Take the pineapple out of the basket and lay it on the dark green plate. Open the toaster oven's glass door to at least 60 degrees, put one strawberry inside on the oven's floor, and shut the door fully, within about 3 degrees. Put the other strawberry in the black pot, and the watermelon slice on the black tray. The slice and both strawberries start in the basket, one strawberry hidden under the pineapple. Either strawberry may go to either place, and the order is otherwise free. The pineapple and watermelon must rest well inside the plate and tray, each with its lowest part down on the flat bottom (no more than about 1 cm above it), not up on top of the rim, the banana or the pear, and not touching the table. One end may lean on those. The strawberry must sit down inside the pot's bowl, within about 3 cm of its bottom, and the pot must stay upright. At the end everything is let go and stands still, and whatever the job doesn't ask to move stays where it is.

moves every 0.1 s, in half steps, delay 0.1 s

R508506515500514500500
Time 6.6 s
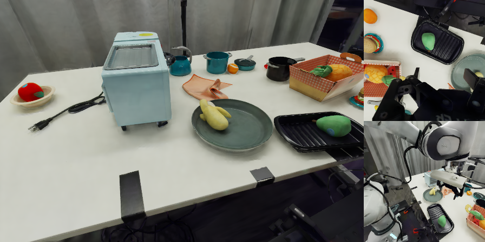C538 R604532360495600498414494449088e607431247

R515510527500528498500
R527520553500550498500
R538526575500568498500
R547534594500584498500
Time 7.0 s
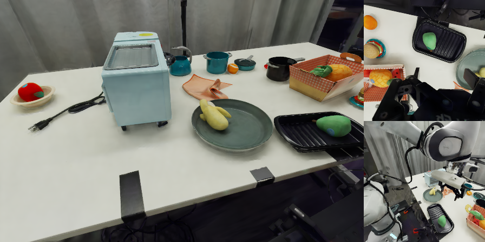C538 R606533362495600498409495458088e607430248

R551540605498592499500
R555542612497598497500
R554542615497598497500
R554542617497600497500
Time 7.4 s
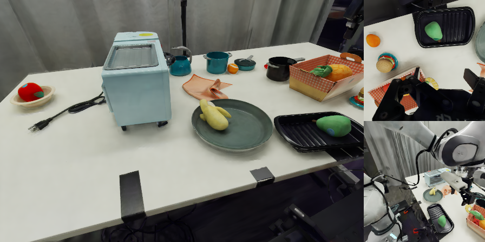C538 R613539375496600500400496506088e603430263

R554542617497600497500
R556542616497600497500
R556542616497600497500
R556542616498600499500
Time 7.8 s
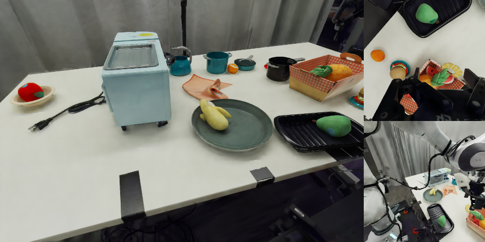C538 R619544388498600500412498547088e601433278

R556542616500600498500
R552538607499592496500
R548534600497584497500
R535526580498566499500
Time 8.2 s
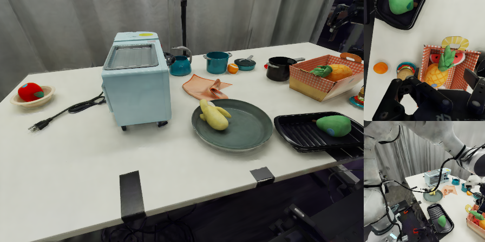C538 R628550404500600500449500586088e599439295

R527520562498552500500
R515510536496532501500
R507502519497518503500
R499496506497510503500
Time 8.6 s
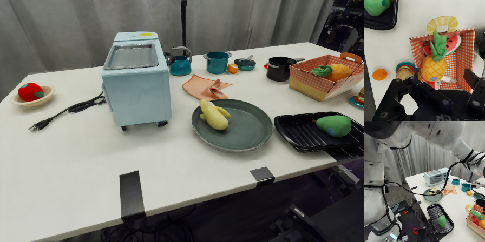C538 R632554413502600501471500596088e598445304

R498494500497508505500
R497494497495506505500
R497496497495504505500
hold
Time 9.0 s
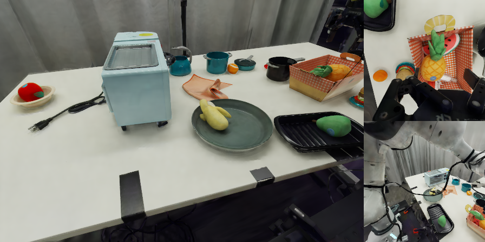C538 R632553413501600501473500596088e598446305

hold
hold
hold
hold
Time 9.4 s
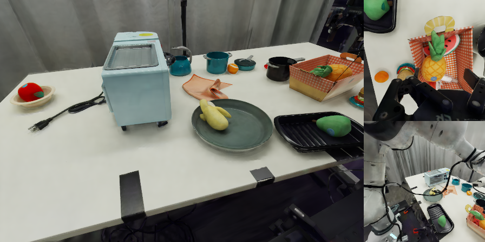C538 R632553413500600499474501597088e598446305

hold
hold
hold
R486514495500490500478
R471530490500480500477
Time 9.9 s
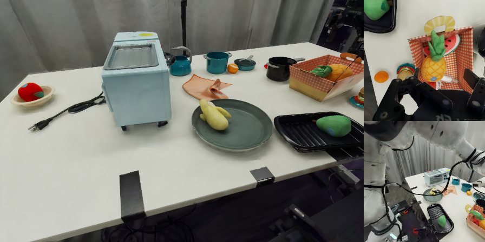C538 R632553413500600499474501597087e598446306

R471566488500480500479
R475598489502484500489
R488612494504490499500
R497616497506492499500
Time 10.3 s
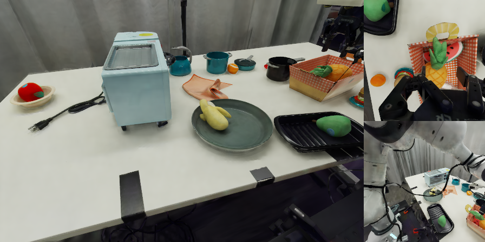C538 R628561412499600497469503595065e597448308

R500596500506494499500
R502574501506494499500
R502554501506494499500
R501544504508494498500
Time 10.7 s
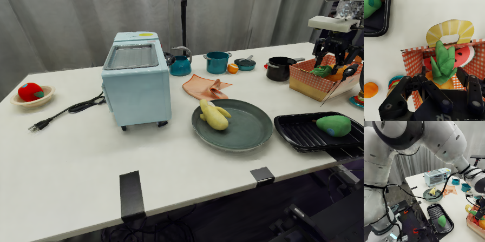C538 R628575411500600496469504595065e596453313

R501528504508494500500
R500518502508494500500
R500508500506494501500
R502504500506494501500
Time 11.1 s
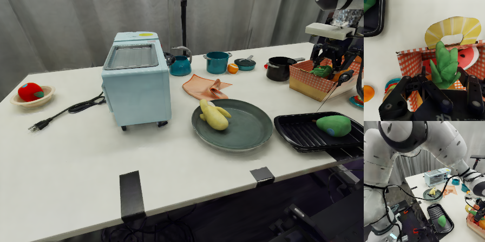C538 R628580412500600496469503595065e596455315

R500502500506494501460
R500502500506494501460
R500502498506494499460
R499500496504496499460
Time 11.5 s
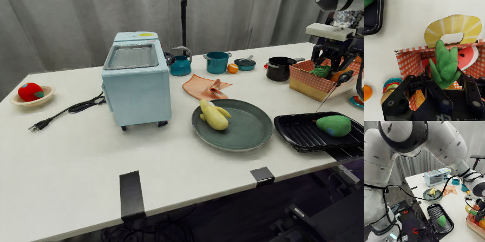C538 R628580412500600497468502595054e597455315

R497496495502498500460
R497494495500500500464
R497494495500500500468
R497494495500500500469
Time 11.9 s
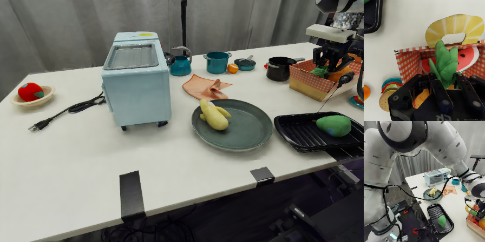C538 R628581412500600499466501594030e597454314

R499496496500500500470
R500498498500500500470
hold
hold
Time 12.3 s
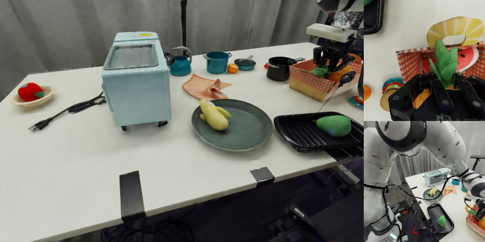C538 R628580412500600499466500594029e597453314

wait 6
R500474500
R500448500
R490404492
R479368480
R447356451496488499490
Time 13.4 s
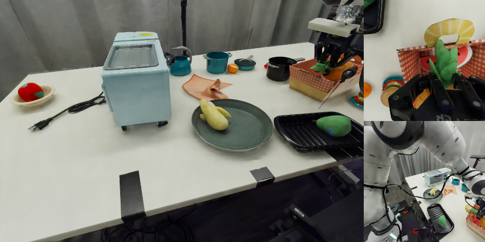C538 R627574413499600501465499594029e597451311

R419358427496478499490
R386390397493466497490
R367422379493456497490
R358458369495454497490
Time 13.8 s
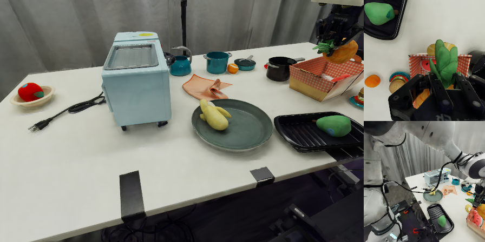C538 R615555407499600501453498588029e596441297

R355482365496452499490
R360498366498454499490
R364506374500456498490
R367512381501454498490
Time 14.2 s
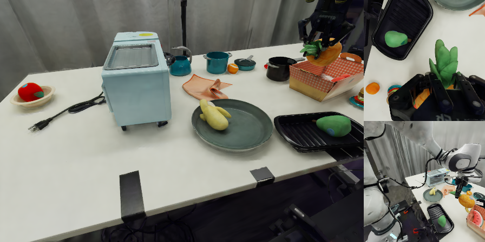C538 R592552388499600498434501575029e595434282

R368516385504452499490
R370522391504448499490
R370526393506444499490
R371530399506444499490
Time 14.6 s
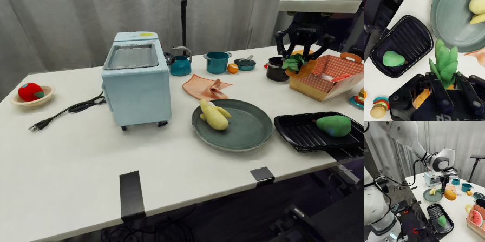C538 R570556371500600497417501556029e595431271

R372532401504446499490
R385530414504452499490
R396526426504458499490
R422518448504468501490
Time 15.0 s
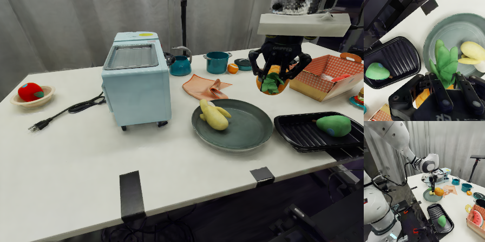C538 R549562354501600498405501532029e594430267

R443512466502476501490
R470504486502486501490
R486500501502492501490
R494496508
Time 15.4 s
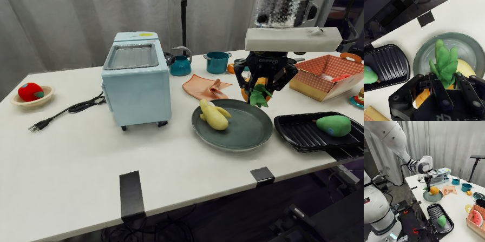C538 R541565347501600499402501520029e593430266

R496494511
R496494511
R496494511
R496494509
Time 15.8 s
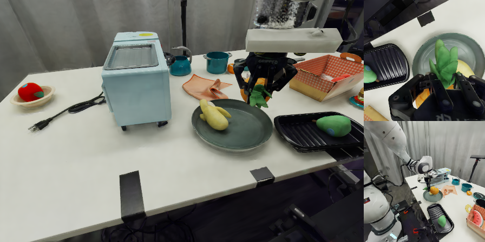C538 R541565347501600499402501518029e593430266

R498496509
R497496507
R497496507
R497498505
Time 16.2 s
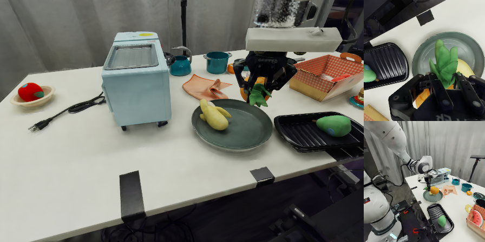C538 R540564348500600500402500519029e593430266

hold
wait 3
R500528500
R500556500
R500588500
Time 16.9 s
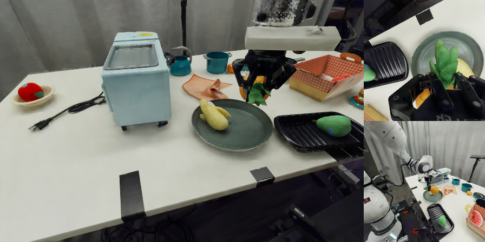C538 R540564348500600500402500518029e592430267

R500614500
R500610498
R500598498
R498578499
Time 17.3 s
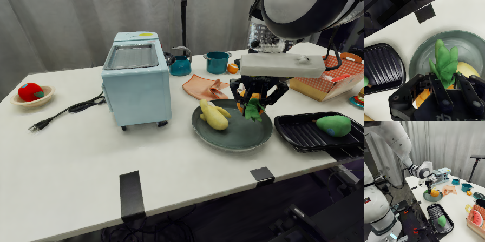C538 R540577348501600500402501518029e586432274

R496562499
R496540499
R496524499
R494512499
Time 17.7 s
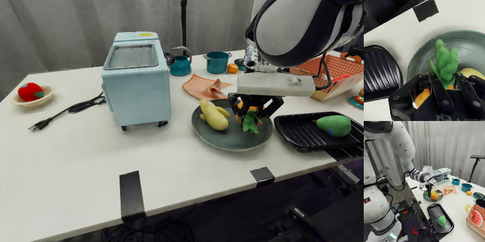C538 R541586348502600500402502518029e582435281

R494506499
R494504499500502502525
R496504499500502500525
R497504497500500500525
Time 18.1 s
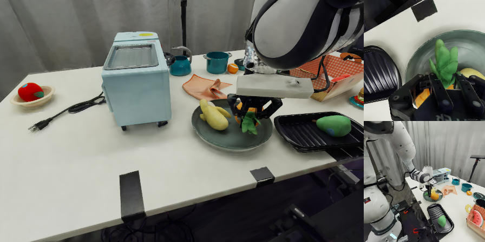C538 R540586349501600500402501518032e581435281

R500504498500502500519
R500502498500502500510
hold
hold
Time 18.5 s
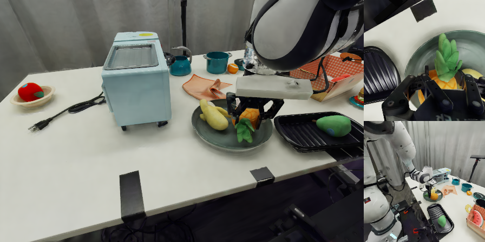C538 R540587348500600500402501518054e581435282

hold
hold
hold
hold
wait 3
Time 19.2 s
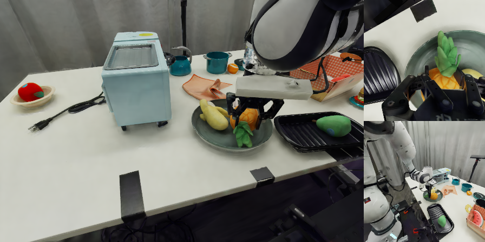C538 R540587348501600500402501519054e581435282

hold
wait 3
R502476500
R502450500
R496408507
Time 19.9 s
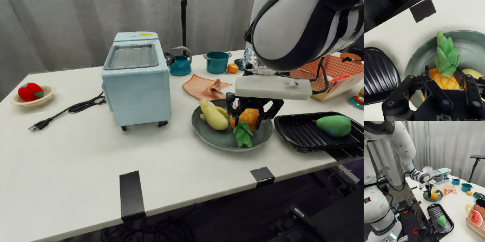C538 R540586348500600500402500519054e582435281

R492370510
R474342529498498500500
R461328546
R438344568497486523500
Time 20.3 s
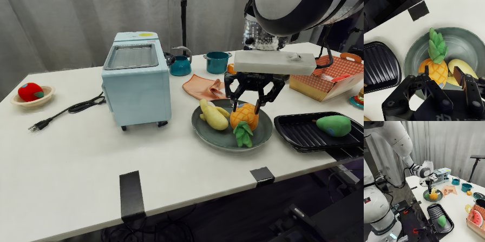C538 R536572352499600501402499520054e586432274

R420368587498478544500
R403406603495470559487
R400434616496466561487
R390458628497464558490
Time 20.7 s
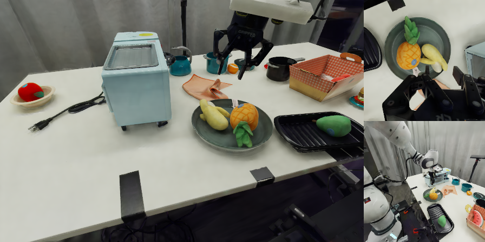C538 R524551364476597501404476513047e589432272

R380476637499464556500
R375484642499466556500
R372488647499466556500
R384488638500468551500
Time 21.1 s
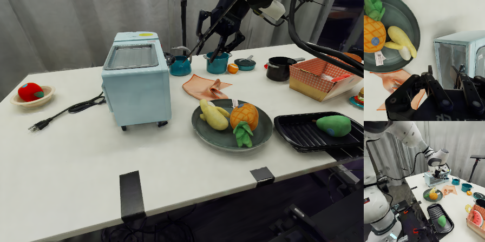C538 R509546378452588497412452502042e583435282

R392486626501470547500
R415488600503474538500
R430488580501478533500
R455488552501484522500
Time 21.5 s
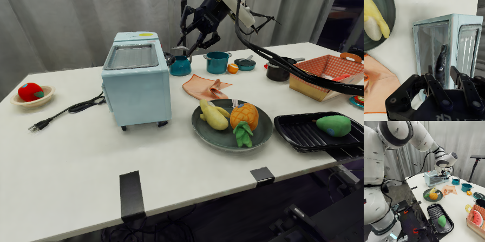C538 R493545396434574490426433492042e575446300

R473488533501488514500
R486486518502490510500
R492486508502490508500
R497486503502492508500
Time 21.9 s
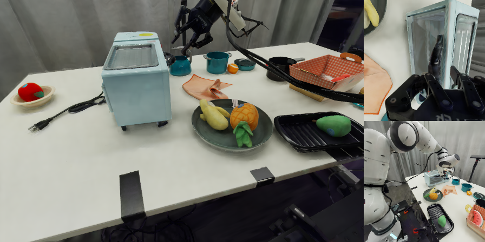C538 R489545401430571488430429491042e574451306

R499488502501492506500
R501492504501494506500
R501496504
hold
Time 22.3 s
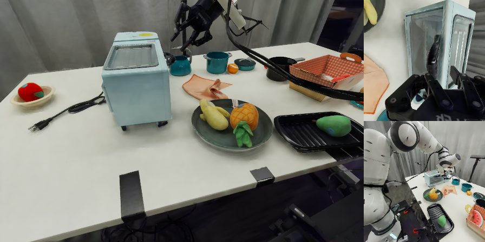C538 R489543401429569487432428488042e574451306

hold
hold
hold
hold
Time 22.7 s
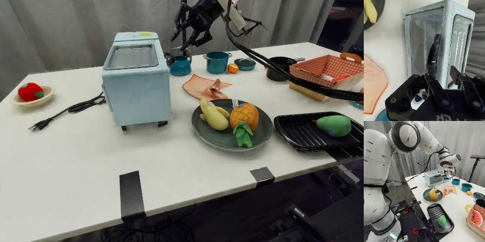C538 R489543401428568486433427487042e574452307

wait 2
R496520499
R491542498
R489554496
R487560499
R488552503
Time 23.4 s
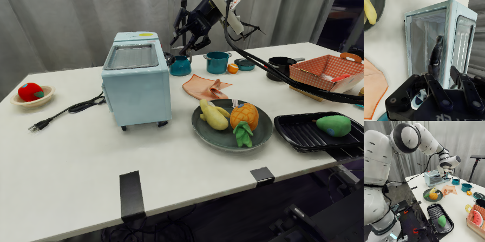C538 R488547400428568484433426488042e573453308

R489542507
R487532507505502497500
R488528509505502497500
R490520511505502497500
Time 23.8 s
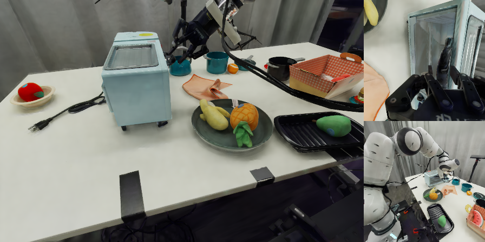C538 R487553399428568483433426488042e572456310

R492516510505504497500
R494510512505504497500
R496508511506504499500
R496506509506504499500
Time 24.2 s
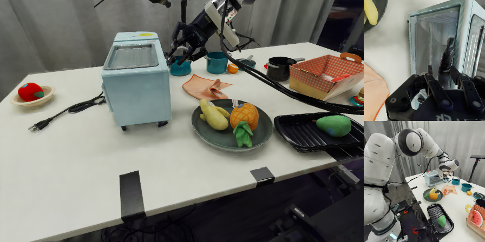C538 R486554399428568483433426488042e572456311

R496508509505504497500
R497508507
R499506502
R500504500
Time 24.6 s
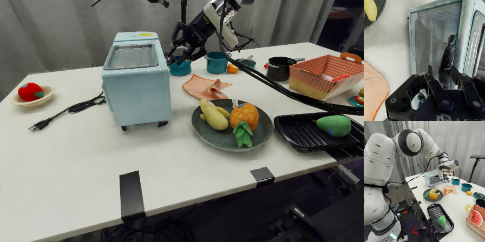C538 R485555401428568486433427487042e571456310

hold
R503502497
R503502497
R503502497
R503502497
R503502497
R503502497
R501502498
hold
R512506499499500502500
R523510501
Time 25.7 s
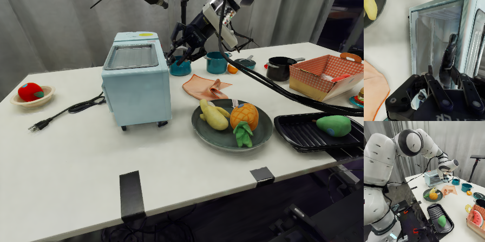C538 R486555401429569486432427487042e571457310

R538514503497500513500
R551518507496498519500
R563526508495498530500
R570532508492496537500
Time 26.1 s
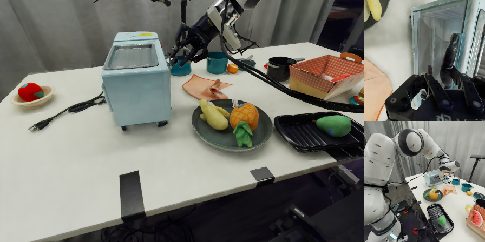C538 R489557402426566487435425488042e573457312

R561532506493496539500
R548526505493496539500
R531508503495496532500
R519490502496496526500
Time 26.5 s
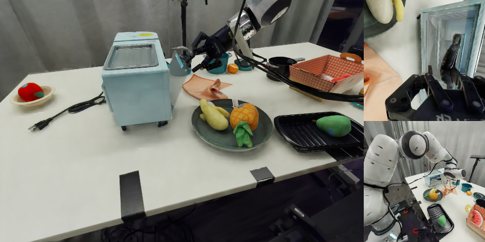C538 R500563404418555485446416492042e578460316

R493472497498496519517
R476460495500496516518
R466458496501496512534
R466460496502496508525
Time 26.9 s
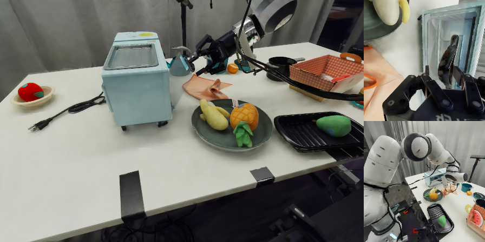C538 R502564403415550484450414493057e580462318

R473464498503496503527
R476466502504498499518
R486480503504498493509
R499494506505500486500
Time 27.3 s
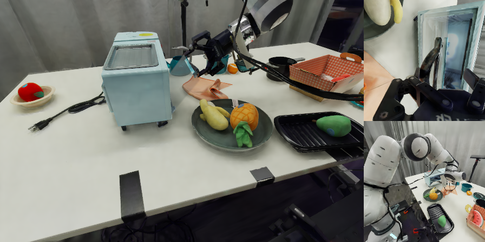C538 R498562402415550483451413491088e579461318

R510514508505500478500
R518530508505500470500
R522546505506500464500
R520556506505500462500
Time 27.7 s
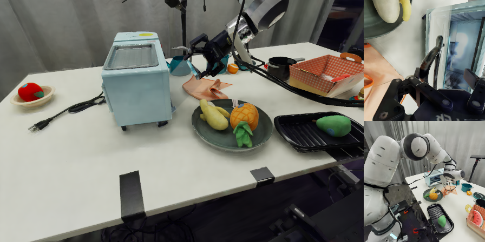C538 R500567403421560485442420488088e577461317

R515564503505500462500
R513570503505500462500
R509566502504500466500
R505560503503500470500
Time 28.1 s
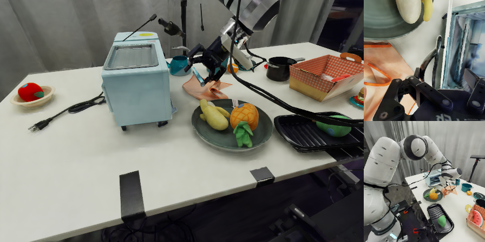C538 R502577403434574488427433485088e572462316

R501542504501500477500
R499528504500500484500
R496512507500500490500
R496502509
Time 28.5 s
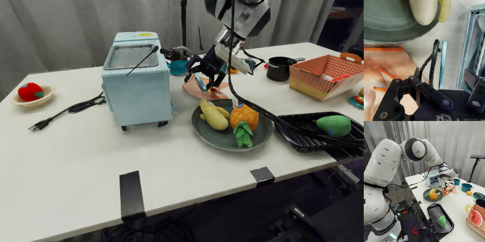C538 R503585403443582489420442484088e568464316

R494496510
R494496510
R494496510
R494496510
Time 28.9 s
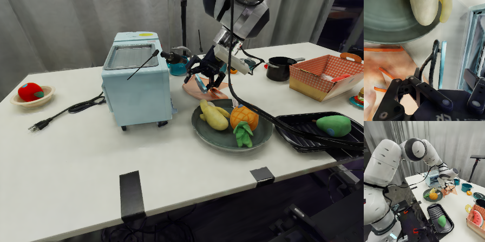C538 R503585403444582489419443484088e568464316

R494496510
R494496508
R493496506
R495496503
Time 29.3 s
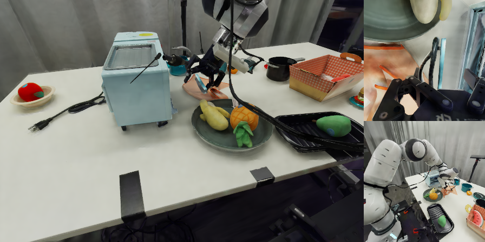C538 R503585404445583489418444485088e568465316

R494496501
R496496499
R495496497
R495494497
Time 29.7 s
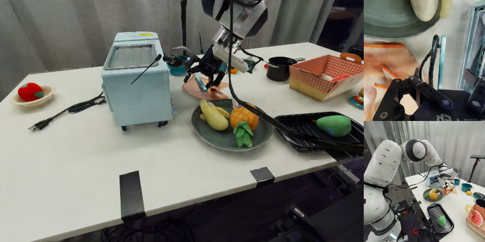C538 R503585404445583490418444484088e568465316

R495494497
R495494497
R495494497
R495496497
R495496497
R495496497
R495498497
R495498497
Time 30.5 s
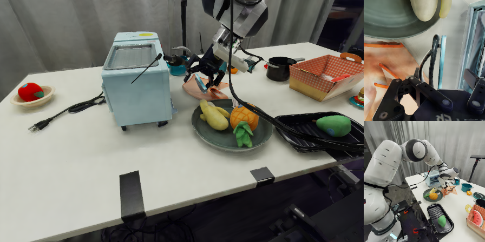C538 R503585404445583489419444485088e568465316

R495498497
R510478500
R525456502
R557424507
R587396512
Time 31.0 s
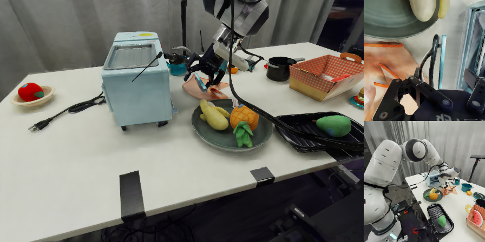C538 R503583404444582488419443485088e569464316

R631382516
R661380514503500495500
R689402507506488482492
R701426498509478469492
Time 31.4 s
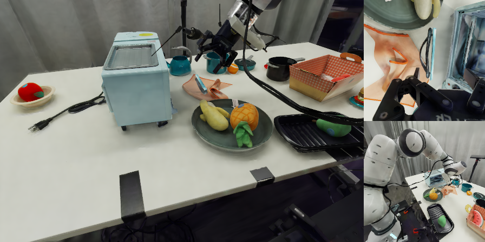C538 R516565410443582489420442483088e575457313

R704452493512468462493
R700468496514464462500
R699484501514464464500
R703494506514464464500
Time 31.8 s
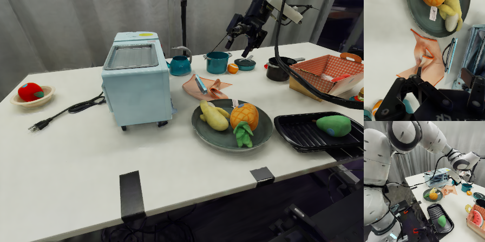C538 R544555412459590486415457469080e582452309

R706502509513464466493
R706504509513466468493
R706508509513464468494
R706512509513464466500
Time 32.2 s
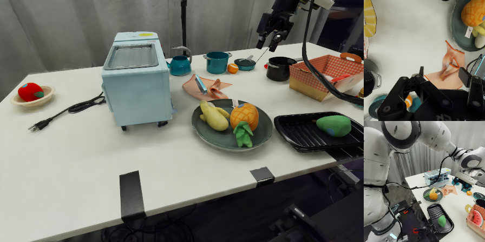C538 R571555414477596487416473453072e586451309

R704516512514460464500
R701518515516458461500
R700526521518458461492
R700534519518456461492
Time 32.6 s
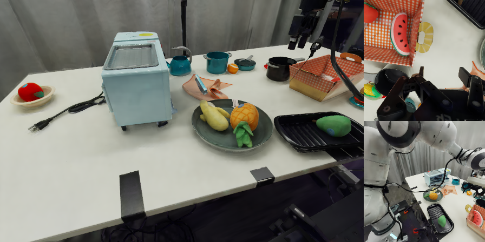C538 R600555416495599490423490438072e590450310

R699542517518458461493
R699544515516458463500
R680542513515462466500
R663538511514464470500
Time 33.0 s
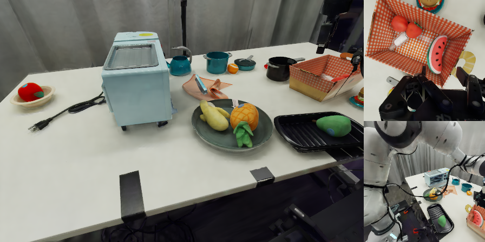C538 R627559420515599498435508425064e593452311

R627530507511470477500
R597524504508474482500
R564516499507482486500
R540510497506486490500
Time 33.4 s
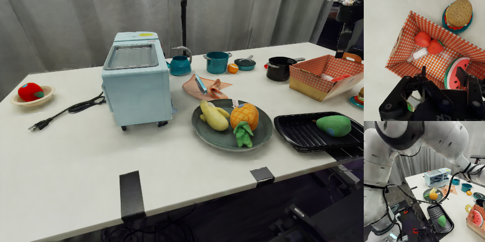C538 R644562422524597504445517418064e596453314

R525508494504490493500
R521506493503490495500
R521506493503492495500
R521506493503492495500
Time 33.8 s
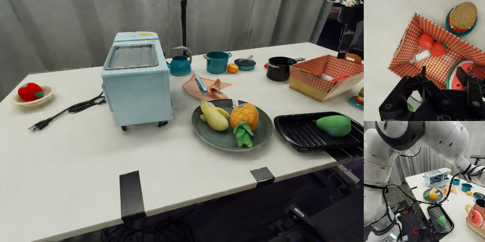C538 R646562422526597505447518417064e596454314

R519506492503494495500
R513504493503496497500
R505500495
R497494497
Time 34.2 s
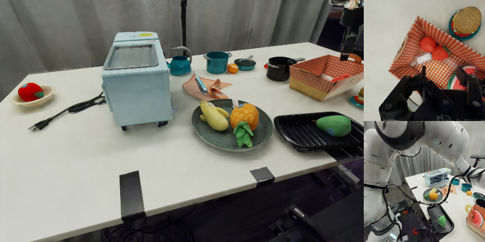C538 R648564422527596507449520416064e596453314

R496492499
R494492499
R496494499
R495498497
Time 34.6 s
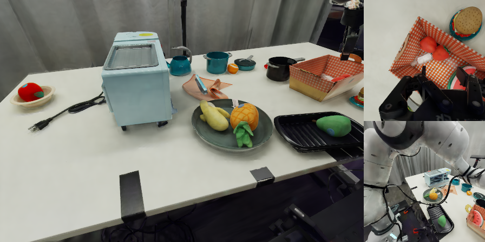C538 R649563422527596508450521416064e596453313

hold
hold
hold
hold
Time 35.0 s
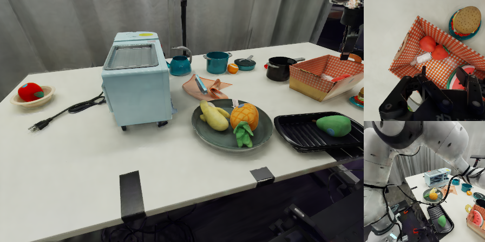C538 R648563421527596508450521416064e596453313

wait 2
R503524497
R504548493
R511582493
R514610497
R520620506
R526622514
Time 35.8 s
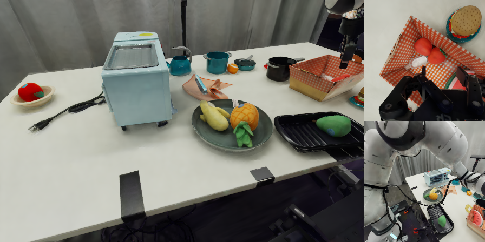C538 R649572418528596507451520415064e596455315

R525602521
R522584524
R517566529
R514554532503502505500
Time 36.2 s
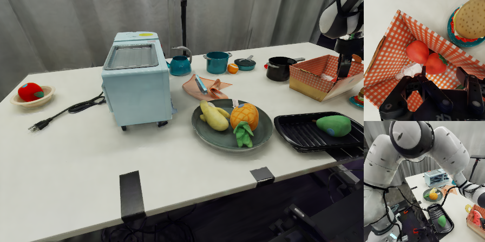C538 R652586417529595506451520415064e597461320

R509540531503502505500
R507530529503500505500
R504522528505500505500
R504518524505500505500
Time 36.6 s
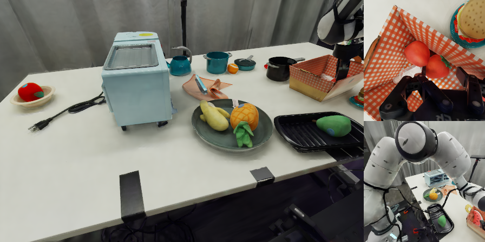C538 R653590418530595506451520415064e597464322

R503516522503500505500
R503518522503502505500
R505516519503500503460
R503512514502500501460
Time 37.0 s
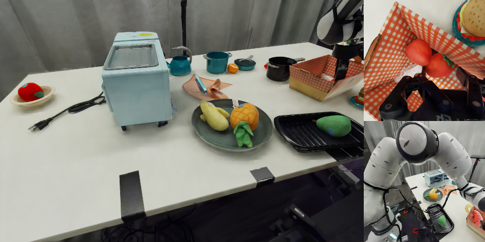C538 R653591419528596507450521416064e598465323

R502508508500500502460
R499504502500500500460
R498500500500500500460
R498498499500500500460
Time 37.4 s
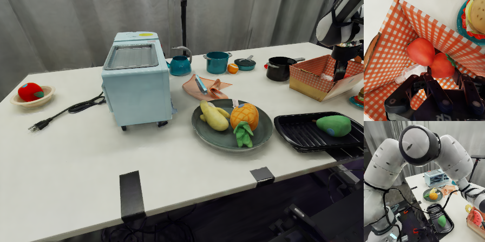C538 R654592421528596508450521416045e599466324

R498498499500500500460
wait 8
R499472494
R500448492
R484406483
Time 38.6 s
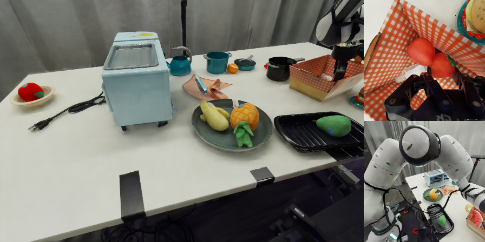C538 R654592421528596508450521416045e599466324

R467372473
R434360456488516503490
R409362443481532505490
R383382437471556509490
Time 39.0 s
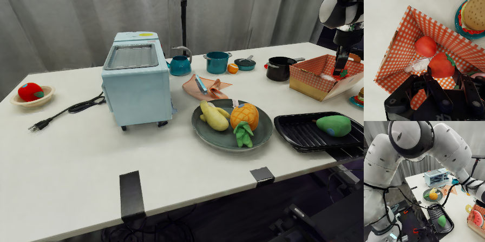C538 R648577422526596508448521417045e597459319

R371402440467572508490
R361420450465582508490
R353434460465584508490
R347444468464584506490
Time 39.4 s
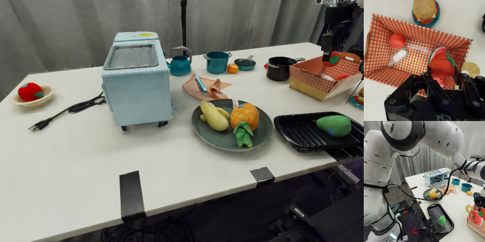C538 R626562414517598486424504436045e591454314

R344454475464584506490
R341466478462584505490
R339472480462584505490
R337480481462582505490
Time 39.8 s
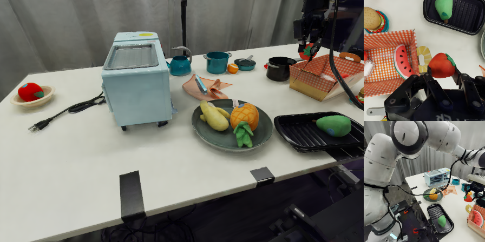C538 R600554409499594467405489471045e588458317

R337484481460582505490
R337492479460582505490
R336496477460582503490
R335506473458582504490
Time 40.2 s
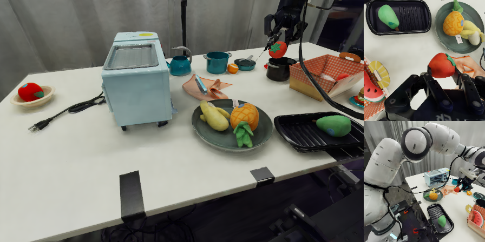C538 R572552407476587457403479513045e585464321

R335510469458580506490
R334520465456580506490
R333530463458580506490
R335538463460582505490
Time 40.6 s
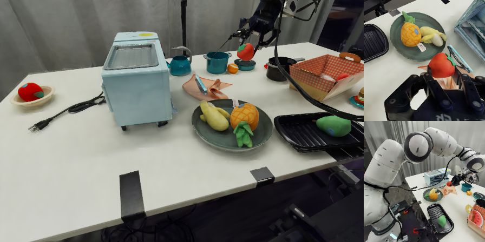C538 R545553405452576456417478552045e582465322

R334542459460582505490
R337538454460582505490
R341534451458580506490
R350536449460580505490
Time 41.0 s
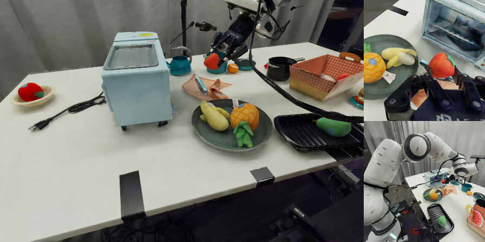C538 R517560404432565467445484582045e576464319

R359538449460578505490
R377546449470556503490
R394550451477534499490
R408556456485516495490
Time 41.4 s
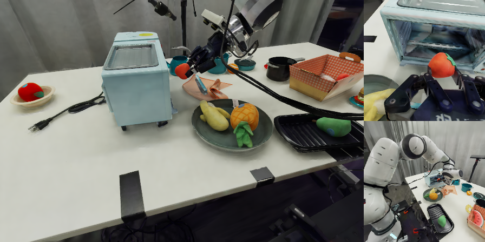C538 R493567400420557482475495597045e570462315

R412564467488510494490
R421568477491508496490
R425568485493506496490
R437558494493504496490
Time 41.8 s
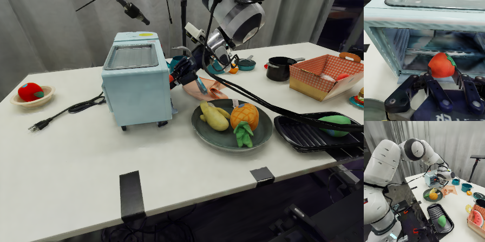C538 R479574393419557484479498598045e564465314

R449548500495504497490
R457538502495504497490
R464534502495504497490
R476526502495504497490
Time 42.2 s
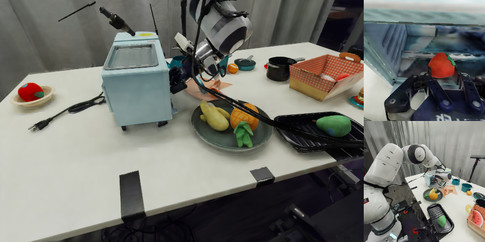C538 R471581392419557484479498598045e561470315

R484518504495504497490
R491514504495504497490
R495512503495504497490
R495510503495504497521
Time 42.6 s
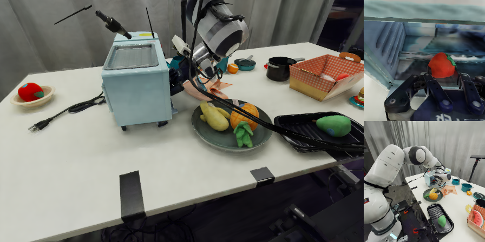C538 R469582392419557484479498598045e560471316

R496512501495504495521
R496510501495504497521
R498508500495502497515
R500504500498500499507
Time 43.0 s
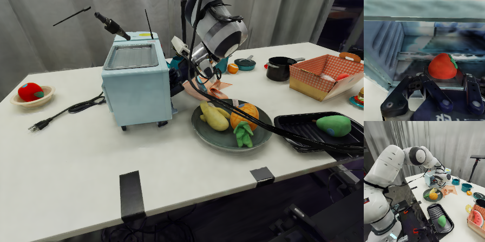C538 R469583392419557484481499598063e559472316

hold
hold
R504498499
hold
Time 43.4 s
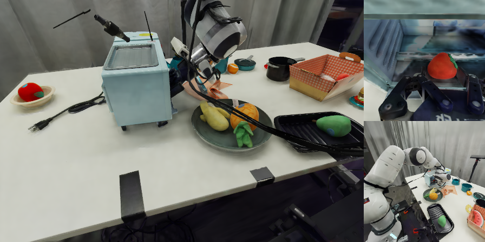C538 R468584393419557484481500598066e559473316

R501498496
R501498496
R501498496
R501498496
R501498496
R501498496
R501498496
R501498498
R501498498
R501498498
R501498498
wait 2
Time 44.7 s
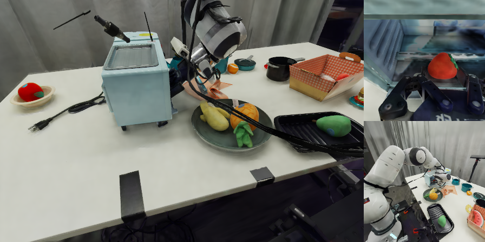C538 R468584393420557484481500598066e559473316

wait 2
R521484503
R541470507
R574448516
R602430521
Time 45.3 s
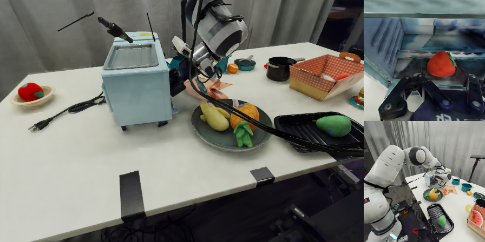C538 R471582394420558484480500598066e560472316

R629426535499502496492
R645428548500502492492
R645446567501502485475
R638466581503502479482
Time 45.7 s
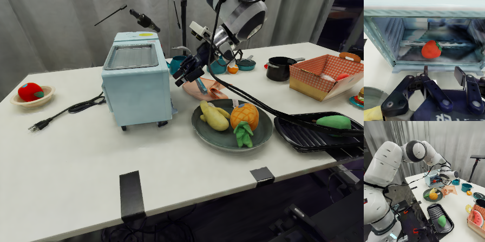C538 R486574401421560484480500598057e565467316

R627488595504500474467
R616500608504500472477
R600510612504500474471
R590520614505500476481
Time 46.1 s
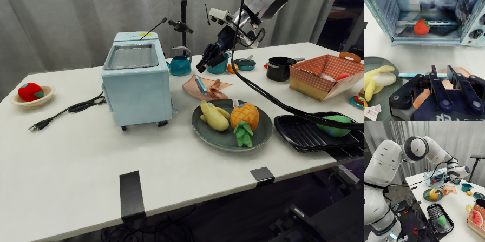C538 R511569415431571486481500598024e572466318

R565534600503498479479
R545542588504498483489
R504554561502498489491
R472562539501498496500
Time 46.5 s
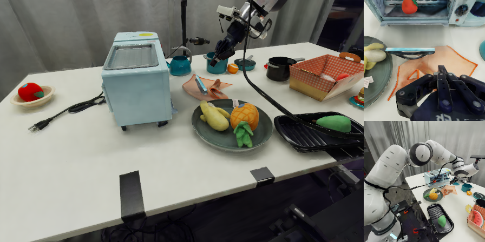C538 R523571428440579488482501598001e574473324

R449568520
R438568508
R436566507
R436562509
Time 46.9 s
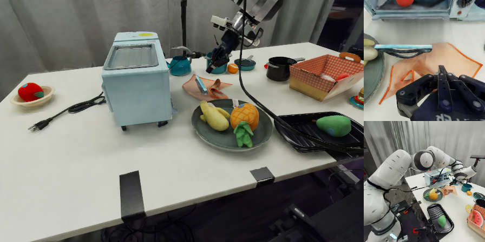C538 R519579428442580485480503598000e572481327

R442556514506502501500
R448552516507504503500
R461536519507504503500
R472524521507504504500
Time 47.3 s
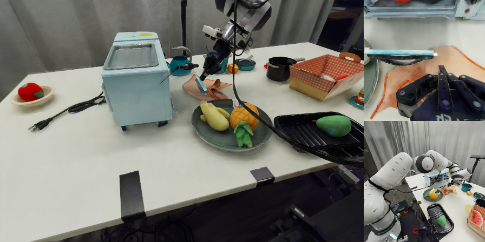C538 R512587427443581484479504598000e569485328

R480512521505504505500
R483506523505506505500
R484506520505506505500
R486506520505504505500
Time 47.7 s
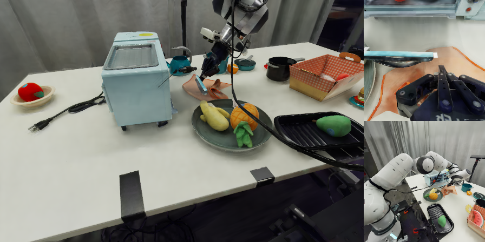C538 R511588427443581485479503598000e568487328

R487508515505504505500
R488506511503502505500
R494504508
R499500504
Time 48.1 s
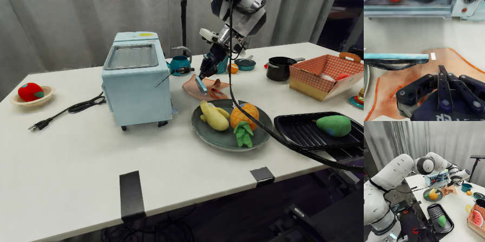C538 R509589429442580487481501598000e568488328

R501498504
R502496500
hold
R499498496
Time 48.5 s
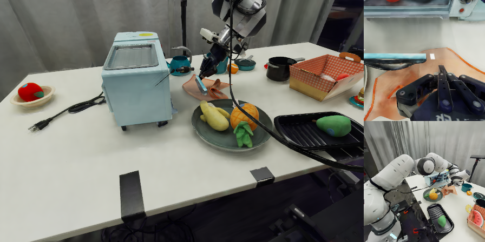C538 R509589430441580488481501598000e569489329

R499498496
R501498496
R501498496
R501498496
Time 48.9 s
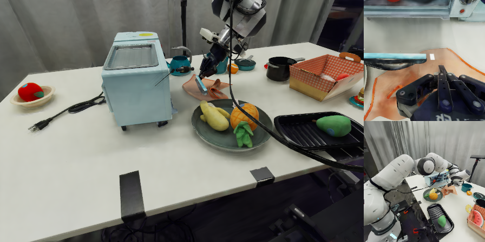C538 R509589430441580488481500598000e569489329

R501498496
R495496495499500502500
R488494493
R486472493497500505500
R486450493497500507500
R480422492498500509500
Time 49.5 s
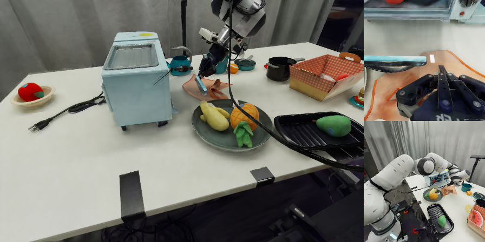C538 R508588430440579488480500598000e568488329

R473400488496500511500
R458390479493500514500
R442384472491500514500
R426390466489502515500
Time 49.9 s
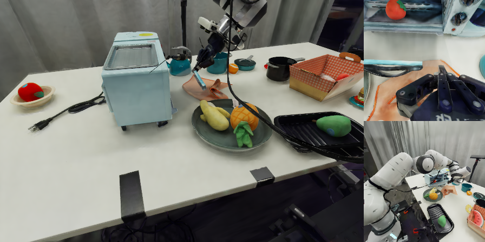C538 R504577431436576489480497598000e569485327

R415398462489502515500
R409416462489502515500
R406432460489502513500
R409450464488502511500
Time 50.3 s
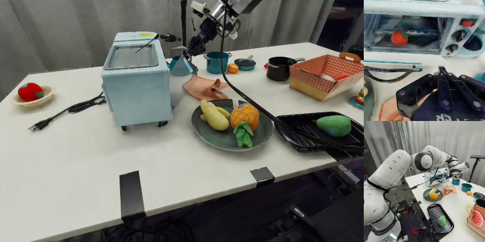C538 R493564429431571488480497598000e568480325

R412460467490502509500
R424472473491502504500
R433480479492504502500
R445488486494504499500
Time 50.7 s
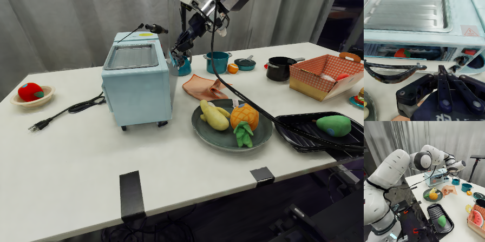C538 R481559424427567485479498598000e566480324

R453494493496504499500
R469500499496506499500
R480504503497506497500
R487506507497506497500
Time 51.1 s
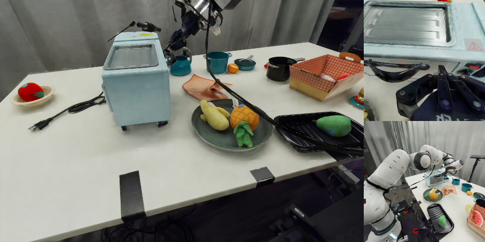C538 R476557422427566484478499598000e564480323

R489508507497506497500
R489508507497506497500
R489508507497506497500
R491508506497504497500
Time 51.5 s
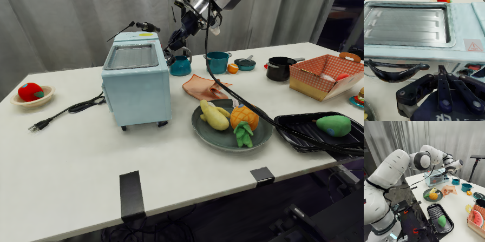C538 R475557422427566485479499598000e564480323

R493506504
R492504502
R494502499
R493500497
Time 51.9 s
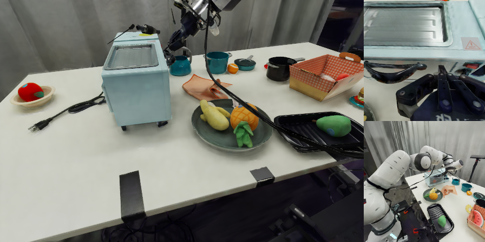C538 R475558423427567485481501598000e564481324

R495500495
R494500493
R494500493
R494500493
R494500493
R494500493
R518492496
R541484501
R586480500
R630474502502496500500
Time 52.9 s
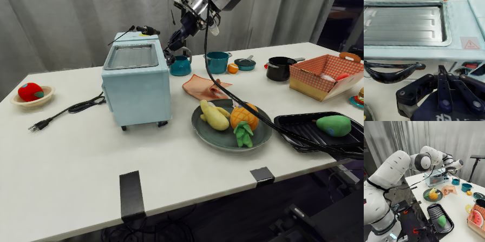C538 R476558424427567486481500598000e564482324

R671476495515472501514
R697478483527448502507
R709484472535432502518
R712490465537426502509
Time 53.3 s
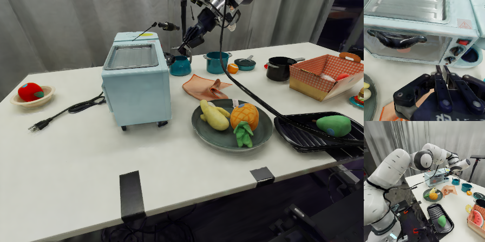C538 R495556428430569484470492595009e570479326

R707494462537428502511
R702498461535428502500
R700498459535430502512
R700498461535430502512
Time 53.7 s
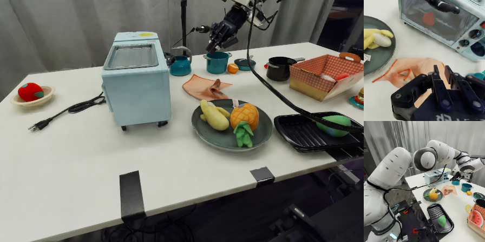C538 R523557427437574476441475577020e580477328

R701496463535430502510
R701494463535430502500
R701494463533430502511
R699492464533432502511
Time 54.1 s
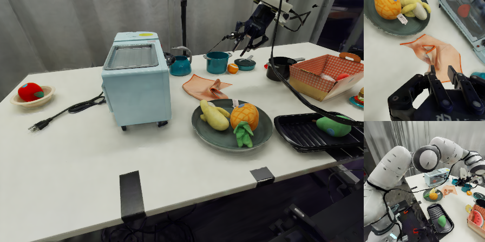C538 R550560426446580473421463549032e588476329

R699492464534432504512
R699492464534430504500
R698492460534430504511
R698494458531430503511
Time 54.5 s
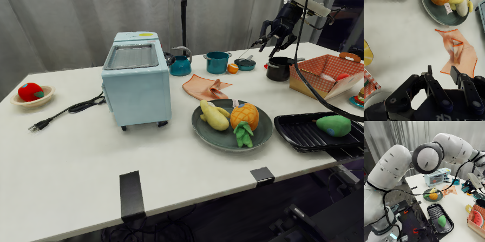C538 R578561426456586473410458514043e596475329

R696494458531430503511
R694494459531430503505
R692496459534432504511
R691498464536434504511
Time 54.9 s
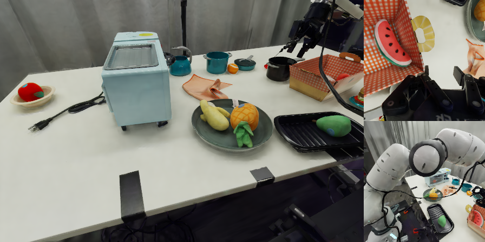C538 R606563425465590475411459478054e604474328

R672498464531440503511
R654498464530444503500
R617496464521454503500
R588496465517464502500
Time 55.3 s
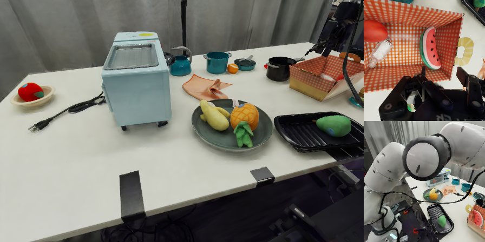C538 R630564424470594482421465449065e611473327

R554494467511474502500
R532492468506482501500
R519492469502488501500
R515490468500490502500
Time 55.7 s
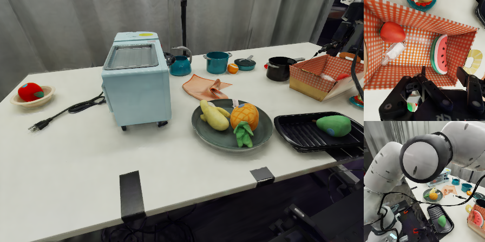C538 R637564424472595484427468440065e614473326

R515490468500492502500
R515490468500492502500
R511492469499494502500
R507498470
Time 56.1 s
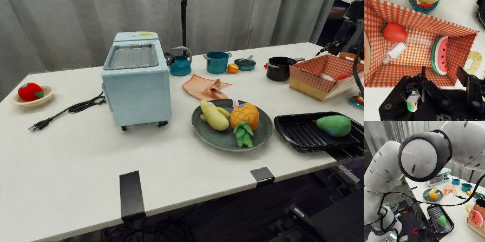C538 R638563424473595485428470437065e614472326

R502508475
R500514484
R498514492
R498510500
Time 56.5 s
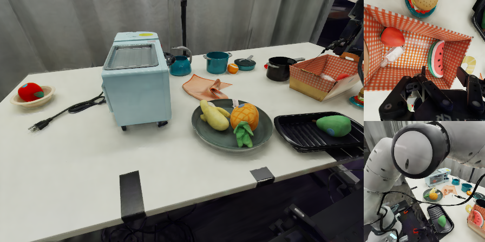C538 R639562420472594483430468437065e614469324

R501504504
R501500506
R503500505
R503500505
R503500505
R503500505
R503500505
R503500505
R503500503
hold
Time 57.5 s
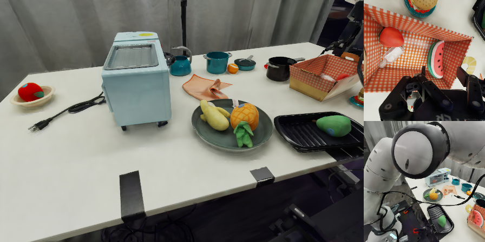C538 R639563420472594483430468436065e614469324

hold
hold
hold
hold
hold
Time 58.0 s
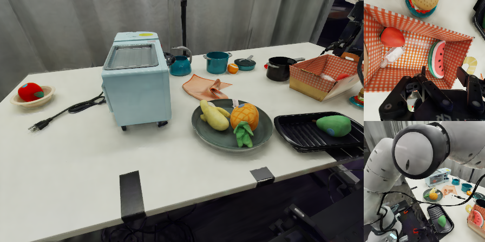C538 R639563420472595483430468436065e614469324

hold
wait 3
R488522494503496503500
R480546492506492507500
R468580487509488510500
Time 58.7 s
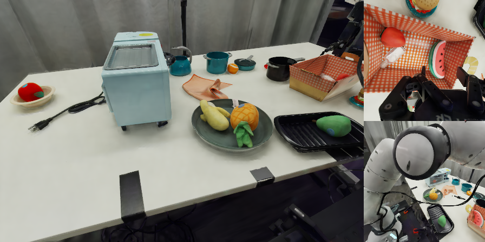C538 R639564420472595483430468437065e614470325

R458606487511486512500
R453614484511490510500
R451610485510494508500
R458588485510496506500
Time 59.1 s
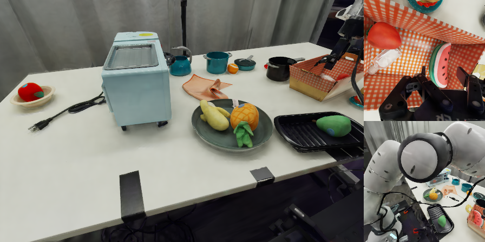C538 R635578419471594483433467433065e614472326

R462566488510496506500
R469548491508496506500
R473540492508498506500
R479526497508498506500
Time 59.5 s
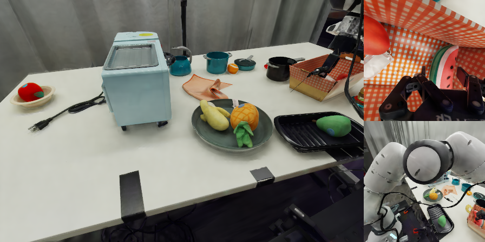C538 R631589417470594483434467433065e612474327

R483516498509498504500
R486508501509498504500
R486504501509498504500
R485502499507498504500
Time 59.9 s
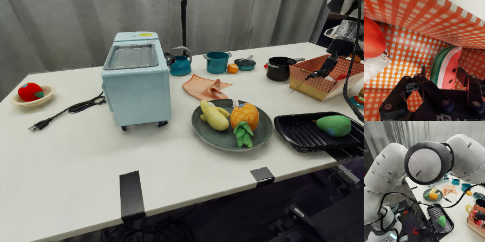C538 R631591416470594483434467432065e612475328

R487502499507498504500
R489500496505498505460
R491496496505500503460
R495492495502500501460
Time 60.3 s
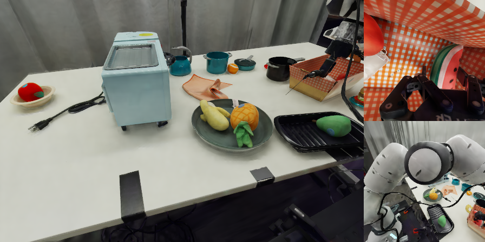C538 R630592417469594485435467431059e612474327

R498494499502500501460
R500496500502500500460
R500500500500500500460
R500500500500500500460
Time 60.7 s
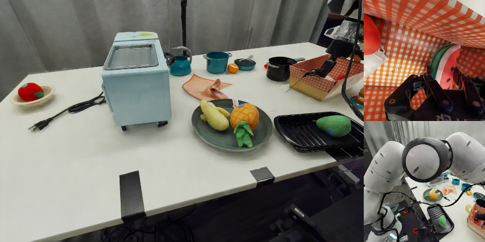C538 R629591416469594486435468431046e612473327

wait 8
R500474500
R500448500
R497404497
R495366489
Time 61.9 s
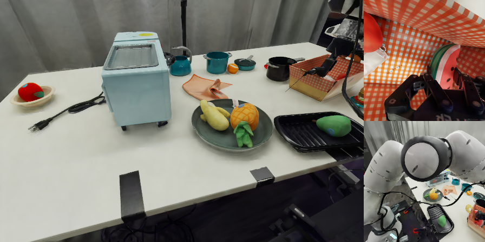C538 R629589417469594488435469430046e612471326

R488336468
R484322448494502499490
R472340416491498496490
R458364393490496494490
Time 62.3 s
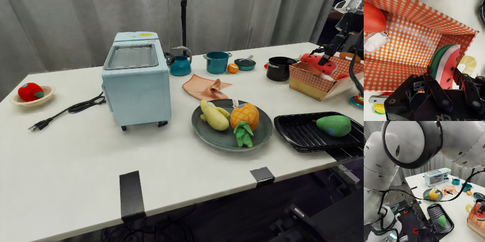C538 R627567417466594490437470428046e610461319

R441414362490494494490
R428452340490492494490
R422492323490492494490
R421516321494494493490
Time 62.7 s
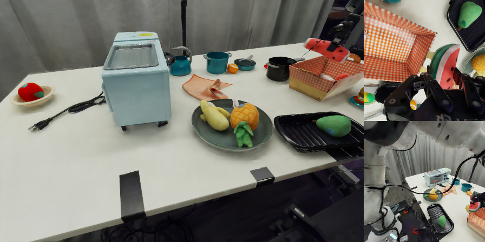C538 R617553402466593486441467426046e606447305

R422534323498492492490
R422540325500490492490
R423546331503488493490
R427546336503486493490
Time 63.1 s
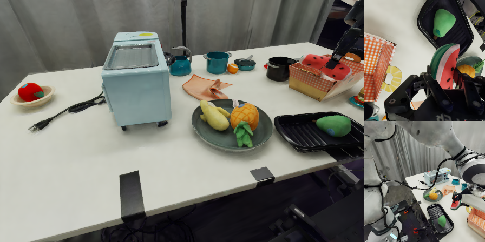C538 R603559378467593481444465425046e602437289

R438544356504488493490
R448540375504488493490
R464528408505492495490
R475518436505494495490
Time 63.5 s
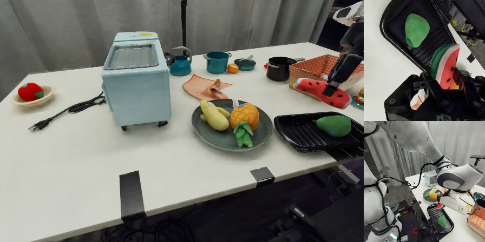C538 R592567356470593479449465422046e599432277

R491504469505496497490
R498494492505498497490
R504488507506500499490
R506488515
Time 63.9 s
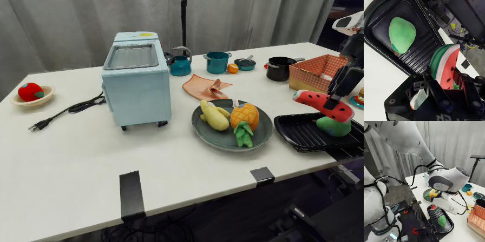C538 R589570348471593478450466420046e599431272

R506488517
R506490517
R505490513
R505492511
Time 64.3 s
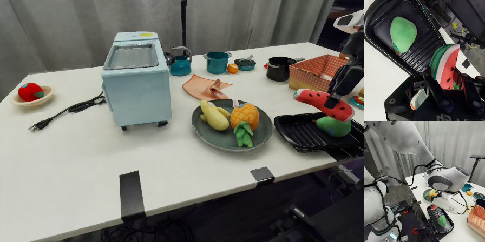C538 R589569349471594480450467420046e599431271

R504496509
R504498507
R503500505
hold
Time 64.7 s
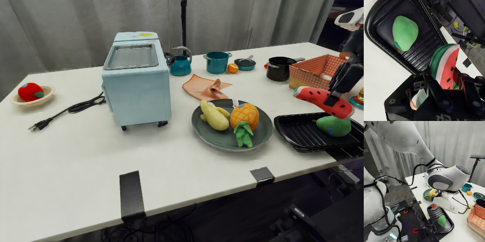C538 R589568350471594481450468420045e599431270

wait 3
R501504498
R501504498
hold
hold
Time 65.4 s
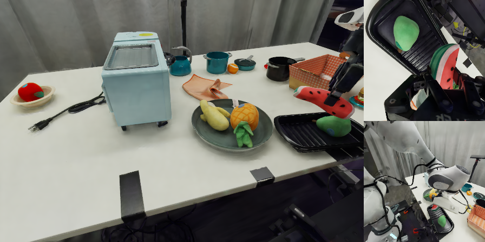C538 R590569350471594481450468420045e599431270

hold
hold
hold
hold
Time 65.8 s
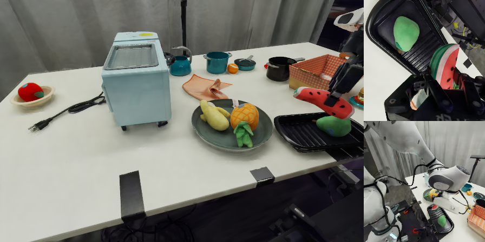C538 R590569350471594481450468420045e599431272

hold
R500524500
R500552500
R500584500
R499610504502498500490
R497608505
R497598503
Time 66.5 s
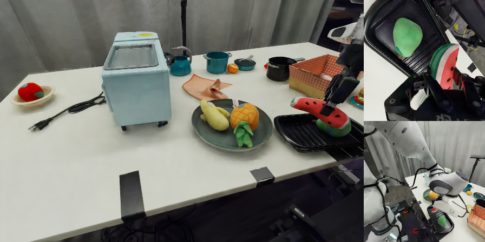C538 R590578349472594479450467420045e598433279

R495578505
R494560510
R493538514505502503490
R493522514505502503490
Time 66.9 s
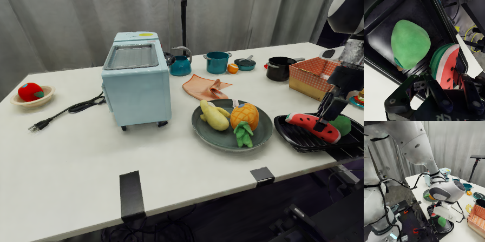C538 R591589348473594477451467420045e597436288

R493510512507502503490
R492506510507502503490
R492504508507502503517
R492504508507502503517
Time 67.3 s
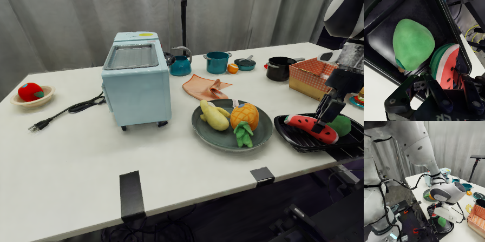C538 R591591349473594477451466420045e597437291

R493504504505502503517
R498504499502502501512
R501504496
R503502495
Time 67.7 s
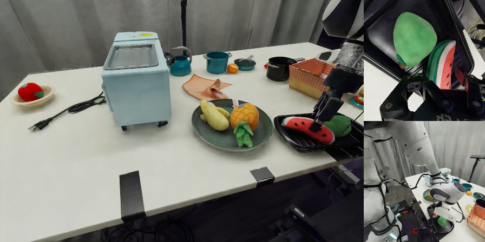C538 R589592351472594480450468419062e597437291

R503500495
R503500495
hold
hold
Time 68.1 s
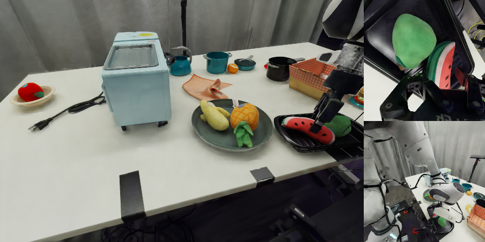C538 R589592350472594480450468420062e597437291

hold
hold
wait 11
R500472500
R500446500
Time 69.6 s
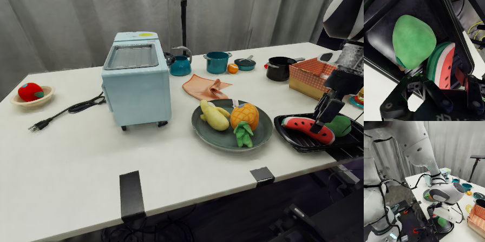C538 R590592350472594480450468420062e597437290

R508402508
R517368510
R543352535500506492500
R566352561505510485500
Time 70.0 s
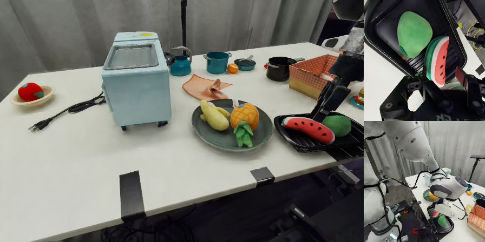C538 R590581353471594482451469418062e598434283

R591384592515522468500
R608418610522532454500
R618460624523536447500
R623492638526536447500
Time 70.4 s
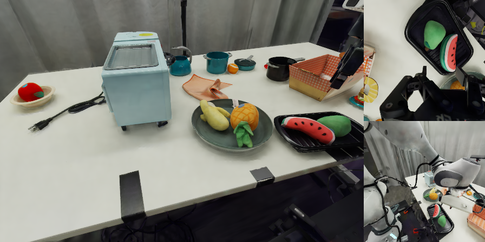C538 R603563366484599495440486421062e600431273

R624514645525534449500
R628528653525534451500
R632536658524534453500
R633540664524534453500
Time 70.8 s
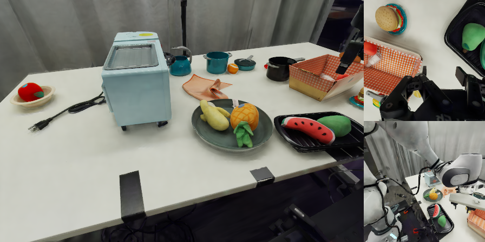C538 R620560385509599511428514432062e600433279

R631540666525532451500
R630540669525532451500
R615538658524530453500
R603534649523526458500
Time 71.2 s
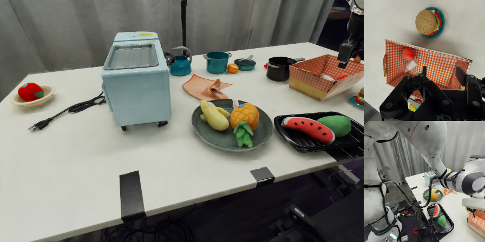C538 R637562402529593520424536445062e601438292

R580528623518520465500
R565524602515516470500
R543518570509510477500
R526512549506506482500
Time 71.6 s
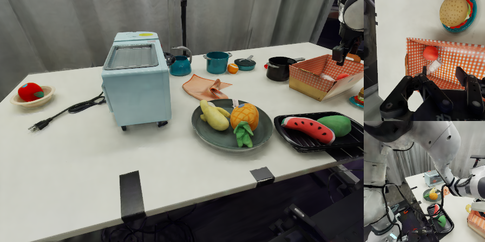C538 R649565418545586524425551458062e598447306

R516508533503502487500
R512504524502502489500
R511504520502500489500
R510506516502500489500
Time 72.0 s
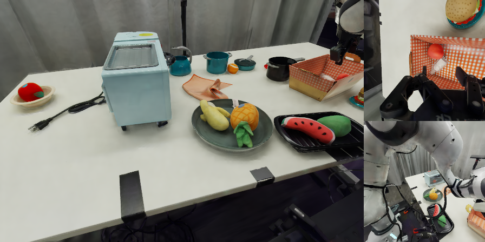C538 R651566422549584525426555460062e597450310

R507508513500500492500
R502508510
R502506508
R503500503
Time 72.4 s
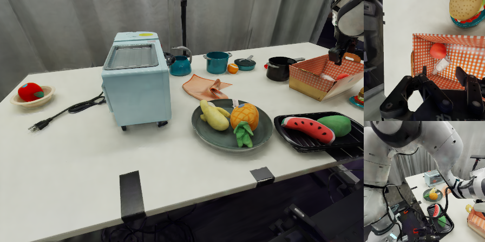C538 R652567424552582525428558460062e595451312

hold
R501496496
R499496494
R499498494
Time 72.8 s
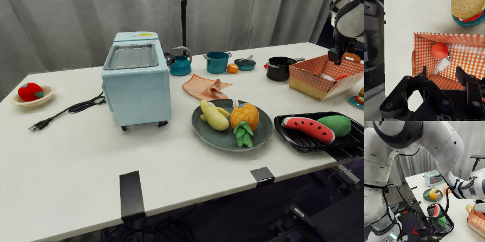C538 R652567424552581525429558461062e595453313

R499498494
R499498494
R499498494
R499498494
R499498494
R508520492500502502500
R518540488500504502500
R535572490
R549598497500506500500
R556608511
R559606525
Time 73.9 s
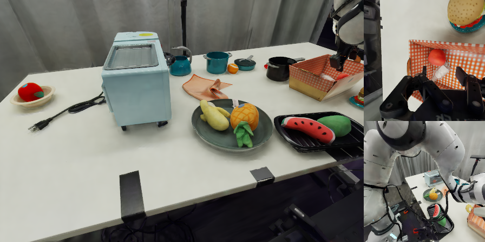C538 R656574421553582522427557462062e596455315

R552588537
R543570541
R532556540506498501500
R525550537507498503500
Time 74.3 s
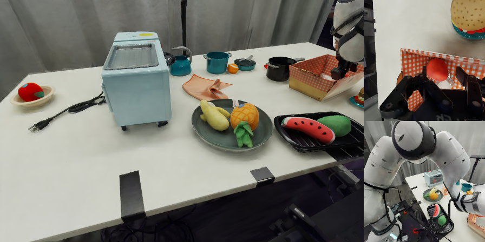C538 R663586422554581521428558462062e598463322

R517538531505498503500
R510528526505500503500
R505520523505500505500
R499516523505500505500
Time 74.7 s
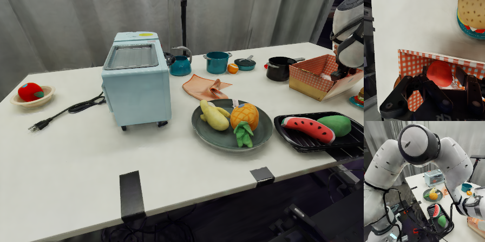C538 R666589423555581522428559462062e599467324

R498516519505500505500
R500518516503500505500
R501518514503500505460
R502514510503500503460
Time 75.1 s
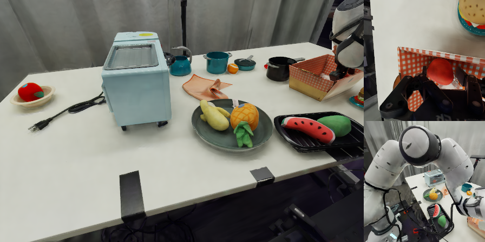C538 R666590425554581523428558463061e599468325

R501508506500498502460
R500502502500498500460
R498500500498498499460
R496498499498498499460
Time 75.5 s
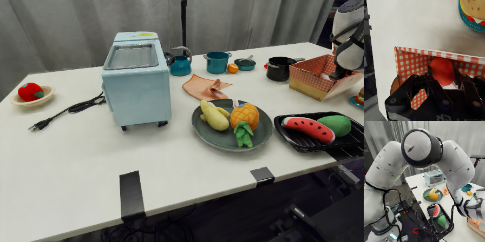C538 R666591426553582524427558464043e600469326

R496498499498498499460
R498498499
hold
hold
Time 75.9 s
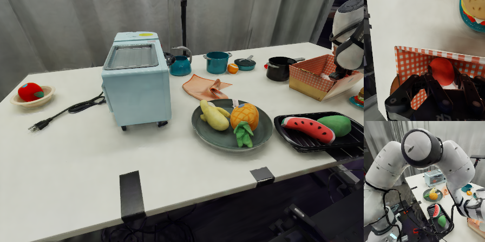C538 R666591426553582524427558463043e600469326

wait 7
R501500496
R501500496
R501500496
R501500496
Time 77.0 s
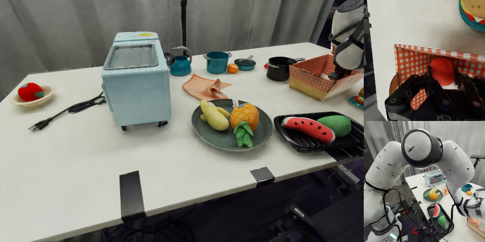C538 R666591427553582524428558463043e600469326

R503500495
R503500497
R503500497
R504474493
R504450491
R496406491
R484366492
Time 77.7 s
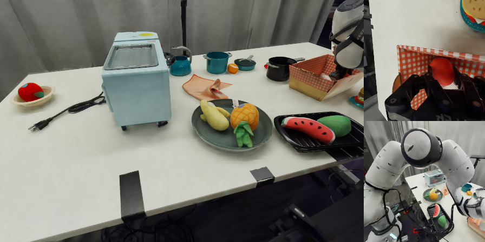C538 R667589427554581523428558463043e600468325

R451350501499498515490
R420348510498496525490
R381378528496494536490
R361406545495492542490
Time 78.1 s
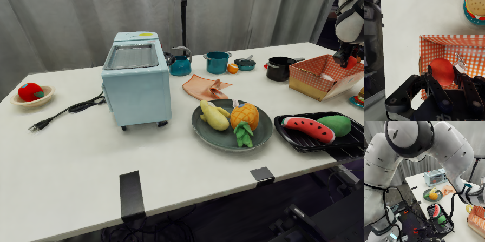C538 R661571429549584523424554464043e600459319

R351440564497492542490
R350466580497492540490
R355490590497492542490
R358506597498494544490
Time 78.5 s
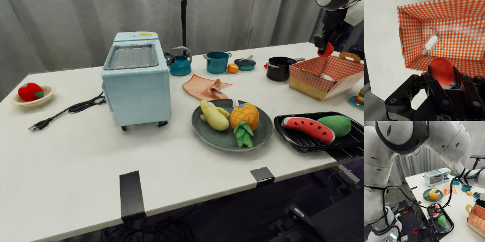C538 R635562436529593521415536460043e600455315

R381516596499494541490
R401522593500496537490
R433520581502498528490
R455514570503498520490
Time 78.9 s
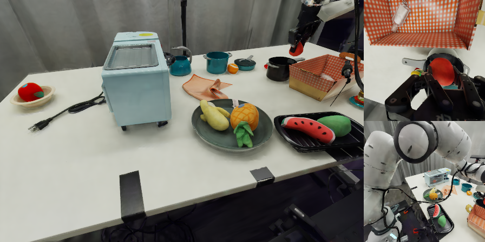C538 R613564446509598519411517457043e600461320

R484504553503500512490
R501496539504500507490
R513490528
R518488523
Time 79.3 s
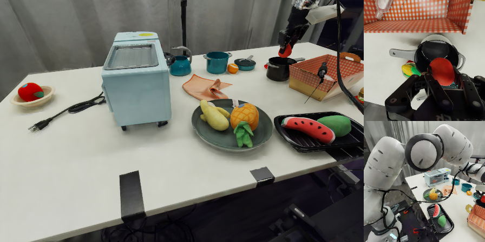C538 R607567451503598519410511457043e600467325

R519486518
R518488516
R515490513
R511494510
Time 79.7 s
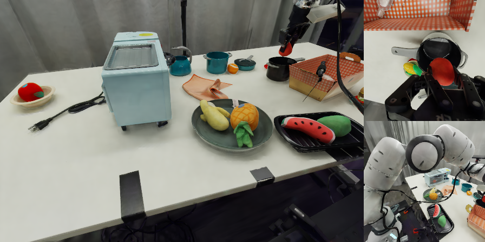C538 R608566453502598520410511457043e601468325

R503498505
hold
R496502499
hold
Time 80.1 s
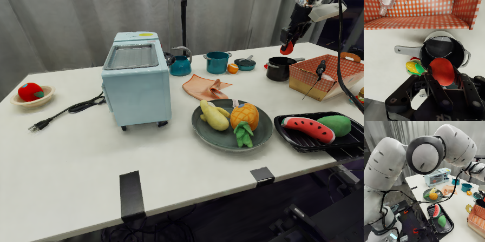C538 R609566454501598521410510457043e602468325

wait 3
R502526500
R500552502500498498490
R501582504
R502602508
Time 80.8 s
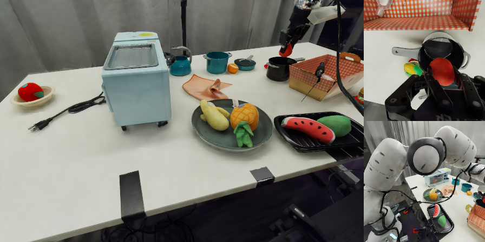C538 R609569453501598519410509457043e603470326

R501594514
R502580516505498497490
R502560518507498496490
R502544518507498496490
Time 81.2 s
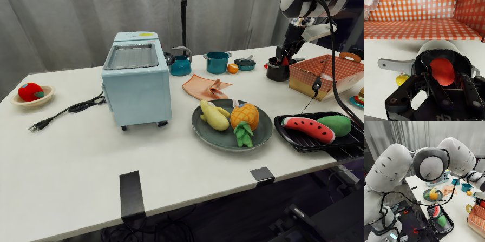C538 R609583452501598517410508456043e603476329

R502526518507500496490
R502512516507500496490
R504502516507500496490
R504498516505500497490
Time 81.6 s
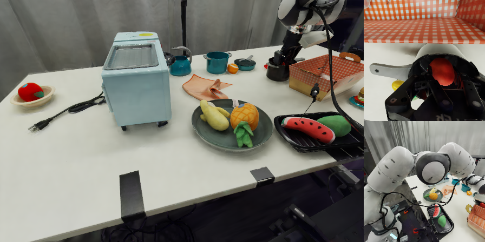C538 R609588452501598518411509456043e603478331

R503500514505500497515
R503500512505500497515
R504502509505500497515
R504502507503500497511
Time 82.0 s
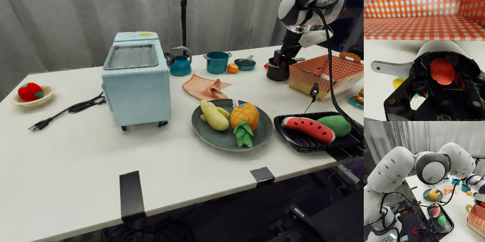C538 R609587454501598519411510456051e603479331

R503502503
hold
hold
hold
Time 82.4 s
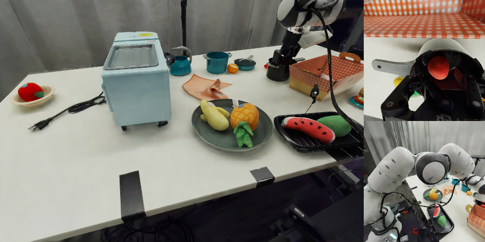C538 R609587454502598521411511456058e602479331

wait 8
R500478498
R500456498
R499418496
R499386488
R498358464496500501512
R496344441494500501512
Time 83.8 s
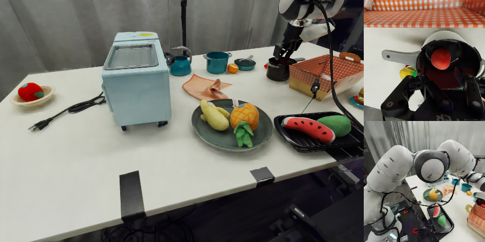C538 R609581457502597523411512456058e602477330

R496358421492500502529
R496378404492500502520
R494412405490500502518
R495438409490500502510
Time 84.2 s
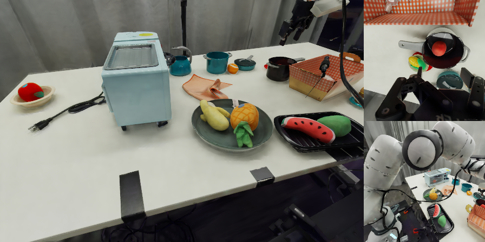C538 R609559454503597525411513457082e602464323

R495466425490500502500
R495482442492500502500
R495492452492500502500
R495496462492500502500
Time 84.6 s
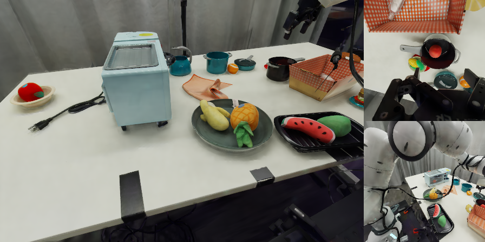C538 R609553448503597523411513456088e601458317

R496494466494500501500
R497492468
R496490472
R497490478
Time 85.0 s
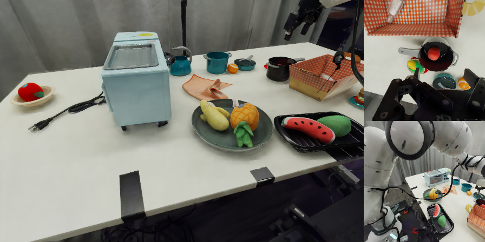C538 R609554445503598522411512456088e601456316

R497492486
R497498495
hold
R497504505
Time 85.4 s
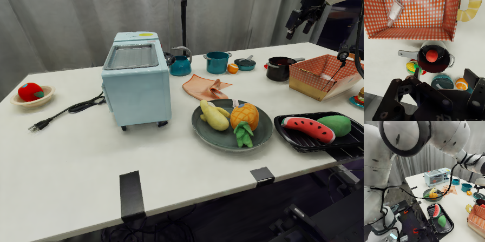C538 R609552442503598521411512456088e601454314

R497504507
R498502509
R498502509
R498502509
R500502508
R500502508
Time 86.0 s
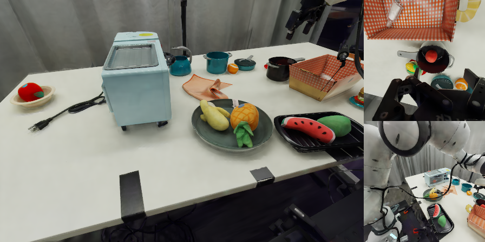C538 R608552442502598520411511456088e601454314

R500502508
R502502508
R502502508
R502502508
R501502506
hold
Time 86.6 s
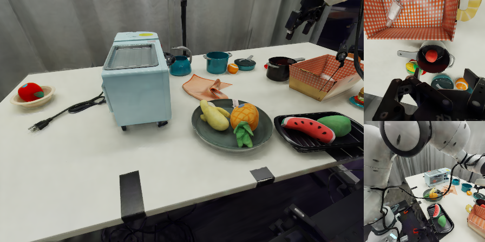C538 R609553443502598520411511456088e601455315

hold
hold
hold
hold
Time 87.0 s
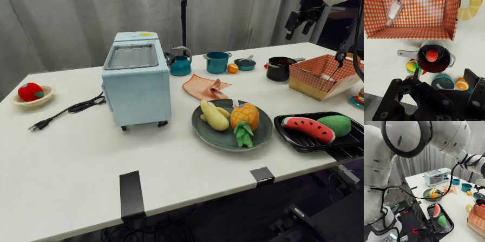C538 R609553443502598521411511456088e601455315

hold
hold
hold
hold
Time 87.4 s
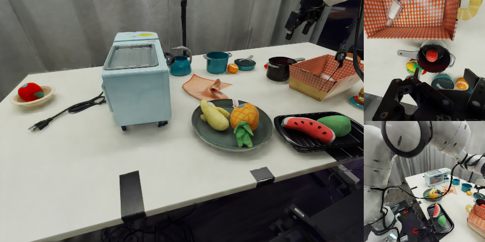C538 R609553443502598521411511456088e601455315

done
